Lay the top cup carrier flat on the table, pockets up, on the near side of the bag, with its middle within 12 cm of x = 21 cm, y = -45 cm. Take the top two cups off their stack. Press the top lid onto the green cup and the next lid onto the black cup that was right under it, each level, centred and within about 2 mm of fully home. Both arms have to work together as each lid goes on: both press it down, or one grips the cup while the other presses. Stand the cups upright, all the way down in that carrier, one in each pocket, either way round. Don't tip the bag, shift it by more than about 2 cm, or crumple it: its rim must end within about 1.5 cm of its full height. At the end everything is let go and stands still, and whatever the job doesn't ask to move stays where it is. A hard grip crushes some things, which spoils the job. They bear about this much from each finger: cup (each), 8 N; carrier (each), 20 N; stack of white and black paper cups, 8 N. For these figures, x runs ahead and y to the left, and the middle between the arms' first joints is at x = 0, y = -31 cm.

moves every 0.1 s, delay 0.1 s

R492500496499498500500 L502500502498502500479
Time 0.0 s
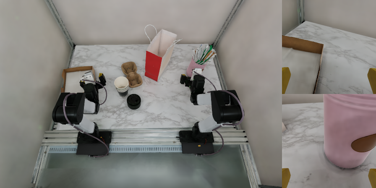C563 R588715399512541590599497488093 L424705392479516597596485523093

R484499492497495500500 L505499503496504500479
R472498486495491501500 L509497506494508500488
R463495481494488501500 L513491510494512500500
R467496482495489501500 L512488513495511500500
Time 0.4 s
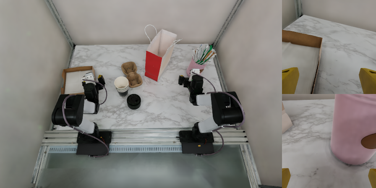C563 R583714397507544590600497493093 L426707392483522596597485521073

R466500479493489500500 L513490513494512500500
R464505477491488500500 L515493512492513501500
R459504474490487500500 L516493512491515501500
R471502480492491501500 L512491510494512501500
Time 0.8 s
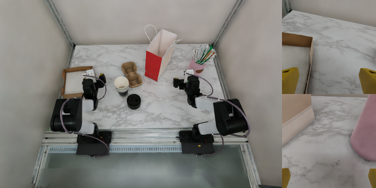C563 R571713392496548588600496507093 L429706395493530595598486512072

R472501481492491500500 L513490509494512502500
R469499482493491500500 L514491508493513502500
R460494480493488501500 L515487511493514502500
R469489488496491501500 L511485509496512502500
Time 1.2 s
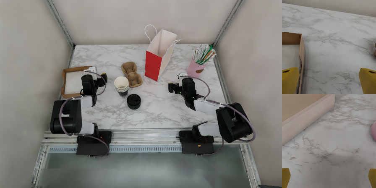C563 R561716385486556581598496519093 L432707397503539592599487502072

R471486489496492501500 L512486508495512502500
R467487487496491501500 L513488508494513503500
R459487483495488501500 L515485510494515503500
R470487488496492501500 L511485509496512502500
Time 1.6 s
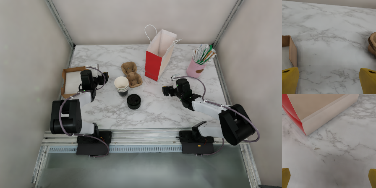C563 R550715380477561575595497531093 L436706399512546588599488493072

R472487489496493501500 L511491507494512503500
R468487486495492500500 L513496506492513503500
R460487482495489499500 L514495509491515504500
R470489488496492500500 L512495507493512503500
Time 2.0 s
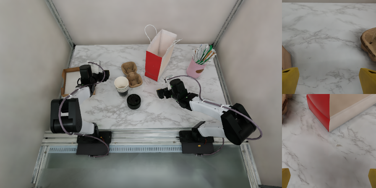C563 R540713375469565569591498542093 L439704402519551584598490483072

R472493488495493498500 L513495505493512503500
R470496485493492497500 L514497504492513503500
R461494481493489497500 L516496507491515504500
R470493486495492498500 L513494506494513503500
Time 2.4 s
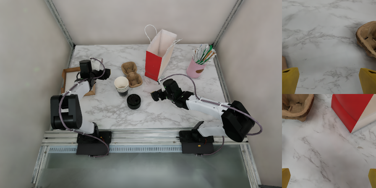C563 R529712370463569562585498553093 L441703404525558577596492475072

R472495486495492498500 L515495504493514503500
R469496484494491497500 L517497502492515503500
R460494480493489496500 L519496505491516504500
R469493485495492498500 L518496502493514503500
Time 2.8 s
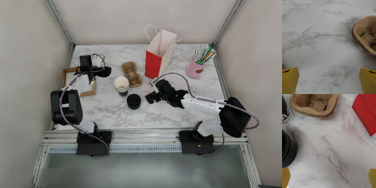C563 R519711365460573555579497561093 L443703406530564570594493466072

R470494484494492497500 L519497500493514503500
R470497482493491496500 L519498499492515504500
R460496478493488495500 L521496502491517505500
R470496482495490497500 L518496501493514503500
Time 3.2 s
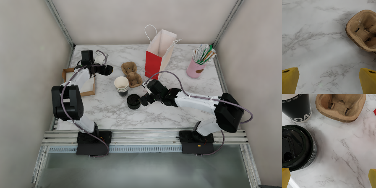C563 R509710361457577547572497569093 L447702408534571562590495456072

R472496482494490496500 L520497499492516504500
R471497481494490495500 L523499498490518506500
R473497484495491496500 L522498499491516505500
R477497483496491496500 L524498497490518506500
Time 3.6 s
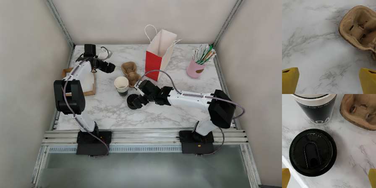C563 R499709356456580540565498576093 L451701411537576553583497445072

R484499486496492496500 L525501493488520508500
R488498490497494497500 L528501495487522510500
R492498492498495498500 L530503492487523512500
R496498494498497498500 L530506486486523513500
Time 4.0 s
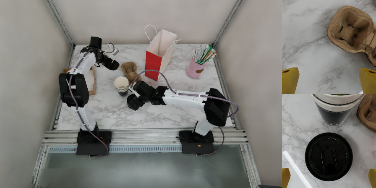C563 R494709353455582535561499579093 L459700414540582540572499431072

R497498496499498498500 L528508483486523515500
R496497497 L529511479486523516500
R496497497 L528512476487521516500
R496497497 L519511477489516513500
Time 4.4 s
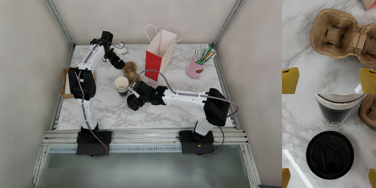C563 R494709352456583534560499580093 L470701413536590525555501416072

R498499498 L514509477490512511500
L509508479492509509500
L509507482493508508500
L510507483494508507500
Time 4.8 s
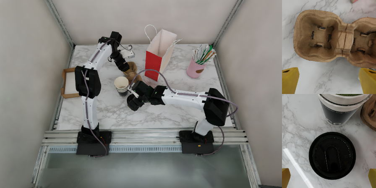C563 R493708352456583534559499580093 L476703409531594516544501410072

L509505486495507506500
L506505488495505505500
L505504489495504505500
L506504489496504505500
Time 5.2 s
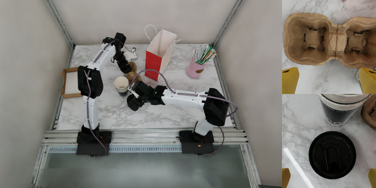C563 R493709352456584533559499581093 L479704407528595513539501408072

L507504488496505505500
L506504488495504504500
L503504490495503503500
L500503492496502503500
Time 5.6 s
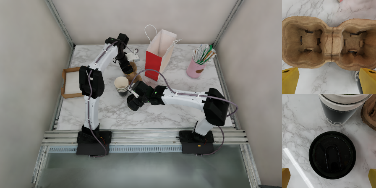C563 R493709352456583533559499581093 L482705406526596512537501407072

L499502492496502503500
L499502492496502503500
L499502492496502502500
L499502493497502502500
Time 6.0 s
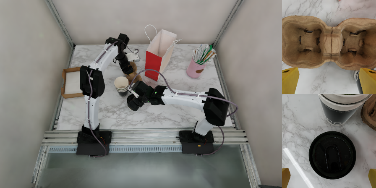C563 R493709352456583533559499581093 L482705405525596511536501407072

L499502494497501501500
L500501497
hold
hold
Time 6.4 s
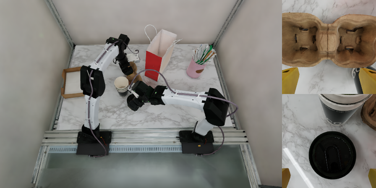C563 R493709352456583533559499581093 L481706404524597508535499406072

hold
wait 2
R496505505 L503506502
R492510509 L505512504
R489516513 L509524506
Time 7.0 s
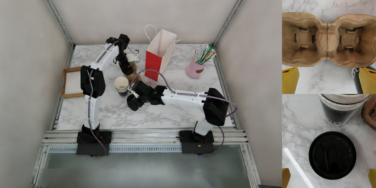C563 R493709352457584533559499581093 L482706404524597507535498406072

R486518516 L512534509
R488515515501500504500 L512539510
R490512514502500505500 L510539510
R493504510502500505500 L507526509
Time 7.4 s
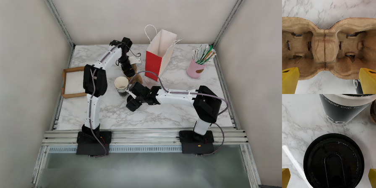C563 R490717354458585531558499581093 L484714404523597505533497406072

R496507506502500503500 L504521509503498499500
R500513504 L504520508503498499500
R502514504 L502519506502498499500
R504513503 L502520504
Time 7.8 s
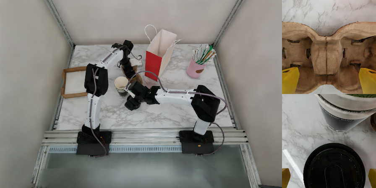C563 R487717356455583533558499581093 L486719405523597505533497406072

R505511502 L501519504
R506510502 L501519504
R506510501 L501518504
R506508501 L501518503
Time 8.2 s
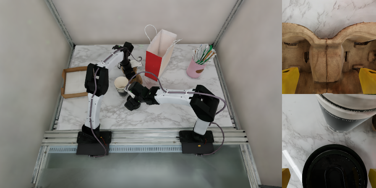C563 R488718356455583533558499582093 L486723406524597506533498406072

R503504502 L501518503
R501501502 L500518502
L500517502
L500514502
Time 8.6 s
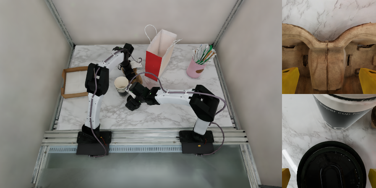C563 R489719356455583533558499581093 L486726406524597506533498406072

L500511503
L500509503
L500509502
L500508501
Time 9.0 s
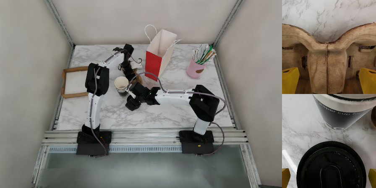C563 R489719356455583533558499581093 L486726406524597506533498406072

L500508502
L500507501
L500505501
L500502501
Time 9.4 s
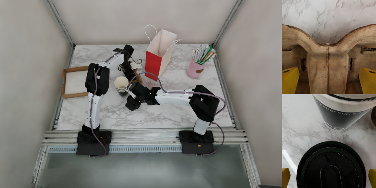C563 R489719356455583533558499581093 L486728406524597506533498406072

hold
hold
hold
hold
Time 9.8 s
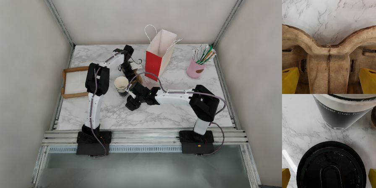C563 R489719356455583533558499581093 L486729406524597507534498406072

R500501499500500500469 L499500500500500501481
R500501499500500500469 L500500500500500500481
R500492499500500500484 L500494500500500500490
R500482500500500500492 L500489500
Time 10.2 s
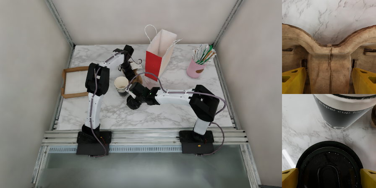C563 R489720356455583533558499581072 L486729406524597507534498406055

R500470500500500500492 L500479500
R500458500500500500492 L501470501
R499451501 L501461501
R499448500 L500458499500500499500
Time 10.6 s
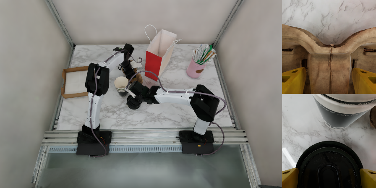C563 R489717356457585532558499581071 L486725408524597508535499406055

R501458499 L500455498501500496500
R502468499 L501456499501500494500
R503476498 L501462498501500494500
R502478499 L503458500502501491500
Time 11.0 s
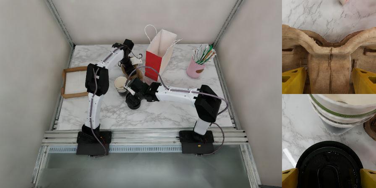C563 R488710357457584532558499581071 L487719409525596509535500406055

R500477500501500503490 L503460499502501490500
R499476500502500504490 L503459500502501490500
R498477501502500504490 L502459501503500490500
R498483501502500503490 L501462500503501492500
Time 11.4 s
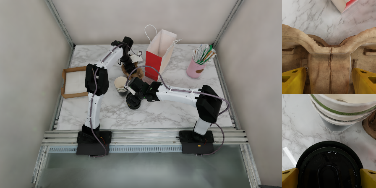C563 R489708356457584532558499581071 L488714410529595510535499406055

R499492500 L501464499502501492500
L501463499503501492500
R502504499 L501462500503501492500
R501504500 L501465499503501492500
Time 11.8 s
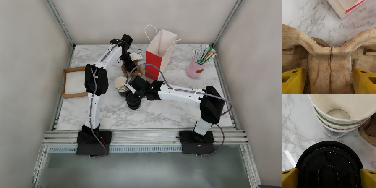C563 R488704356455583533558499581071 L489711411532594511535499406055

R500503500 L501464500503501492500
R500503500 L500467499503501493500
R500503500 L500469498503501494500
R500503500 L499472497503501495500
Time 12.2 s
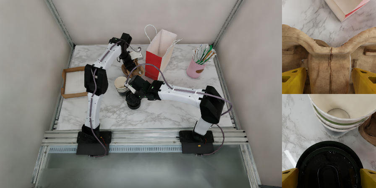C563 R488704356455583533558499581071 L489708412535593511535499406055

R500503500 L499472497503501495500
R500503500 L499473497503501495500
R500503500 L499472497503501495500
R500503500 L499474498503501495500
R500503500 L500477499503501496500
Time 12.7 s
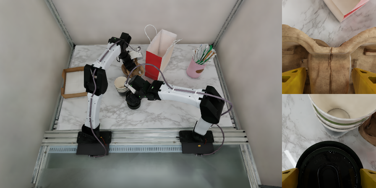C563 R488704356455583533558499581071 L489706411536592511535498406055

R500503500 L501485500502501498500
R500503500 L502496499
R500503500 L501504499
R500503500 L500506499
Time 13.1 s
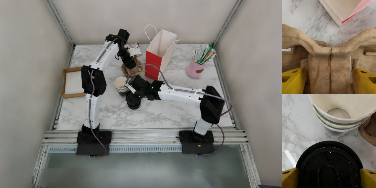C563 R488704356455583533558499581071 L489700411539591514535500406055

R500503500 L501506499
R500503500 L501506500
R500502500 L501506500
R500503500 L500505501
R500502500 L500505501
L500505501
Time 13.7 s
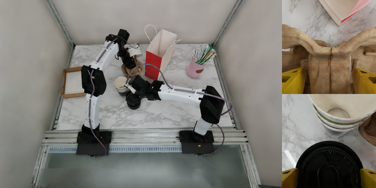C563 R489704356455583533558499581071 L489700411539591514534499406055

L500505501
L499505501
L499505501
L499505501
L500505500
L500505500
L499505500
L499504500
L499502500
hold
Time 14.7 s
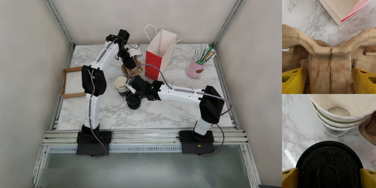C563 R489705356456583533558499581071 L489701411539591513534499406055

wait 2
R508499500500499501490
R516499500500497501490
R530496500500495501490 L497494496500500499500
R538484501501493504490 L494488492501501499500
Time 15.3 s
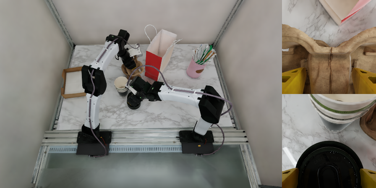C563 R492709356458585531557499582071 L489701411539591513534499406055

R530474501503494506490 L495487491
R529473499503492507490 L491477485501502498500
R531479497502490506490 L488464481502502496500
R539485494501489504490 L485453476503502495500
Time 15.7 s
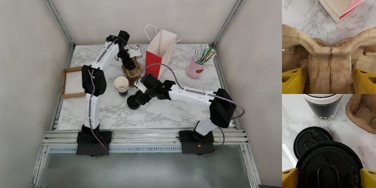C563 R503706357455584530554499584071 L488702410538592511533497406055

R542484496501489504490 L487446469504504494500
R541483493501488504490 L490445463504506493500
R542487489500487503490 L492448458502507493500
R532492486499489501490 L495461466501506494500
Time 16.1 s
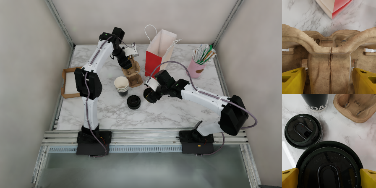C563 R517703360450581530549499587071 L484690403541590513530500405055

R532493484498488501490 L501469462500508495500
R535493484498488501490 L506476456499511496500
R544493484497488501490 L510476448499514496500
R532493484497490501490 L510475458501511496500
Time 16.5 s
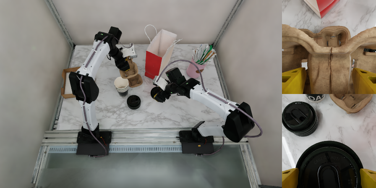C563 R528702361447580527543498590071 L482685395543590509524499403055

R529494481497488502490 L519483459501512496500
R531495479496486502490 L525493461501513498500
R540494480496487502490 L530503458500515499500
R529493480497489502490 L524499469501512498500
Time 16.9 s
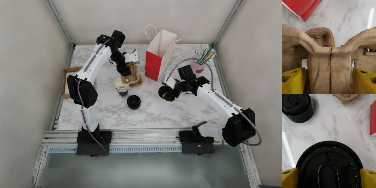C563 R540701361446580524538498592071 L487684384542590502512497401055

R525490477497487503490 L523500475503511498500
R526487478498486505490 L525501480505510498500
R535484481498487505490 L529508478506511499500
R524483483498488505490 L526503483506509498500
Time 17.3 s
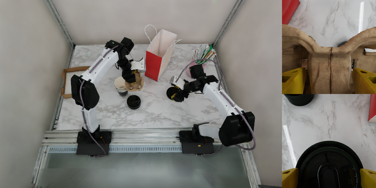C563 R552702360445581520532498595071 L495690375540591493500492400055

R520484482498486505490 L525504486507509499500
R522486480497486506490 L525506489508508499500
R530485482496487506490 L528514487507510500500
R520485482496489506490 L524512488505508500500
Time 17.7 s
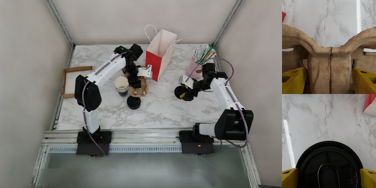C563 R562700361443581518526497597071 L502694370538592491491494401055

R513484480496488507490 L525514490505508500500
R510484479496489507490 L526520491504508501500
R515483481496491508490 L530528487503510503500
R509483483496493507490 L525524488503508502500
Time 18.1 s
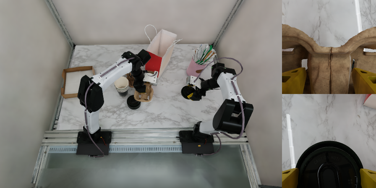C563 R574700361442581513517496598071 L511699364535593489479496402055

R503483482495493507490 L525523489503508502500
R498483482495494507490 L525522489504508501500
R500484483494496507490 L531526487504510502500
R499485484494498507490 L526520489504508501500
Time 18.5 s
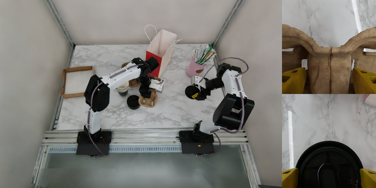C563 R578699360441580511511495599071 L518707358530594486470495405055

R495485484494498507490 L526520490504508501500
R491485484494499506490 L528518491505509500500
R490485485493500506490 L533521489506510500500
R491485485493500506490 L529514492505509499500
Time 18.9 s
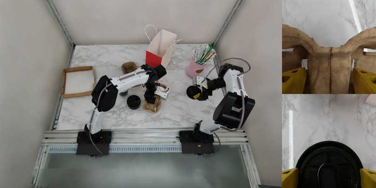C563 R580699360440580510509494599071 L525716353524596483461493408055

R491486485493500506490 L529512494506508498500
R491487486493501506490 L527509497506507498500
R491491486493501506490 L526509498506506498500
R492493488494501505490 L523512496504506498500
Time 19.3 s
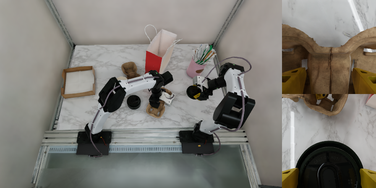C563 R579697359439579509509496600071 L531722349520597483453494412055

R494495491495501504490 L519511498504505498500
R497496494497501502490 L515506501504503497500
R498498497 L513504503504502497500
R500499498 L512503503504501496500
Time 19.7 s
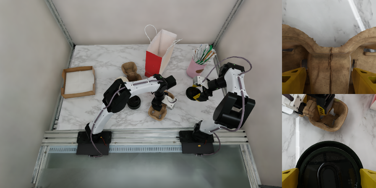C563 R578696357436577506510501600071 L534727347518597483450494414055

L511505502503501497500
L509506502503501497500
L507508500502501498500
L505509500
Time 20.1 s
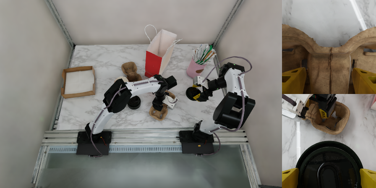C563 R578696356436577505510502600071 L536728348520597484449496414055

L504512499
L502513498
L502510498
L502507498
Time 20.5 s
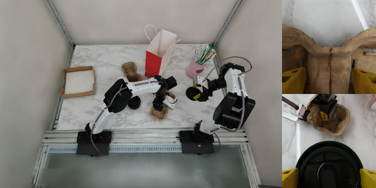C563 R578696356436577505510501600071 L537730348520597485449497414055

L502504498
L502504498
L501504497
L501504498
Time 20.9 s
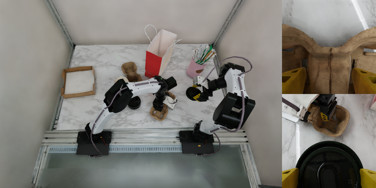C563 R578695356436577506510501600071 L537731348521597485449498414055

L501502498
L501502498
L501502499
L501502498500501500531
L501501498500501500531
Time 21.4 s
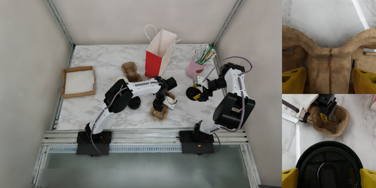C563 R578695356436577506510501600071 L537732348520597486449498414062

L500500499500501500517
hold
L499499502
L499499502
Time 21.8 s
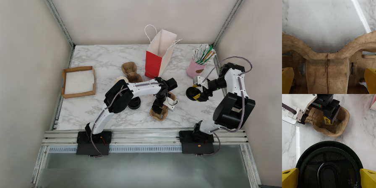C563 R578695356436577506510501600071 L538732347521597486448498415085

L499491502
L499482502
L500468502
L500456502
R494501502 L498447501
R488501503 L494444500499498500500
R485501504 L484446499498494499508
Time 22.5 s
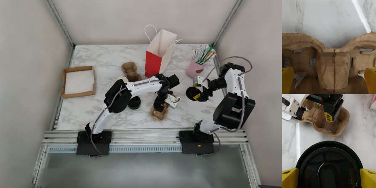C563 R577695356436577506511501599071 L540724348522597486448500415085

R483501504 L476448499497490496508
R488502504 L466450500495484492500
R492502503 L459454503494479489500
R495502503 L460458505493476485500
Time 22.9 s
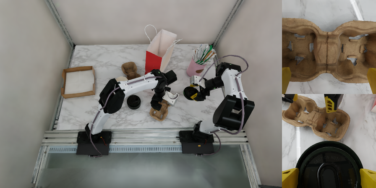C563 R574695357437578505510502599071 L532715348523596486454498411092

R496502502 L468461507495475481500
R496502502 L473462507496475479500
R496502502 L476461508498475477500
R496501502 L477461510499475477500
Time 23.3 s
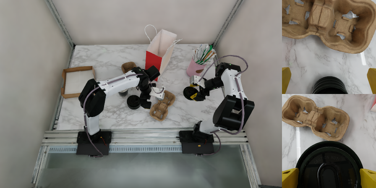C563 R574696357437578505511502599071 L516709349535593488476496403092

R497500502 L476461510500475476500
R498499501 L475461511501475477500
L475461510502476477500
L475461511504476477500
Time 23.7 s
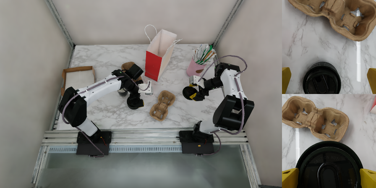C563 R573696357437577506511501599071 L504703351550587499501498400092

L475463511504477477500
L474465511505477477500
L475467512506477478500
L476469511508477478500
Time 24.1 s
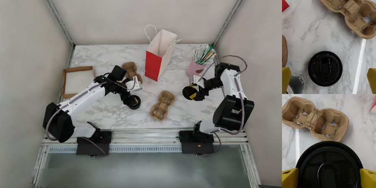C563 R573696357436577506511501599071 L493698354561578516526499403092

L476469511509477478500
L476471512511477479500
L477471513512478480500
L478474514513478480500
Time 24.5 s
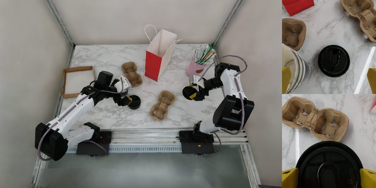C563 R573696357436577506511501599071 L482695355565568535548499412092

L477476515514477481500
L477479515515476482500
L477479517517475484500
L484477516515481487500
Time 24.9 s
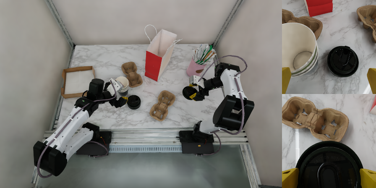C563 R573696357436577506511501599071 L475696356563556553565498424092

L484479517515481488500
L485479517516481489500
L484484515515481489500
L486481514515483490500
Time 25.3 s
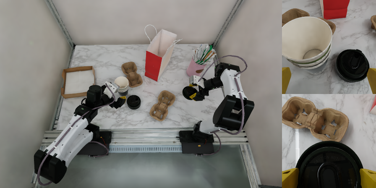C563 R573696357436577506511501599071 L470698358557549567577499436092

L490478513515486490500
L492478512515487490500
L492478511514488491500
L493479510514488491500
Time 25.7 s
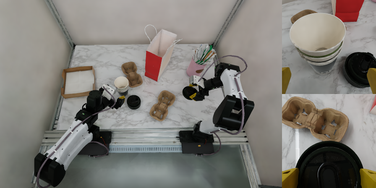C563 R573696357436577506511501599071 L467700359550543575583501445092

L493478510514488491500
L495477509513491492500
L495474509511493492500
L496471509511494492500
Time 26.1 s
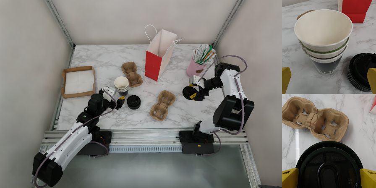C563 R573696357436577506511501599071 L466702359545539580587502450092

L498472508510496492500
L498473507510496492500
L499474506509497493500
L499478505508497494500
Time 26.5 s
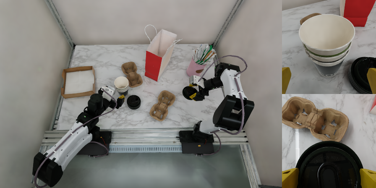C563 R573696357436577506511501599071 L466700360544536582588502452092

L499484504506498496500
L499490503504499497500
L500496501
hold
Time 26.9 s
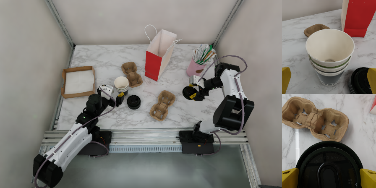C563 R573696357436577506511501599071 L465695362544528585589500454092

hold
L500502499
L501502499
L501502499
L501503499
L500503500
L500502499
hold
L501502499
hold
L503505505
L507508510
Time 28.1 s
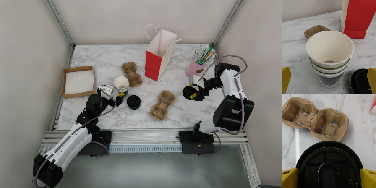C563 R573696357436577506511501599071 L465695362544527585589500454092

L510509516501501500500
L513504520
L514495522505501498500
L514487523507501497500
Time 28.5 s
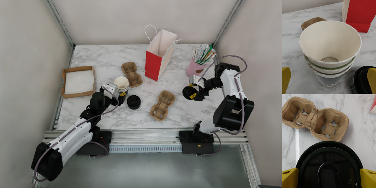C563 R573696357436577506511501599071 L467702366543534584589500454092

L511481518508501496500
L511477517509501496500
L511475517509501496500
L511478518508500497500
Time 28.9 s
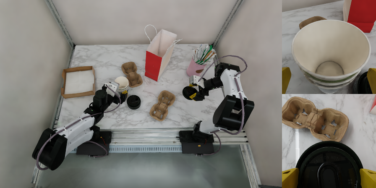C563 R573696357436577506511501599071 L469704369543534584589500454092

L511477517507501497500
L511476517507501497500
L511474517508501497500
L510477517507500497500
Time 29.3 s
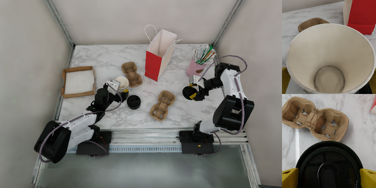C563 R573696357436577506511501599071 L471705372543533584589500454092

L509480515506501498500
L508480512506501498500
L508479510506501498500
L506480509506501498500
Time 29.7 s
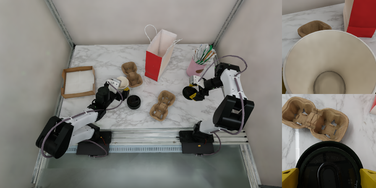C563 R573696357436577506511501599071 L472704374543533584589500454092

L506481508505501498500
L506482508505501498500
L506483508505500499500
L505486506504500499500
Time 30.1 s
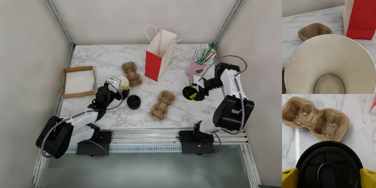C563 R573696357436577506511501599071 L472702375544531585589500454092

L503492503
L501497501
hold
hold
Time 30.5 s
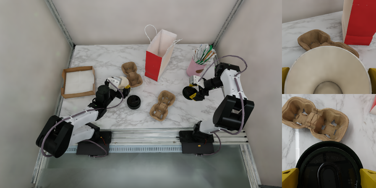C563 R573696357436577506511501599071 L474699376545528585588500453092

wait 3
L499501501500500501490
L499501500500500500490
L500501500500500500494
hold
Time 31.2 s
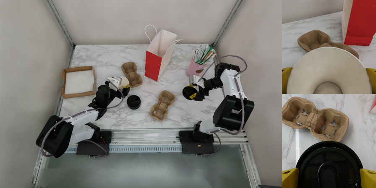C563 R573696357436577506511501599071 L474699376545527585588500453084

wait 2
L499499500
L499497499
L499493499
L499489498
L499485498
L498485498
L498486498497500502500
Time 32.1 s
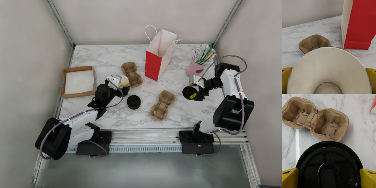C563 R573696357436577506511501599071 L474695377545525586588500453084

L498487497496500502500
L498485497496500502500
L498484496496500502500
L498482496495500502500
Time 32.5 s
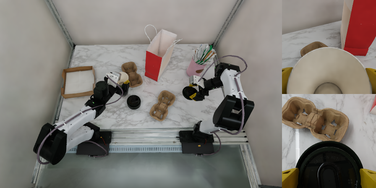C563 R573696357436577506511501599071 L474688377545523586588500453084

L497480496495500502500
L497478496495500503500
L497478495495500503500
L497479495494500503500
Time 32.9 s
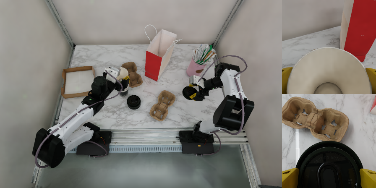C563 R573696357436577506511501599071 L475676378546523586588500453084

L497480494494500503500
L496491494495500503500
L496501493495500502500
L496510493495500503500
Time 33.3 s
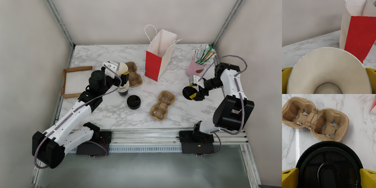C563 R573696357436577506511501599071 L475668379546523586588500453084

L497509494495500502500
L497506495496500502500
L497505495497500501500
L498502496
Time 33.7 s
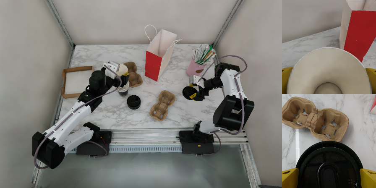C563 R573696357436577506511501599071 L474670378545527585588500453084

L499500497
L499500499
hold
hold
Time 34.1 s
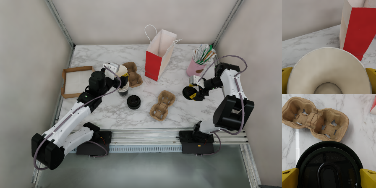C563 R573696357436577506511501599071 L474670377545528585588500453084

hold
L501498500
L501498500
L500498501
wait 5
L509498498500502500500
L517497497500504500500
L530497494500508500500
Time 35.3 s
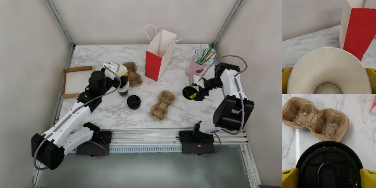C563 R573696357436577506511501599071 L475669376546528584588500452084

L539500493499510500500
L533502496499507500500
L534500497500507500500
L536497497501507499500
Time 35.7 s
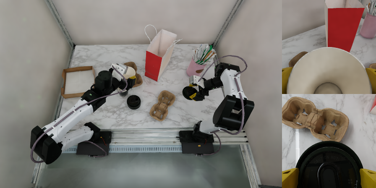C563 R573696357436577506511501599071 L486670373555530578581501442084

L543495496502509498500
L531495498502506497500
L530497499503506497500
L534497498503507497500
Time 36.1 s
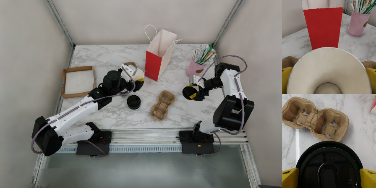C563 R573696357436577506511501599071 L498670371563531571575501434084

L544499495502509497500
L534498497502507497500
L533500497502507497500
L535502497502508496500
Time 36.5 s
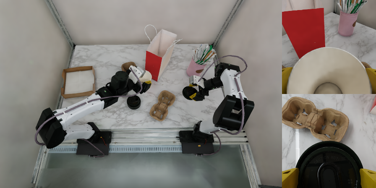C563 R573696357436577506511501599071 L508672369569531565569501427084

L545505494502511497500
L534504495502508497500
L534506493502509497500
L536508492503510496500
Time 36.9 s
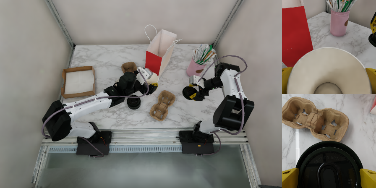C563 R573696357436577506511501599071 L518675368573532560563501423084

L544514491502512496500
L535512492502510497500
L534510492503510497500
L536509492503511496500
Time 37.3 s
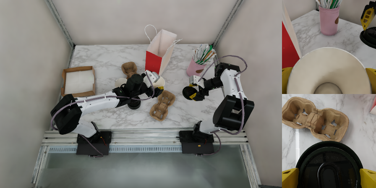C563 R573696357436577506511501599071 L527682366578532554557500418084

L542514490503513496500
L532513491503511497500
L527512490503510497500
L525508492503509496500
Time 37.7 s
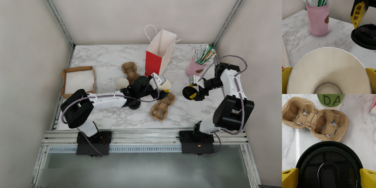C563 R573696357436577506511501599071 L536687364582532547550499413084

L527510492503509497500
L522510492502508498500
L518510492502507498500
L515509493503506498500
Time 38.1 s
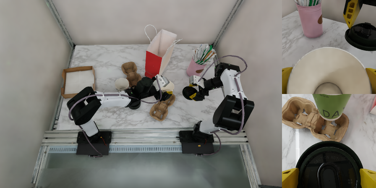C563 R573696357436577506511501599071 L542690363585531543545499411084

L514510494503505498500
L512511493502505498500
L510510494502504498500
L509511494502504499500
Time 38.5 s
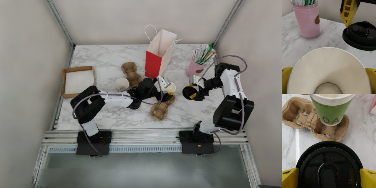C563 R573696357436577506511501599071 L544692363586529541543499410084

L508514494501504499500
L507516493501504500500
L505514493501504500500
L504512493501503500500
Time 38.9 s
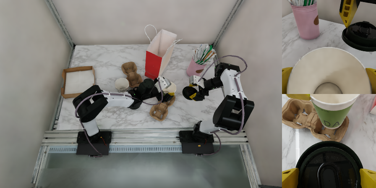C563 R573696357436577506511501599071 L546693363587528541543499410084

L503511493501503500500
L503512493500503501500
L502514493500503501500
L502514493500503502500
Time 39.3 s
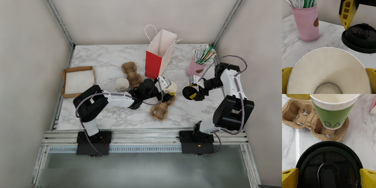C563 R573696357436577506511501599071 L546692363587526541543499410084

L502514493500503502500
L500512494499502502500
L499509496
L498505498
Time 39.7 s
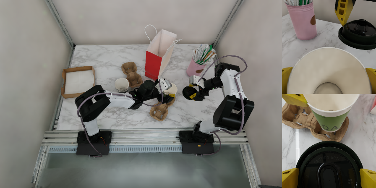C563 R573696357436577506511501599071 L547695362588527539541500409084

L499502500
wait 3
L501502499
L503503499
L503503499
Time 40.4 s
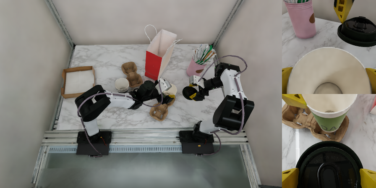C563 R573696357436577506511501599071 L547696361588528538540500408084

L502502499
hold
L500498502
L500498502
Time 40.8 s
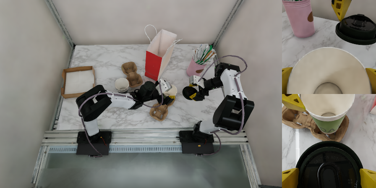C563 R573696357436577506511501599071 L547697360588529538540500408084

L500498502
L500498502
L500498501
L500498501
L500498501
L500498501
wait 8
L500501501
L500504501
L500506501
L500510500
L499514500
L499517500
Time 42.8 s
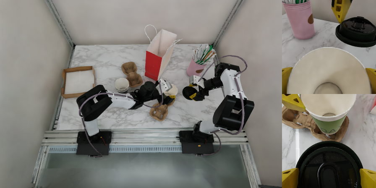C563 R573696357436577506511501599071 L548697361588527538540500408084

L498517499
L498518499
L497519498
L497521498
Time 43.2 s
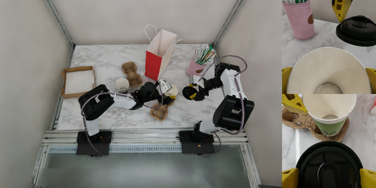C563 R573696357436577506511501599071 L548698361589525538540500408084

L496524498498500503500
L496526498498500504500
L495527497498500504500
L495528497497500505500
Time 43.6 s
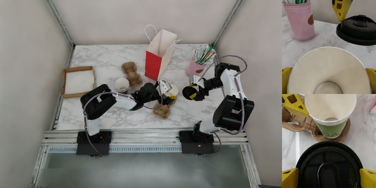C563 R573696357436577506511501599071 L548700361589524539540500408084

L496522498498500503500
L498517499
L497516499
L497518498
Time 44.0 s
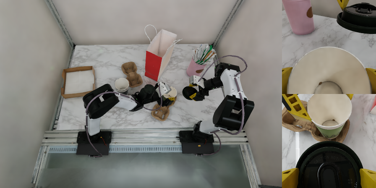C563 R573696357436577506511501599071 L548704361589526538540500408084

L497517498
L497515498
L497512498
L497510498
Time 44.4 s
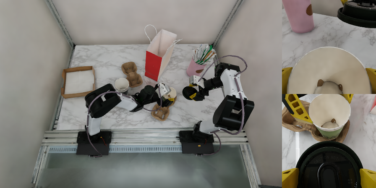C563 R573696357436577506511501599071 L548706361589526538540500408084

L497510498
L497511498
L497510498
L498507499
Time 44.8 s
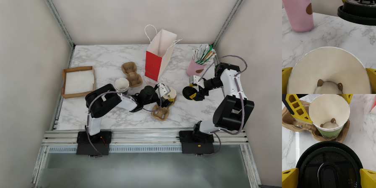C563 R573696357436577506511501599071 L548707361588527538540500408084

L499504499
L499504499
L499504499
L499504499
L499504499
L499504499
L499504499
L499504499
L499504500
L499504499
L499504499
L499504500
L499504499
L499504500
L499504500
L499504499
L499503500
L499503500
L499503500500500501510
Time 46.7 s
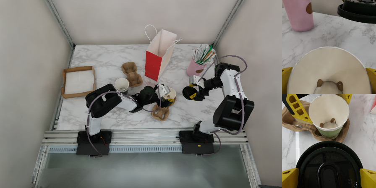C563 R573696357436577506511501599071 L547708361588526538540500408084

L499503500500500501510
L500501500500500501506
L503490502
L504483503503500496500
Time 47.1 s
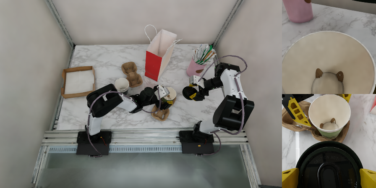C563 R573696357436577506511501599071 L546713360587532537540499408092

L505483503503500496500
R495500501500498499490 L504487503504500494500
R490499501500497499490 L503492502504500493500
R482498502500495497490 L502498502505500490500
R479497504500494496490 L500507501505500490500
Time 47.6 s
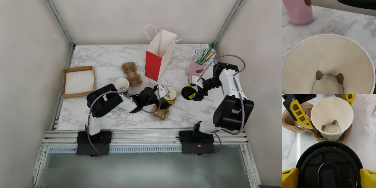C563 R570696357436577503507502600071 L547712360588529538540500408092

R477496507501494495490 L498513500504500491500
R481496509502496495490 L498507501504500491500
R485498510503498495490 L500498502505500490500
R493500511503500496490 L501492501504500491500
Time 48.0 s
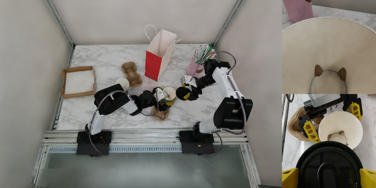C563 R562694356438579495497504600071 L546718360589525539540500408092

R494500512504500496490 L500493500503500493500
R495500512504500497490 L499495500502500494500
R493500512504499497490 L498499500501500495500
R493500512504499497490 L498502500501500496500
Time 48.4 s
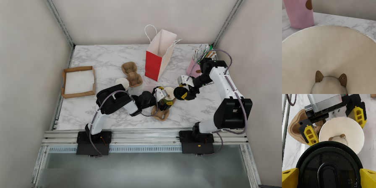C563 R558694356440580494495504600071 L547716361590519540540501408092

R495500513504500497490 L498502500501500497500
R496501513504500497490 L498500499501500497500
R495502513503500497490 L498499499
R495502513503500498490 L498500499
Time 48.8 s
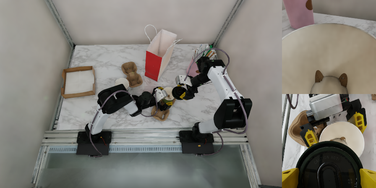C563 R556693356442581493493504600071 L547717361590518540540501408092

R497503513503500498490 L497501499
R500504513503501498490 L498501499
R501504513503501499490
R501504513503501499490
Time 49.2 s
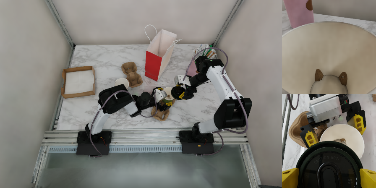C563 R555693356443581492492504600071 L547717360590517540540501409092

R501504513503501499490
R501503511503501499490
R501502507
R501500504 L500502500
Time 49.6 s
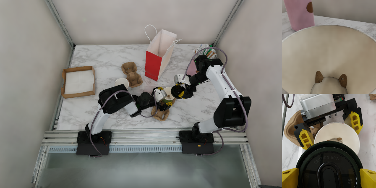C563 R555694358443582494493502600071 L547716360590515540540501409092

L499502500
hold
hold
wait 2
R496501500 L501501499499501500483
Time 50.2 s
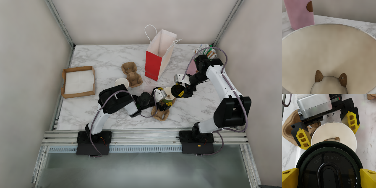C563 R555694359443582495493501600071 L547717360590516540540501409092

R492501500 L501501499499501500483
R486502501 L501501499499501500490
R481504501 L500501500
R479505503 L500500500
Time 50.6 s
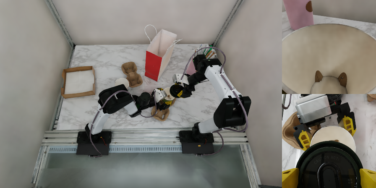C563 R553694359443582495492501600071 L547717360591516539540500408077

R479506503
R486506503
R488507502
R489507502
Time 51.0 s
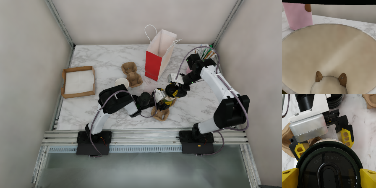C563 R547694360443582495492500600071 L547717360591516539539500408077

R488507501
R491510500
R495512500
R497513499
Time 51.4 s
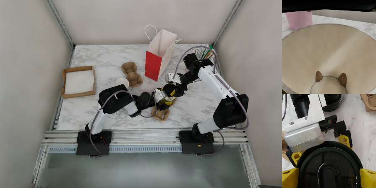C563 R544694361443582496493500600071 L547717360591516539539500408077

R498515497
R499517496
R499515496
R500513496
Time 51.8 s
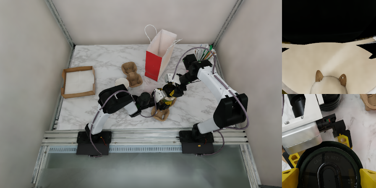C563 R543696361443582496493500600071 L547717360591516539539500408077

R500510496
R500509495
R500509495
R500509494
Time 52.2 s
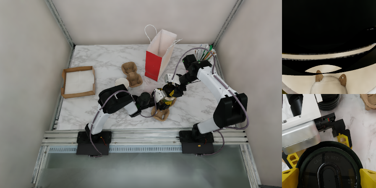C563 R543697361443582496494500600071 L547717360591516539539500408077

R500507495
R499504497
hold
hold
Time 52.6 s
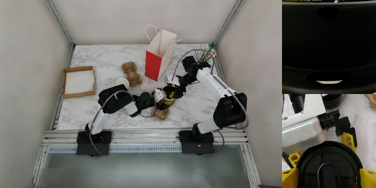C563 R543699360444582495493502600070 L547717360591516539539500408077

R500503500
R500505500
R500507500
R500508500
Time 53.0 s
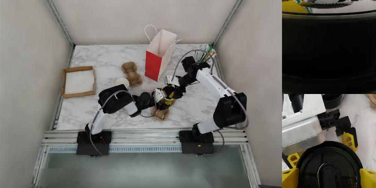C563 R543700360444582495493502600070 L547717360591516539539500408077

R500505501
R500503501
hold
hold
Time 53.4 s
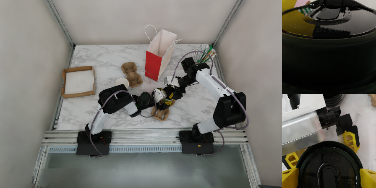C563 R543701360444582495493502600070 L547717360591516539539500408077

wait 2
R500503500
R501505500
R501507500
R501507501
R501507501
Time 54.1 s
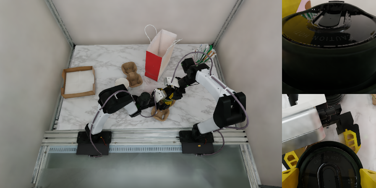C563 R543703360444583495493502600070 L547717360591516539539500408077

R501508501
R501508501
R502509500
R502509500
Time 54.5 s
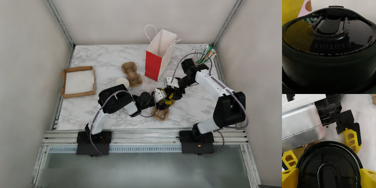C563 R543704360444583495493501600070 L547717360591516539539500408077

R502509499
R502509499
R502509499
R502509500
R502509500
R502509500
R502509500
R502509500
R502509500
R502509500
R502509500
R502509500
R502509500 L501500500501500500517
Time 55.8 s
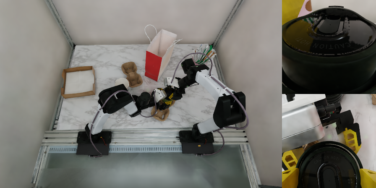C563 R543704360443582495493501600070 L547717360591516539539500408077

R502509500 L500500500501500500517
R502509500 L501497501501500499510
R502509499 L501494501502500498500
R502509499 L501494501502500498500
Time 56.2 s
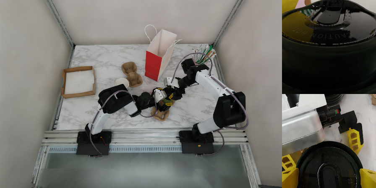C563 R543704360443582495493501600070 L546719360590519539539499408092

R502509499 L501494501502500498500
R502509499 L494491498
R503509499 L487488494501500499500
R503509499 L477485489
R503509499 L469481486500500500500
R502505499 L465479488500499501500
R502501499 L463480490
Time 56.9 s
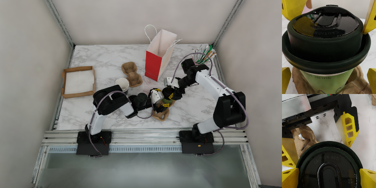C563 R543704360443582495493501600070 L540715357590519539540500408092

R503501499499500499514 L461481493499498502500
R503501499499499499509 L459485493498497504500
R502501500500499499506 L461488493497497504500
R502495501 L460490493497497505500
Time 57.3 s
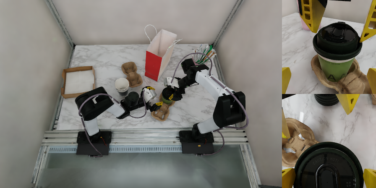C563 R543704360443582495493501600080 L528705356589517543544501410092

R502489501 L458495493496496506500
R502485501 L456498492495495507500
R502485500 L468505492495497506500
R499483499500500500500 L467509493494496507500
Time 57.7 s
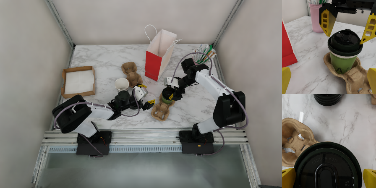C563 R543703361443582496493501600080 L516696355586516548549501413092

R497482497 L463514494493494509500
R494478497500501500500 L454510493493492509500
R495480497 L465510494494494507500
R489487495499504499514 L464516494492492509500
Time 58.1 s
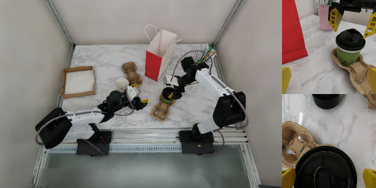C563 R542701361443582496493500600080 L505691354583517553554501416092

R482492494499506499514 L461525494490490511500
R475495494500507500508 L452523494490488511500
R482494498502507501500 L462521497491489509500
R478498501503510501500 L461527498489488510500
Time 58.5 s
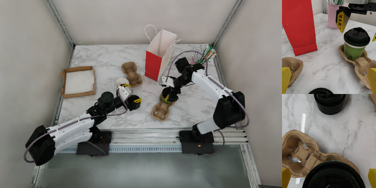C563 R536701358445583493495505600092 L494687352578520560561501421092

R472499503504512501500 L459530496488486511500
R462501501504512501500 L451528497488483510500
R459501504505514502500 L450522496489482508500
R458501508506516503500 L451525497487482508500
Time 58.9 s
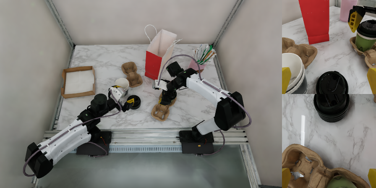C563 R526705355446584496502506600092 L483689351568526568570502429092

R459501510505516503500 L454527497486482508500
R457502511505517503500 L459522497488483507500
R458504512504517503500 L465514497490485505500
R461505512504516502500 L471509497492487503500
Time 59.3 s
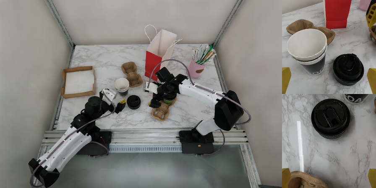C563 R513707352447584503512504599092 L470695351554537576581502441092

R472501513504513503500 L478505498494490501500
R475498514505512503500 L483503499495492500500
R477495514505510504500 L487501499496493500500
R476494512505509504500 L490498499497494499500
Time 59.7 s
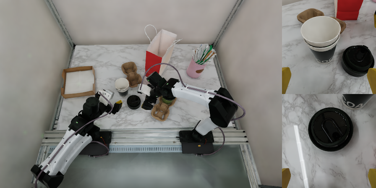C563 R506711352448585508522504597092 L463697350546543578586502448092

R477493512505507504500 L492496499499495498500
R479490514506507504500 L492495500499495498500
R481487515506505505500 L492495501500495498500
R481485515506505505500 L494495501499496498500
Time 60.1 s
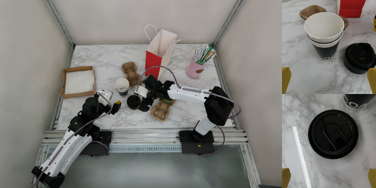C563 R502715351451586510527504596092 L462698350544544578587502450092

R480484515506504506500 L496494501500497498500
R478484514507504505500 L497494501500497498500
R479485513506504505500 L498494501500498498500
R481484514506503505500 L498494501500498498500
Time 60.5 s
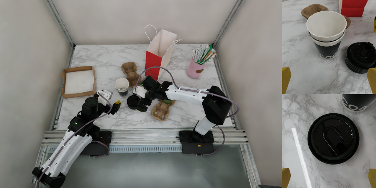C563 R500715351451586511529504596092 L461698350543545578587502451092

R485483514506503506500 L498495501500498498500
R487483515506503506500 L498497501
R487483514506502506500
R488484513506502505500
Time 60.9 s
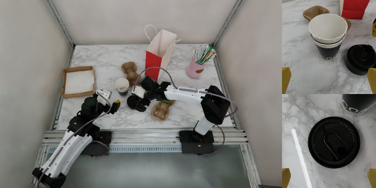C563 R499715351451586512531504595092 L460697350542544579588501453092

R488484513506501505500
R490485511505501504500
R492489508504501503500
R497495504
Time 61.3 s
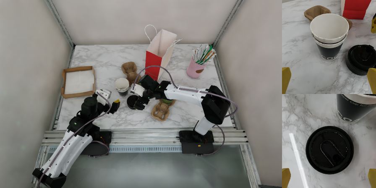C563 R496712354448584516531501595092 L460697350542544580588500453092

hold
hold
hold
hold
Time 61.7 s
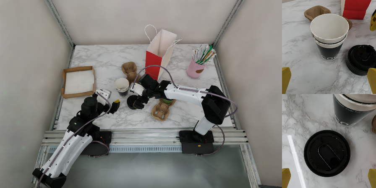C563 R496711355448583518532500595092 L460697350542544580588500453092

R494506500
R487511502
R482517503
R482518504
R484514505
R489506505
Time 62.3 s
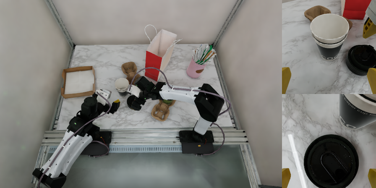C563 R491717354449584516531501595092 L460697350542544580588500453092

R492504505
R494505504
R495509503
R497510502
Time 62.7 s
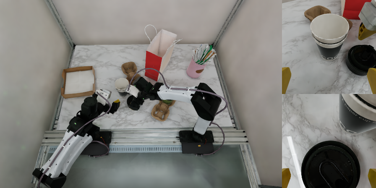C563 R489719355447583517532500595092 L460697350542544580588500453092

R499510501
R500511500
R501514499
R503515498
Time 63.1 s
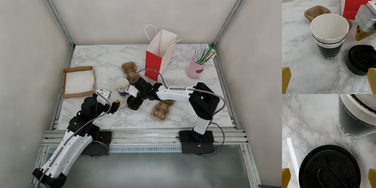C563 R487719356446582518532500595092 L460697350542544580588500453092

R505515497
R506514496
R507514496498500497500
R508514495498500497500
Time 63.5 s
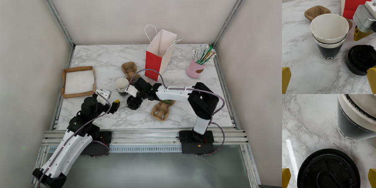C563 R486720357445581519532500595092 L460697350542544580588500453092

R508514495498500497500
R507513496498500497500
R504508498
R501503499
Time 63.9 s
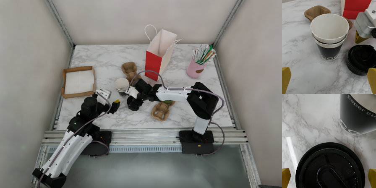C563 R488723356447583517532500595092 L460697350542544580588500453092

hold
hold
hold
R500499500500500500470
R500499500500500500470
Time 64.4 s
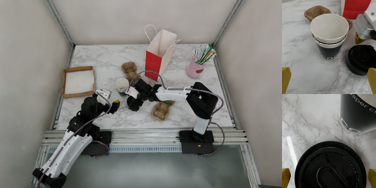C563 R488723356447583517532500595086 L460697350542544580588500453092

R501499500500500500484
R501499500500500500491
R501499500500500500491
R501499500500500500491
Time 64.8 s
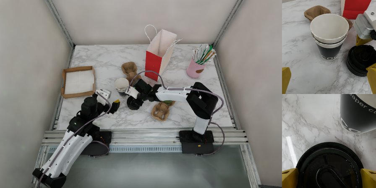C563 R488723356447583517532500595072 L460697350542544579588500453092

R501492500
R501484500
R501472500
R501461500
R500454500
R499451501
R501462500
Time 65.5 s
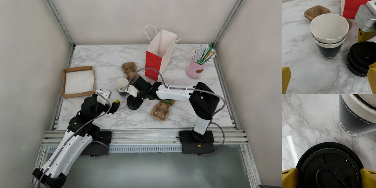C563 R488718356448584517532501595072 L460697350542544579588500453092

R503475499
R504483498
R502484499
R501483500
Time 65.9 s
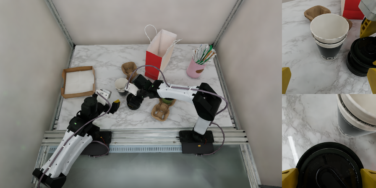C563 R488714356448584517532501595072 L460697350542544579588500453092

R500482501
R499482501
R498485502
R499492501
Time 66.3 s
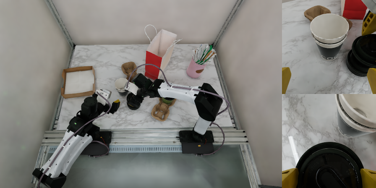C563 R488711356448584517532501595072 L460697350542544579588500453092

hold
R501503500
R501503500
R500503500
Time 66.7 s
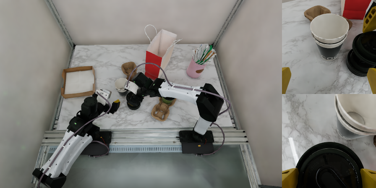C563 R488709356447583517532500595072 L460697350542544579588500453092

R500503500
R500502500
R500502500
R500502500
R500502500
R500502500
R500502500
R500502500
R500502500
R500502500
R500502500
R500502500
R507499497
R514497494
R527492489500501501490 L504502506502500499500
R535484485 L507505513504500498500
R531481487501502503490 L508505514505500498500
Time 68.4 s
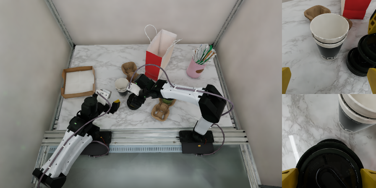C563 R493710353448584517532501595072 L460697351542544580588500453092

R533482488501502502490 L511509521507500497500
R537489485500502500490 L513509525509500495500
R545493481499502499490 L516509530511500494500
R534496485 L512502523511500495500
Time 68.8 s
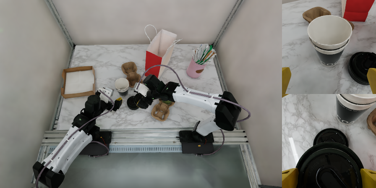C563 R502703349445581520534499594072 L463701356542542580588500453092

R534495485498502499490 L513494522513500494500
R536497484 L512489522515500493500
R545498480498502498490 L513495524513500494500
R534498483 L509497516510500495500
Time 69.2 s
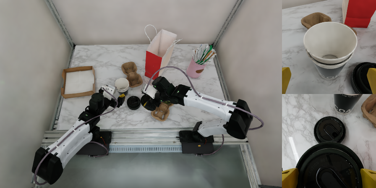C563 R512700346444580523537499593072 L466704363543537582589500454092

R533499481 L509490514511500495500
R536502481497500498490 L509486513511500495500
R545503477497500498490 L510491514509500496500
R534502480497499499490 L507496509506500498500
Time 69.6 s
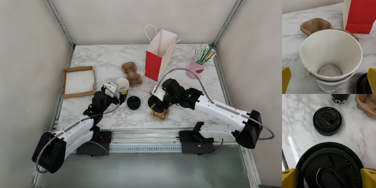C563 R523697342444579526540498592072 L469704369544532584589500454092

R532502478496498499490 L507491510507500497500
R534506476495498498490 L508485512508500497500
R542507473495499498490 L509488515506500497500
R531506476496498499490 L508486512506500497500
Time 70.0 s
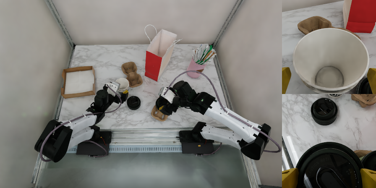C563 R533695339444578529543497590072 L470708371544534583589500454092

R531506475495497499490 L508482513508500497500
R533509474494496499490 L508483512508500497500
R537510473494497498490 L508487513506500498500
R528509473495496499490 L507487510506500498500
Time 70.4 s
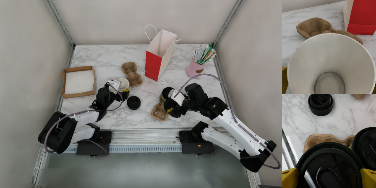C563 R545693335445577532546496588072 L472707375544533584589500454092

R520509472494493499490 L506486506506500498500
R517511475494493500490 L504487503506500498500
R517510477494494500490 L503488502505500498500
R512507477495493501490 L503489502505500498500
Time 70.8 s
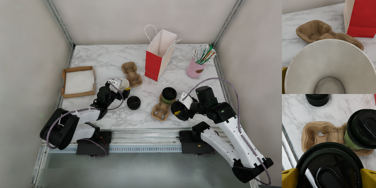C563 R553694332446577534549496587072 L473707377544532584589500454092

R507506476495492502490 L503490501504500499500
R502504479496492503490 L503492501504500499500
R501502481496493503490 L501495501
R501501482496493503490 L500496501
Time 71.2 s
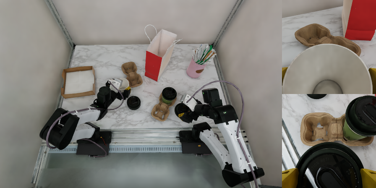C563 R558695329447578533548496587072 L474705377545529584588500453092

R502500482497494504490
R501499483497494504490
R497498483497493505490 L499502500
R493496484497492505490 L499502500
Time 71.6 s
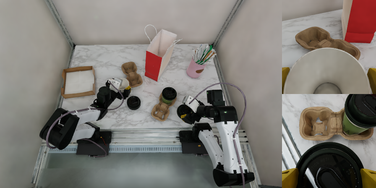C563 R561696328448579533549496587072 L474704377545527585588500453092

R492496487497493505490
R491495489497494505490
R492495490497496505490
R492495491497497505490
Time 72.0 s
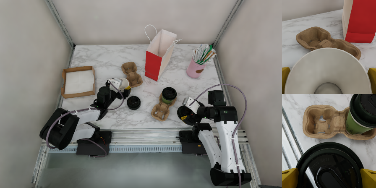C563 R561696326447579531545496589072 L474704377545527585588500453092

R493495493497498505490
R495496495498499503490
R497497497
hold
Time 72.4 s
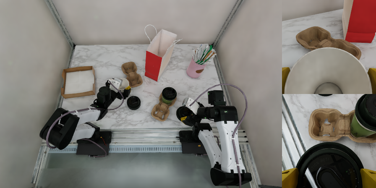C563 R560695325443577528544499590072 L474704377545527585588500453092

hold
hold
hold
hold
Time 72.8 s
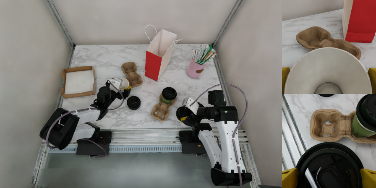C563 R559695325443577528543500590072 L474704377545527585588500453092

hold
L500501499499500500490
L500501499499500500490
L499501499499500500494
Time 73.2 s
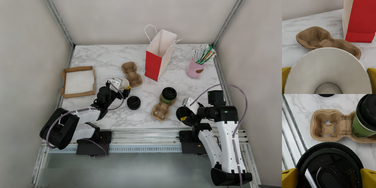C563 R559695324443577528544501590072 L474704377545527585588500453086

hold
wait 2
L499499499
L499496499
L499493499
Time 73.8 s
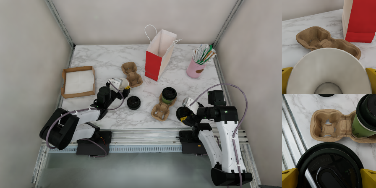C563 R559695324443577528544501590072 L474704377545528585588500453084

L500489500
L500485501
L500482501
L500481501
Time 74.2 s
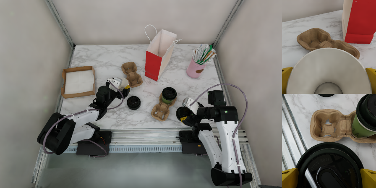C563 R559695324443577528544500590072 L474701376545527585588500453084

L500480501
L500479501
L500478500
L499475500
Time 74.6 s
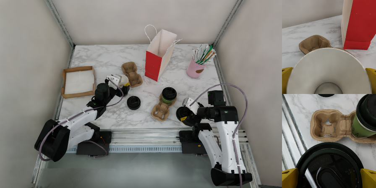C563 R559695324443577528544500590072 L474693377545526585588500453084

L499474500
L499472500
L499471499
L499472499
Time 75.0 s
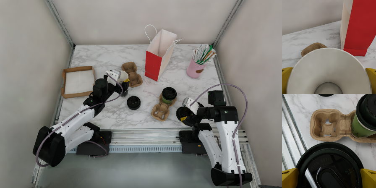C563 R559695324443577528544500590072 L474683377545526585588501453084

L499472499
L499484499
L499494498
L498502498
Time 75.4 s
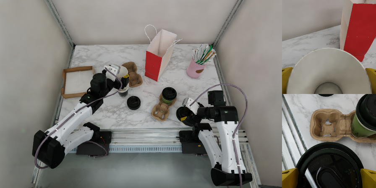C563 R559695324443577528544500590072 L475674378545526585588501453084

L499501498
L499498499
L499496500
L499495500
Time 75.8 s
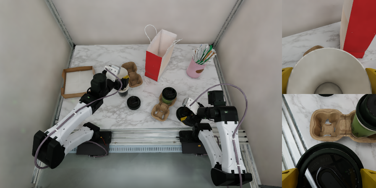C563 R559695324443577528544500590072 L474676377545529584588501453084

L500495500
L500495501
L500496501
hold
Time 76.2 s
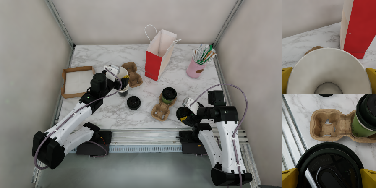C563 R559695324443577528544500590072 L474675377545528585588501453084

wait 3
L506499496500503500500
L513498492500506500500
L525495485500512500500
L534493479500516500500
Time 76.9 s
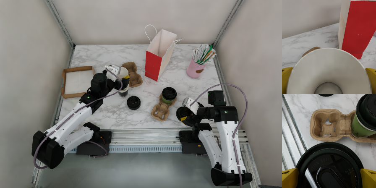C563 R559695324443577528544500590072 L476674376547528584587500451084

L526494483500513500500
L529496480500515500500
L532499478500517501500
L537499475500519501500
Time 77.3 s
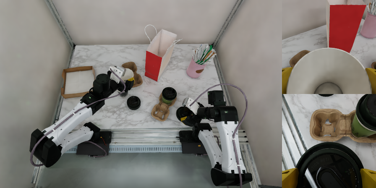C563 R559695324443577528544500590072 L484672371557527578581500441084

L540499474500520501500
L542502474500521501500
L543506474500521502500
L543508473500520502500
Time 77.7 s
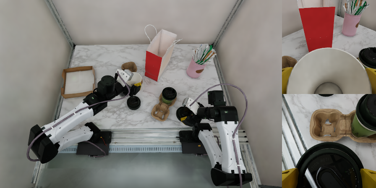C563 R559695324443577528544500590072 L496671363570528566569499428084

L543506473502520501500
L544503474503519499500
L533499482504515498500
L533500483504513497500
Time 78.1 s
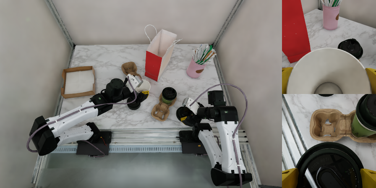C563 R559695324443577528544500590072 L508676355579532552556498417084

L534502482505513496500
L541507478505515496500
L531506484504512497500
L529510484504511497500
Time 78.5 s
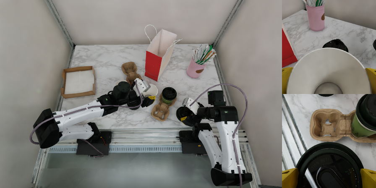C563 R559695324443577528544500590072 L517679349585532543546498411084

L530514482504511497500
L536521477504512497500
L526519482503509498500
L521519485503508498500
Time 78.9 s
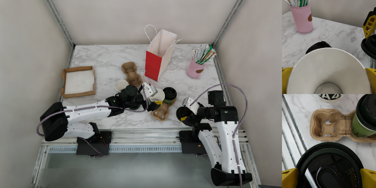C563 R559695324443577528544500590072 L526682345588530536539498408084

L517518488503507498500
L518522487503507499500
L514522487502506500500
L510521489502505500500
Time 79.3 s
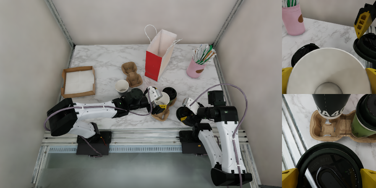C563 R559695324443577528544500590072 L533686341591529531532498405084

L506520492502504500500
L505522493502504500500
L503522493502504501500
L502522493502504501500
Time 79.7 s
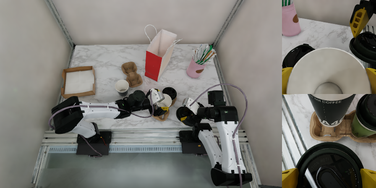C563 R559695324443577528544500590072 L536688339592528529530498405084

L501521493502503501500
L500522493502503501500
L499523494502503501500
L498520495502503501500
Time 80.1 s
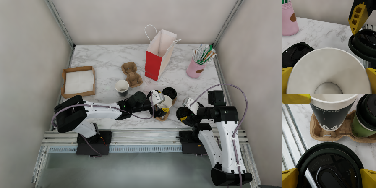C563 R559695324443577528544500590072 L537691338592527528529498404084

L498517495502503501500
L497514495502503501500
L497514495502503502500
L497515495501503502500
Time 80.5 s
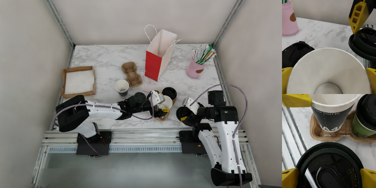C563 R559695324443577528544500590072 L537691338592526528529498404084

L497516495501503502500
L498514496501502502500
L499508496
L500500498
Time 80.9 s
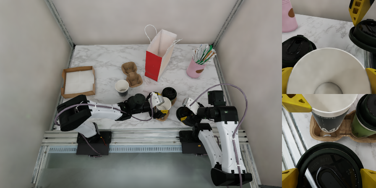C563 R559695324443577528544500590072 L536696338592528527529499404084

L501498498
L501499498
hold
hold
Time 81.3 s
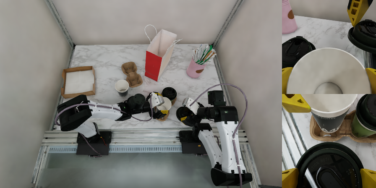C563 R559695324443577528544500590072 L537695337592527527528500404084

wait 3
L498503500
L496504500
L497503500
hold
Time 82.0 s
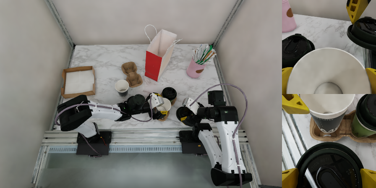C563 R559695324443577528544500590072 L536696337592528526527500404084

L500497501
L500497501
L500497501
L500497501
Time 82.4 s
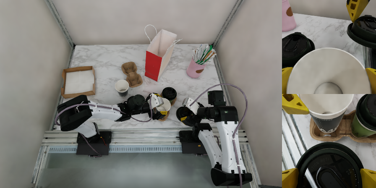C563 R559695324443577528544500590072 L536697337592528526527500404084

L500498501
L500498501
L500498501
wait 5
L500501500
L500504500
L500506500
L499510500
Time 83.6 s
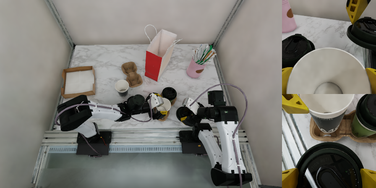C563 R559695324443577528544500590072 L536696337593527526527500404084

L499514500
L500516500
L500514500
L500513500
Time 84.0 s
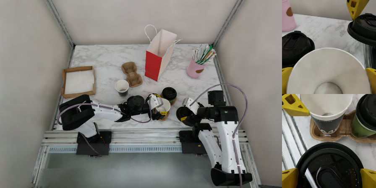C563 R559695324443577528544500590072 L536698337593527526527500404084

L500513501
L500513500
L500513500
L500513500
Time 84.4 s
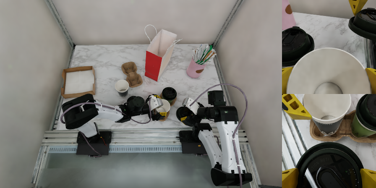C563 R559695324443577528544500590072 L536701337593527526527500404084

L500512500
L500513500
L500513500
L499513500
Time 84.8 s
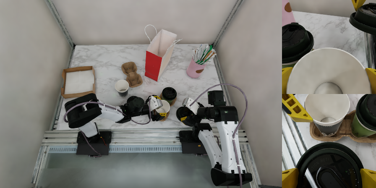C563 R559695324443577528544500590072 L536703337593527526527500404084

L499513499
L499513499
L500512500
L500510500
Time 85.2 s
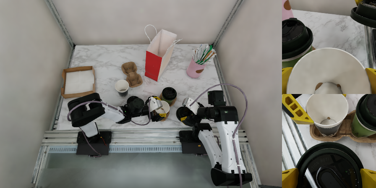C563 R559695324443577528544500590072 L536706337593527526527500404084

L500508500
L499506499
L499507499
L499507499
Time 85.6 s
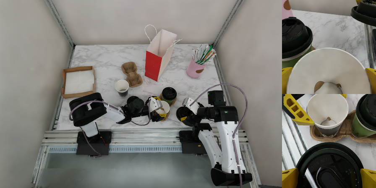C563 R559695324443577528544500590072 L536706337593526526527500404084

L499507500
L499507500
L499506500
L500503499
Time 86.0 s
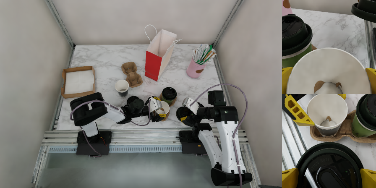C563 R559695324443577528544500590072 L536707337593527526527500404084

L499502500
L499502500
L499502500
L500502499
L500502499
L499502500
L499502500
L499502500
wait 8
L500502500500500501509
L500502500500500501509
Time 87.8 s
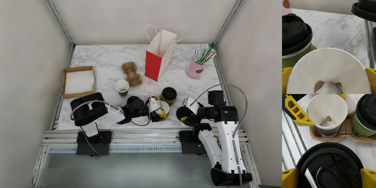C563 R559695324443577528544500590072 L536708337593527526527500404085

L500501500500500501506
hold
L501498501
L502497501
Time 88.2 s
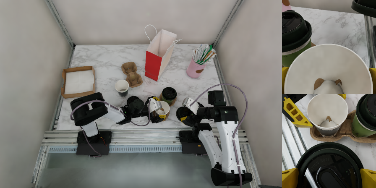C563 R559695324443577528544500590072 L535709336592528526527500404092

R498500501500498500490 L500501501501500497500
R497500502500495500490 L499504500501500495500
R494500503500492499490 L498509500502500493500
R492499505499490499490 L499508499503501490500
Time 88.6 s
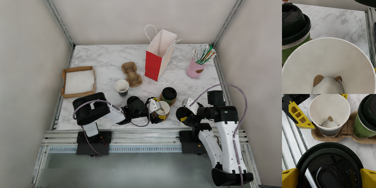C563 R559695324442578526542501591072 L535713336592530526527500404092

R488498507500487499490 L501500501504501487500
R487497512502487498490 L503493502505500484500
R485496515504484498490 L504485503505500484500
R484495517505483498490 L504481504505499485500
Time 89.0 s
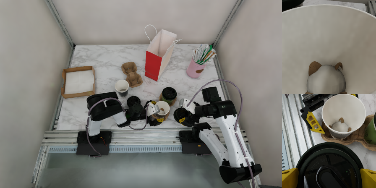C563 R555696322440579513527505596072 L534721335593528525526500403092

R482495519505481498490 L503483503503499489500
R480496519506479498490 L502483502502499491500
R480496518506478498490 L501485502502499492500
R483497517506480499490 L500487502501499493500
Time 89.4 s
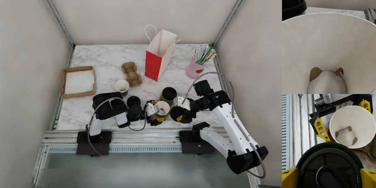C563 R550695325441581499507506600072 L534720336594521526526501403092

R488497515507486499490 L500489502501499494500
R490498512507488500490 L500490501500500495500
R490498510506489500490 L500491501500500496500
R490497510505489500490 L500495501
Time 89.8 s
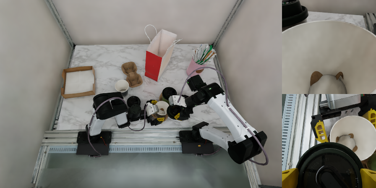C563 R546694327443582491492505599072 L535718336595518526526501404092

R490498511505489500490 L499497501
R491500510504489499490
R492500508504491500490
R493499508504492500490
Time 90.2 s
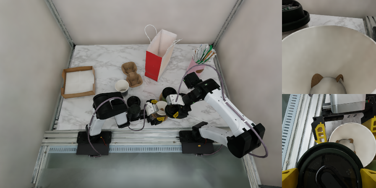C563 R543694328445582486481505598072 L535716336595516526526500404092

R495500507504495500490
R497501506503497500490
R498501506503498500490
R498501506
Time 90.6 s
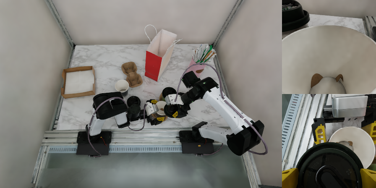C563 R542693329445582484477504597072 L535716336595516526526500403092

R498501506
R498501505
R499500504
R499500503
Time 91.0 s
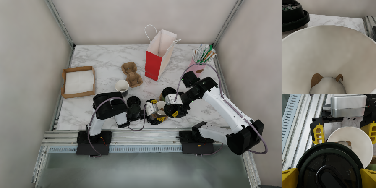C563 R542694329445582485476502597072 L535716336595516526526500404092

hold
hold
hold
hold
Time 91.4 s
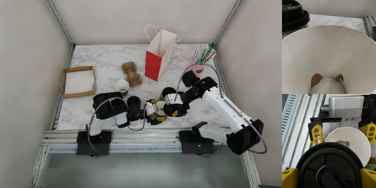C563 R542694330445582486476501597072 L535716336595516526526500404092

hold
R497501501 L500501500500500500483
R493501503 L500501500500500500483
R487502506 L500501500500500500490
R483503509
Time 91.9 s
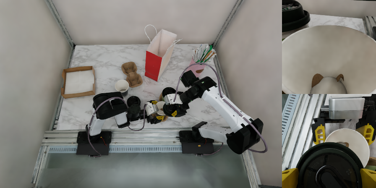C563 R540694330446583485474501597072 L535716336595516526526500404077

R480503512
R480503513499503500490
R486501511500504500490
R487501510500504501490
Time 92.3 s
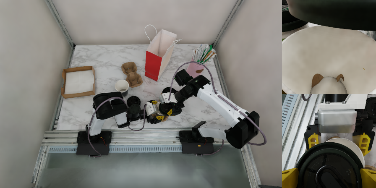C563 R535696333446583483473501596072 L535716336595516526526500404077

R489501509500504501490
R488501508
R491503507
R493505506
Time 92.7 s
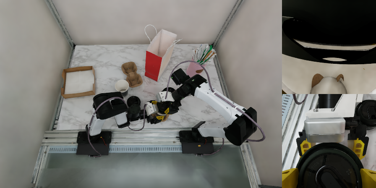C563 R532696335446583484474501596072 L535716336595516526526500404077

R496506504
R497508502
R499511500
R500512499498502498490
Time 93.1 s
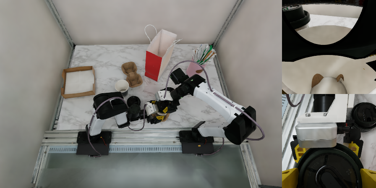C563 R530696336444582486474499597072 L535716336595515526526500404077

R502513498497502498490
R502512497496502498490
R503511496496502498490
R503510496496502498490
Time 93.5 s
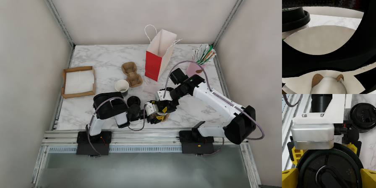C563 R529697337444582487474498597072 L535716336595515526526500404077

R503510496496502498490
R503508497497502498490
R502505498
hold
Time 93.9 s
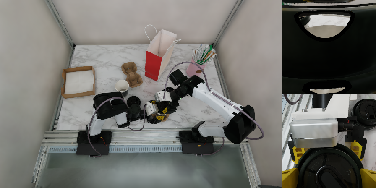C563 R530699336445583485475501597072 L535716336595515526526500404077

hold
hold
hold
R500502500
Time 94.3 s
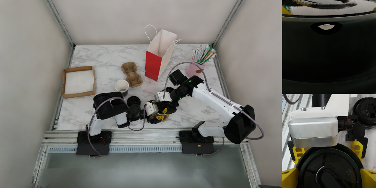C563 R530700336446583485476502597072 L535716336595515526526500404077

R500504500
R500506500
R500507500
R499505501
R499502501
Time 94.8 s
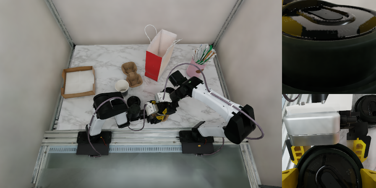C563 R530702336446583485476502597072 L535716336595515526526500404077

R498500502
R498499502
R498499502
R498499502
R498499502
R499499502
R499500502
R499499501
R499499501
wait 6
R500502501
R500504501
R500506501
R501508501
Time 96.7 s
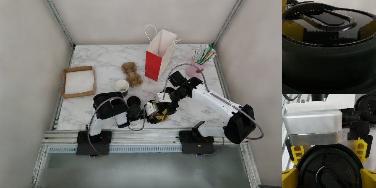C563 R530702336446583485476502597072 L534716336595515526526500404077

R501508501
R501509501
R501508502
R502509501
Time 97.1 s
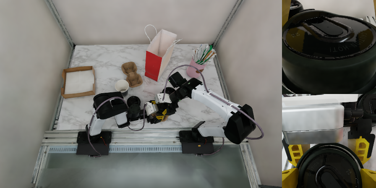C563 R530704336446583485476502597072 L534717336595516526527500404077

R502509500
R501509500
R501509500
R502509500
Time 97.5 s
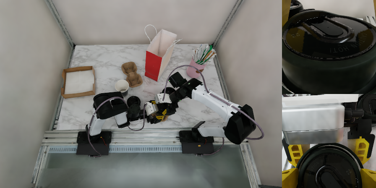C563 R530704336445583486476501597072 L534717336595516526527500404077

R502509500
R502509500
R502509500
R502509500
R502505500
R502500500
R502500500499499500514 L501499500500500500517
R502500500499499500509 L501499500500500500517
R502501500499499499505 L501499500500500500510
R503500498 L501498501
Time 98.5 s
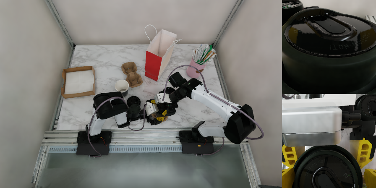C563 R530704336445582486476500597081 L534717336595516526527500404092

R504500498 L501498501
R504500498 L501497501
R504500498 L501497501
R503492498 L494495499
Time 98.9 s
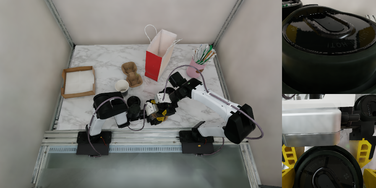C563 R530704336445582486475500597080 L534717336595517526527500404092

R502484498 L488492497500500500500
R506476499 L479489494500500501500
R509473498499501500500 L472484492
R523474498497501501513 L470482493500500501500
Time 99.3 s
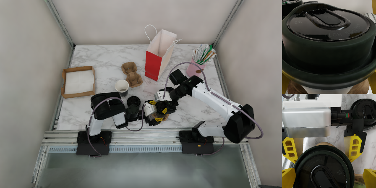C563 R530699338444582487475498597080 L531716335595518526526499404092

R533475497496500503513 L471485494
R529479494496498504508 L478490495
R527477490496496506500 L478488494500500504500
R523477487496494507500 L477487493499500506500
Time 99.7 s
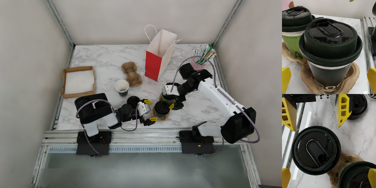C563 R539694343444582490480498598092 L523710333595518526527499404092

R522477488495495507500 L477484493499500506500
R515482487495495506500 L479491494498500508500
R507487484494495505500 L480506494497501511500
R503490484494495505500 L482512494496501512500
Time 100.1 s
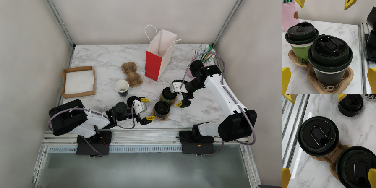C563 R547689344441580490478497598092 L518700332595516527527500404092

R502490486494497505500 L484511495497501510500
R501490488494498504500 L487509495497501508500
R499491488495499504500 L490506497498500506500
R497491488495499504500 L492503497499500504500
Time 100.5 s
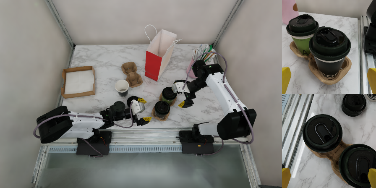C563 R549688344441580487476497597092 L514701331594524526527499404092

R496492488495500504500 L492499498500500503500
R496493489495500504500 L492494499
R496493489495500504500 L493493499500500502500
R496493489495500503500 L496494500
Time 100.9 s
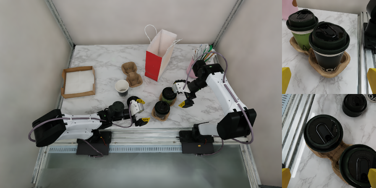C563 R549688343440579487475497597092 L512701330593527526527499404092

R497494491496500503500 L499496500
R497495493497500502500 L501494502
R498497496 L502490502502500498500
R499498498 L502488503503500497500
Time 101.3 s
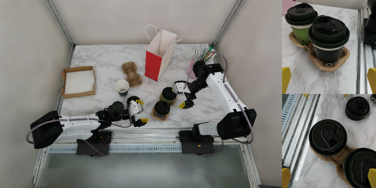C563 R549687341439577483475501597092 L510703329592531525527498404092

L502488502503500497500
L501490502502500497500
L501494501
L501498501
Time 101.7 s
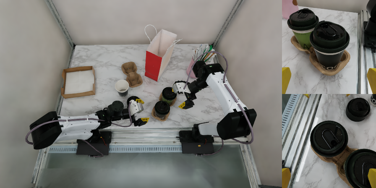C563 R548686341438577483475501597092 L511700330592528526527499404092

L501499500
hold
hold
hold
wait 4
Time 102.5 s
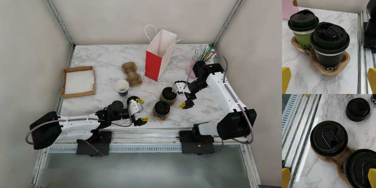C563 R548686341438577483475501597092 L511700330593528526527500404092

hold
hold
hold
hold
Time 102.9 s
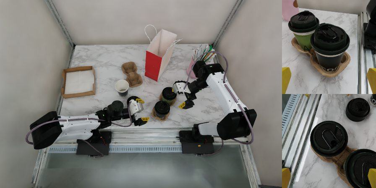C563 R548686341438577483475501597092 L511699330593527526527500404092

done
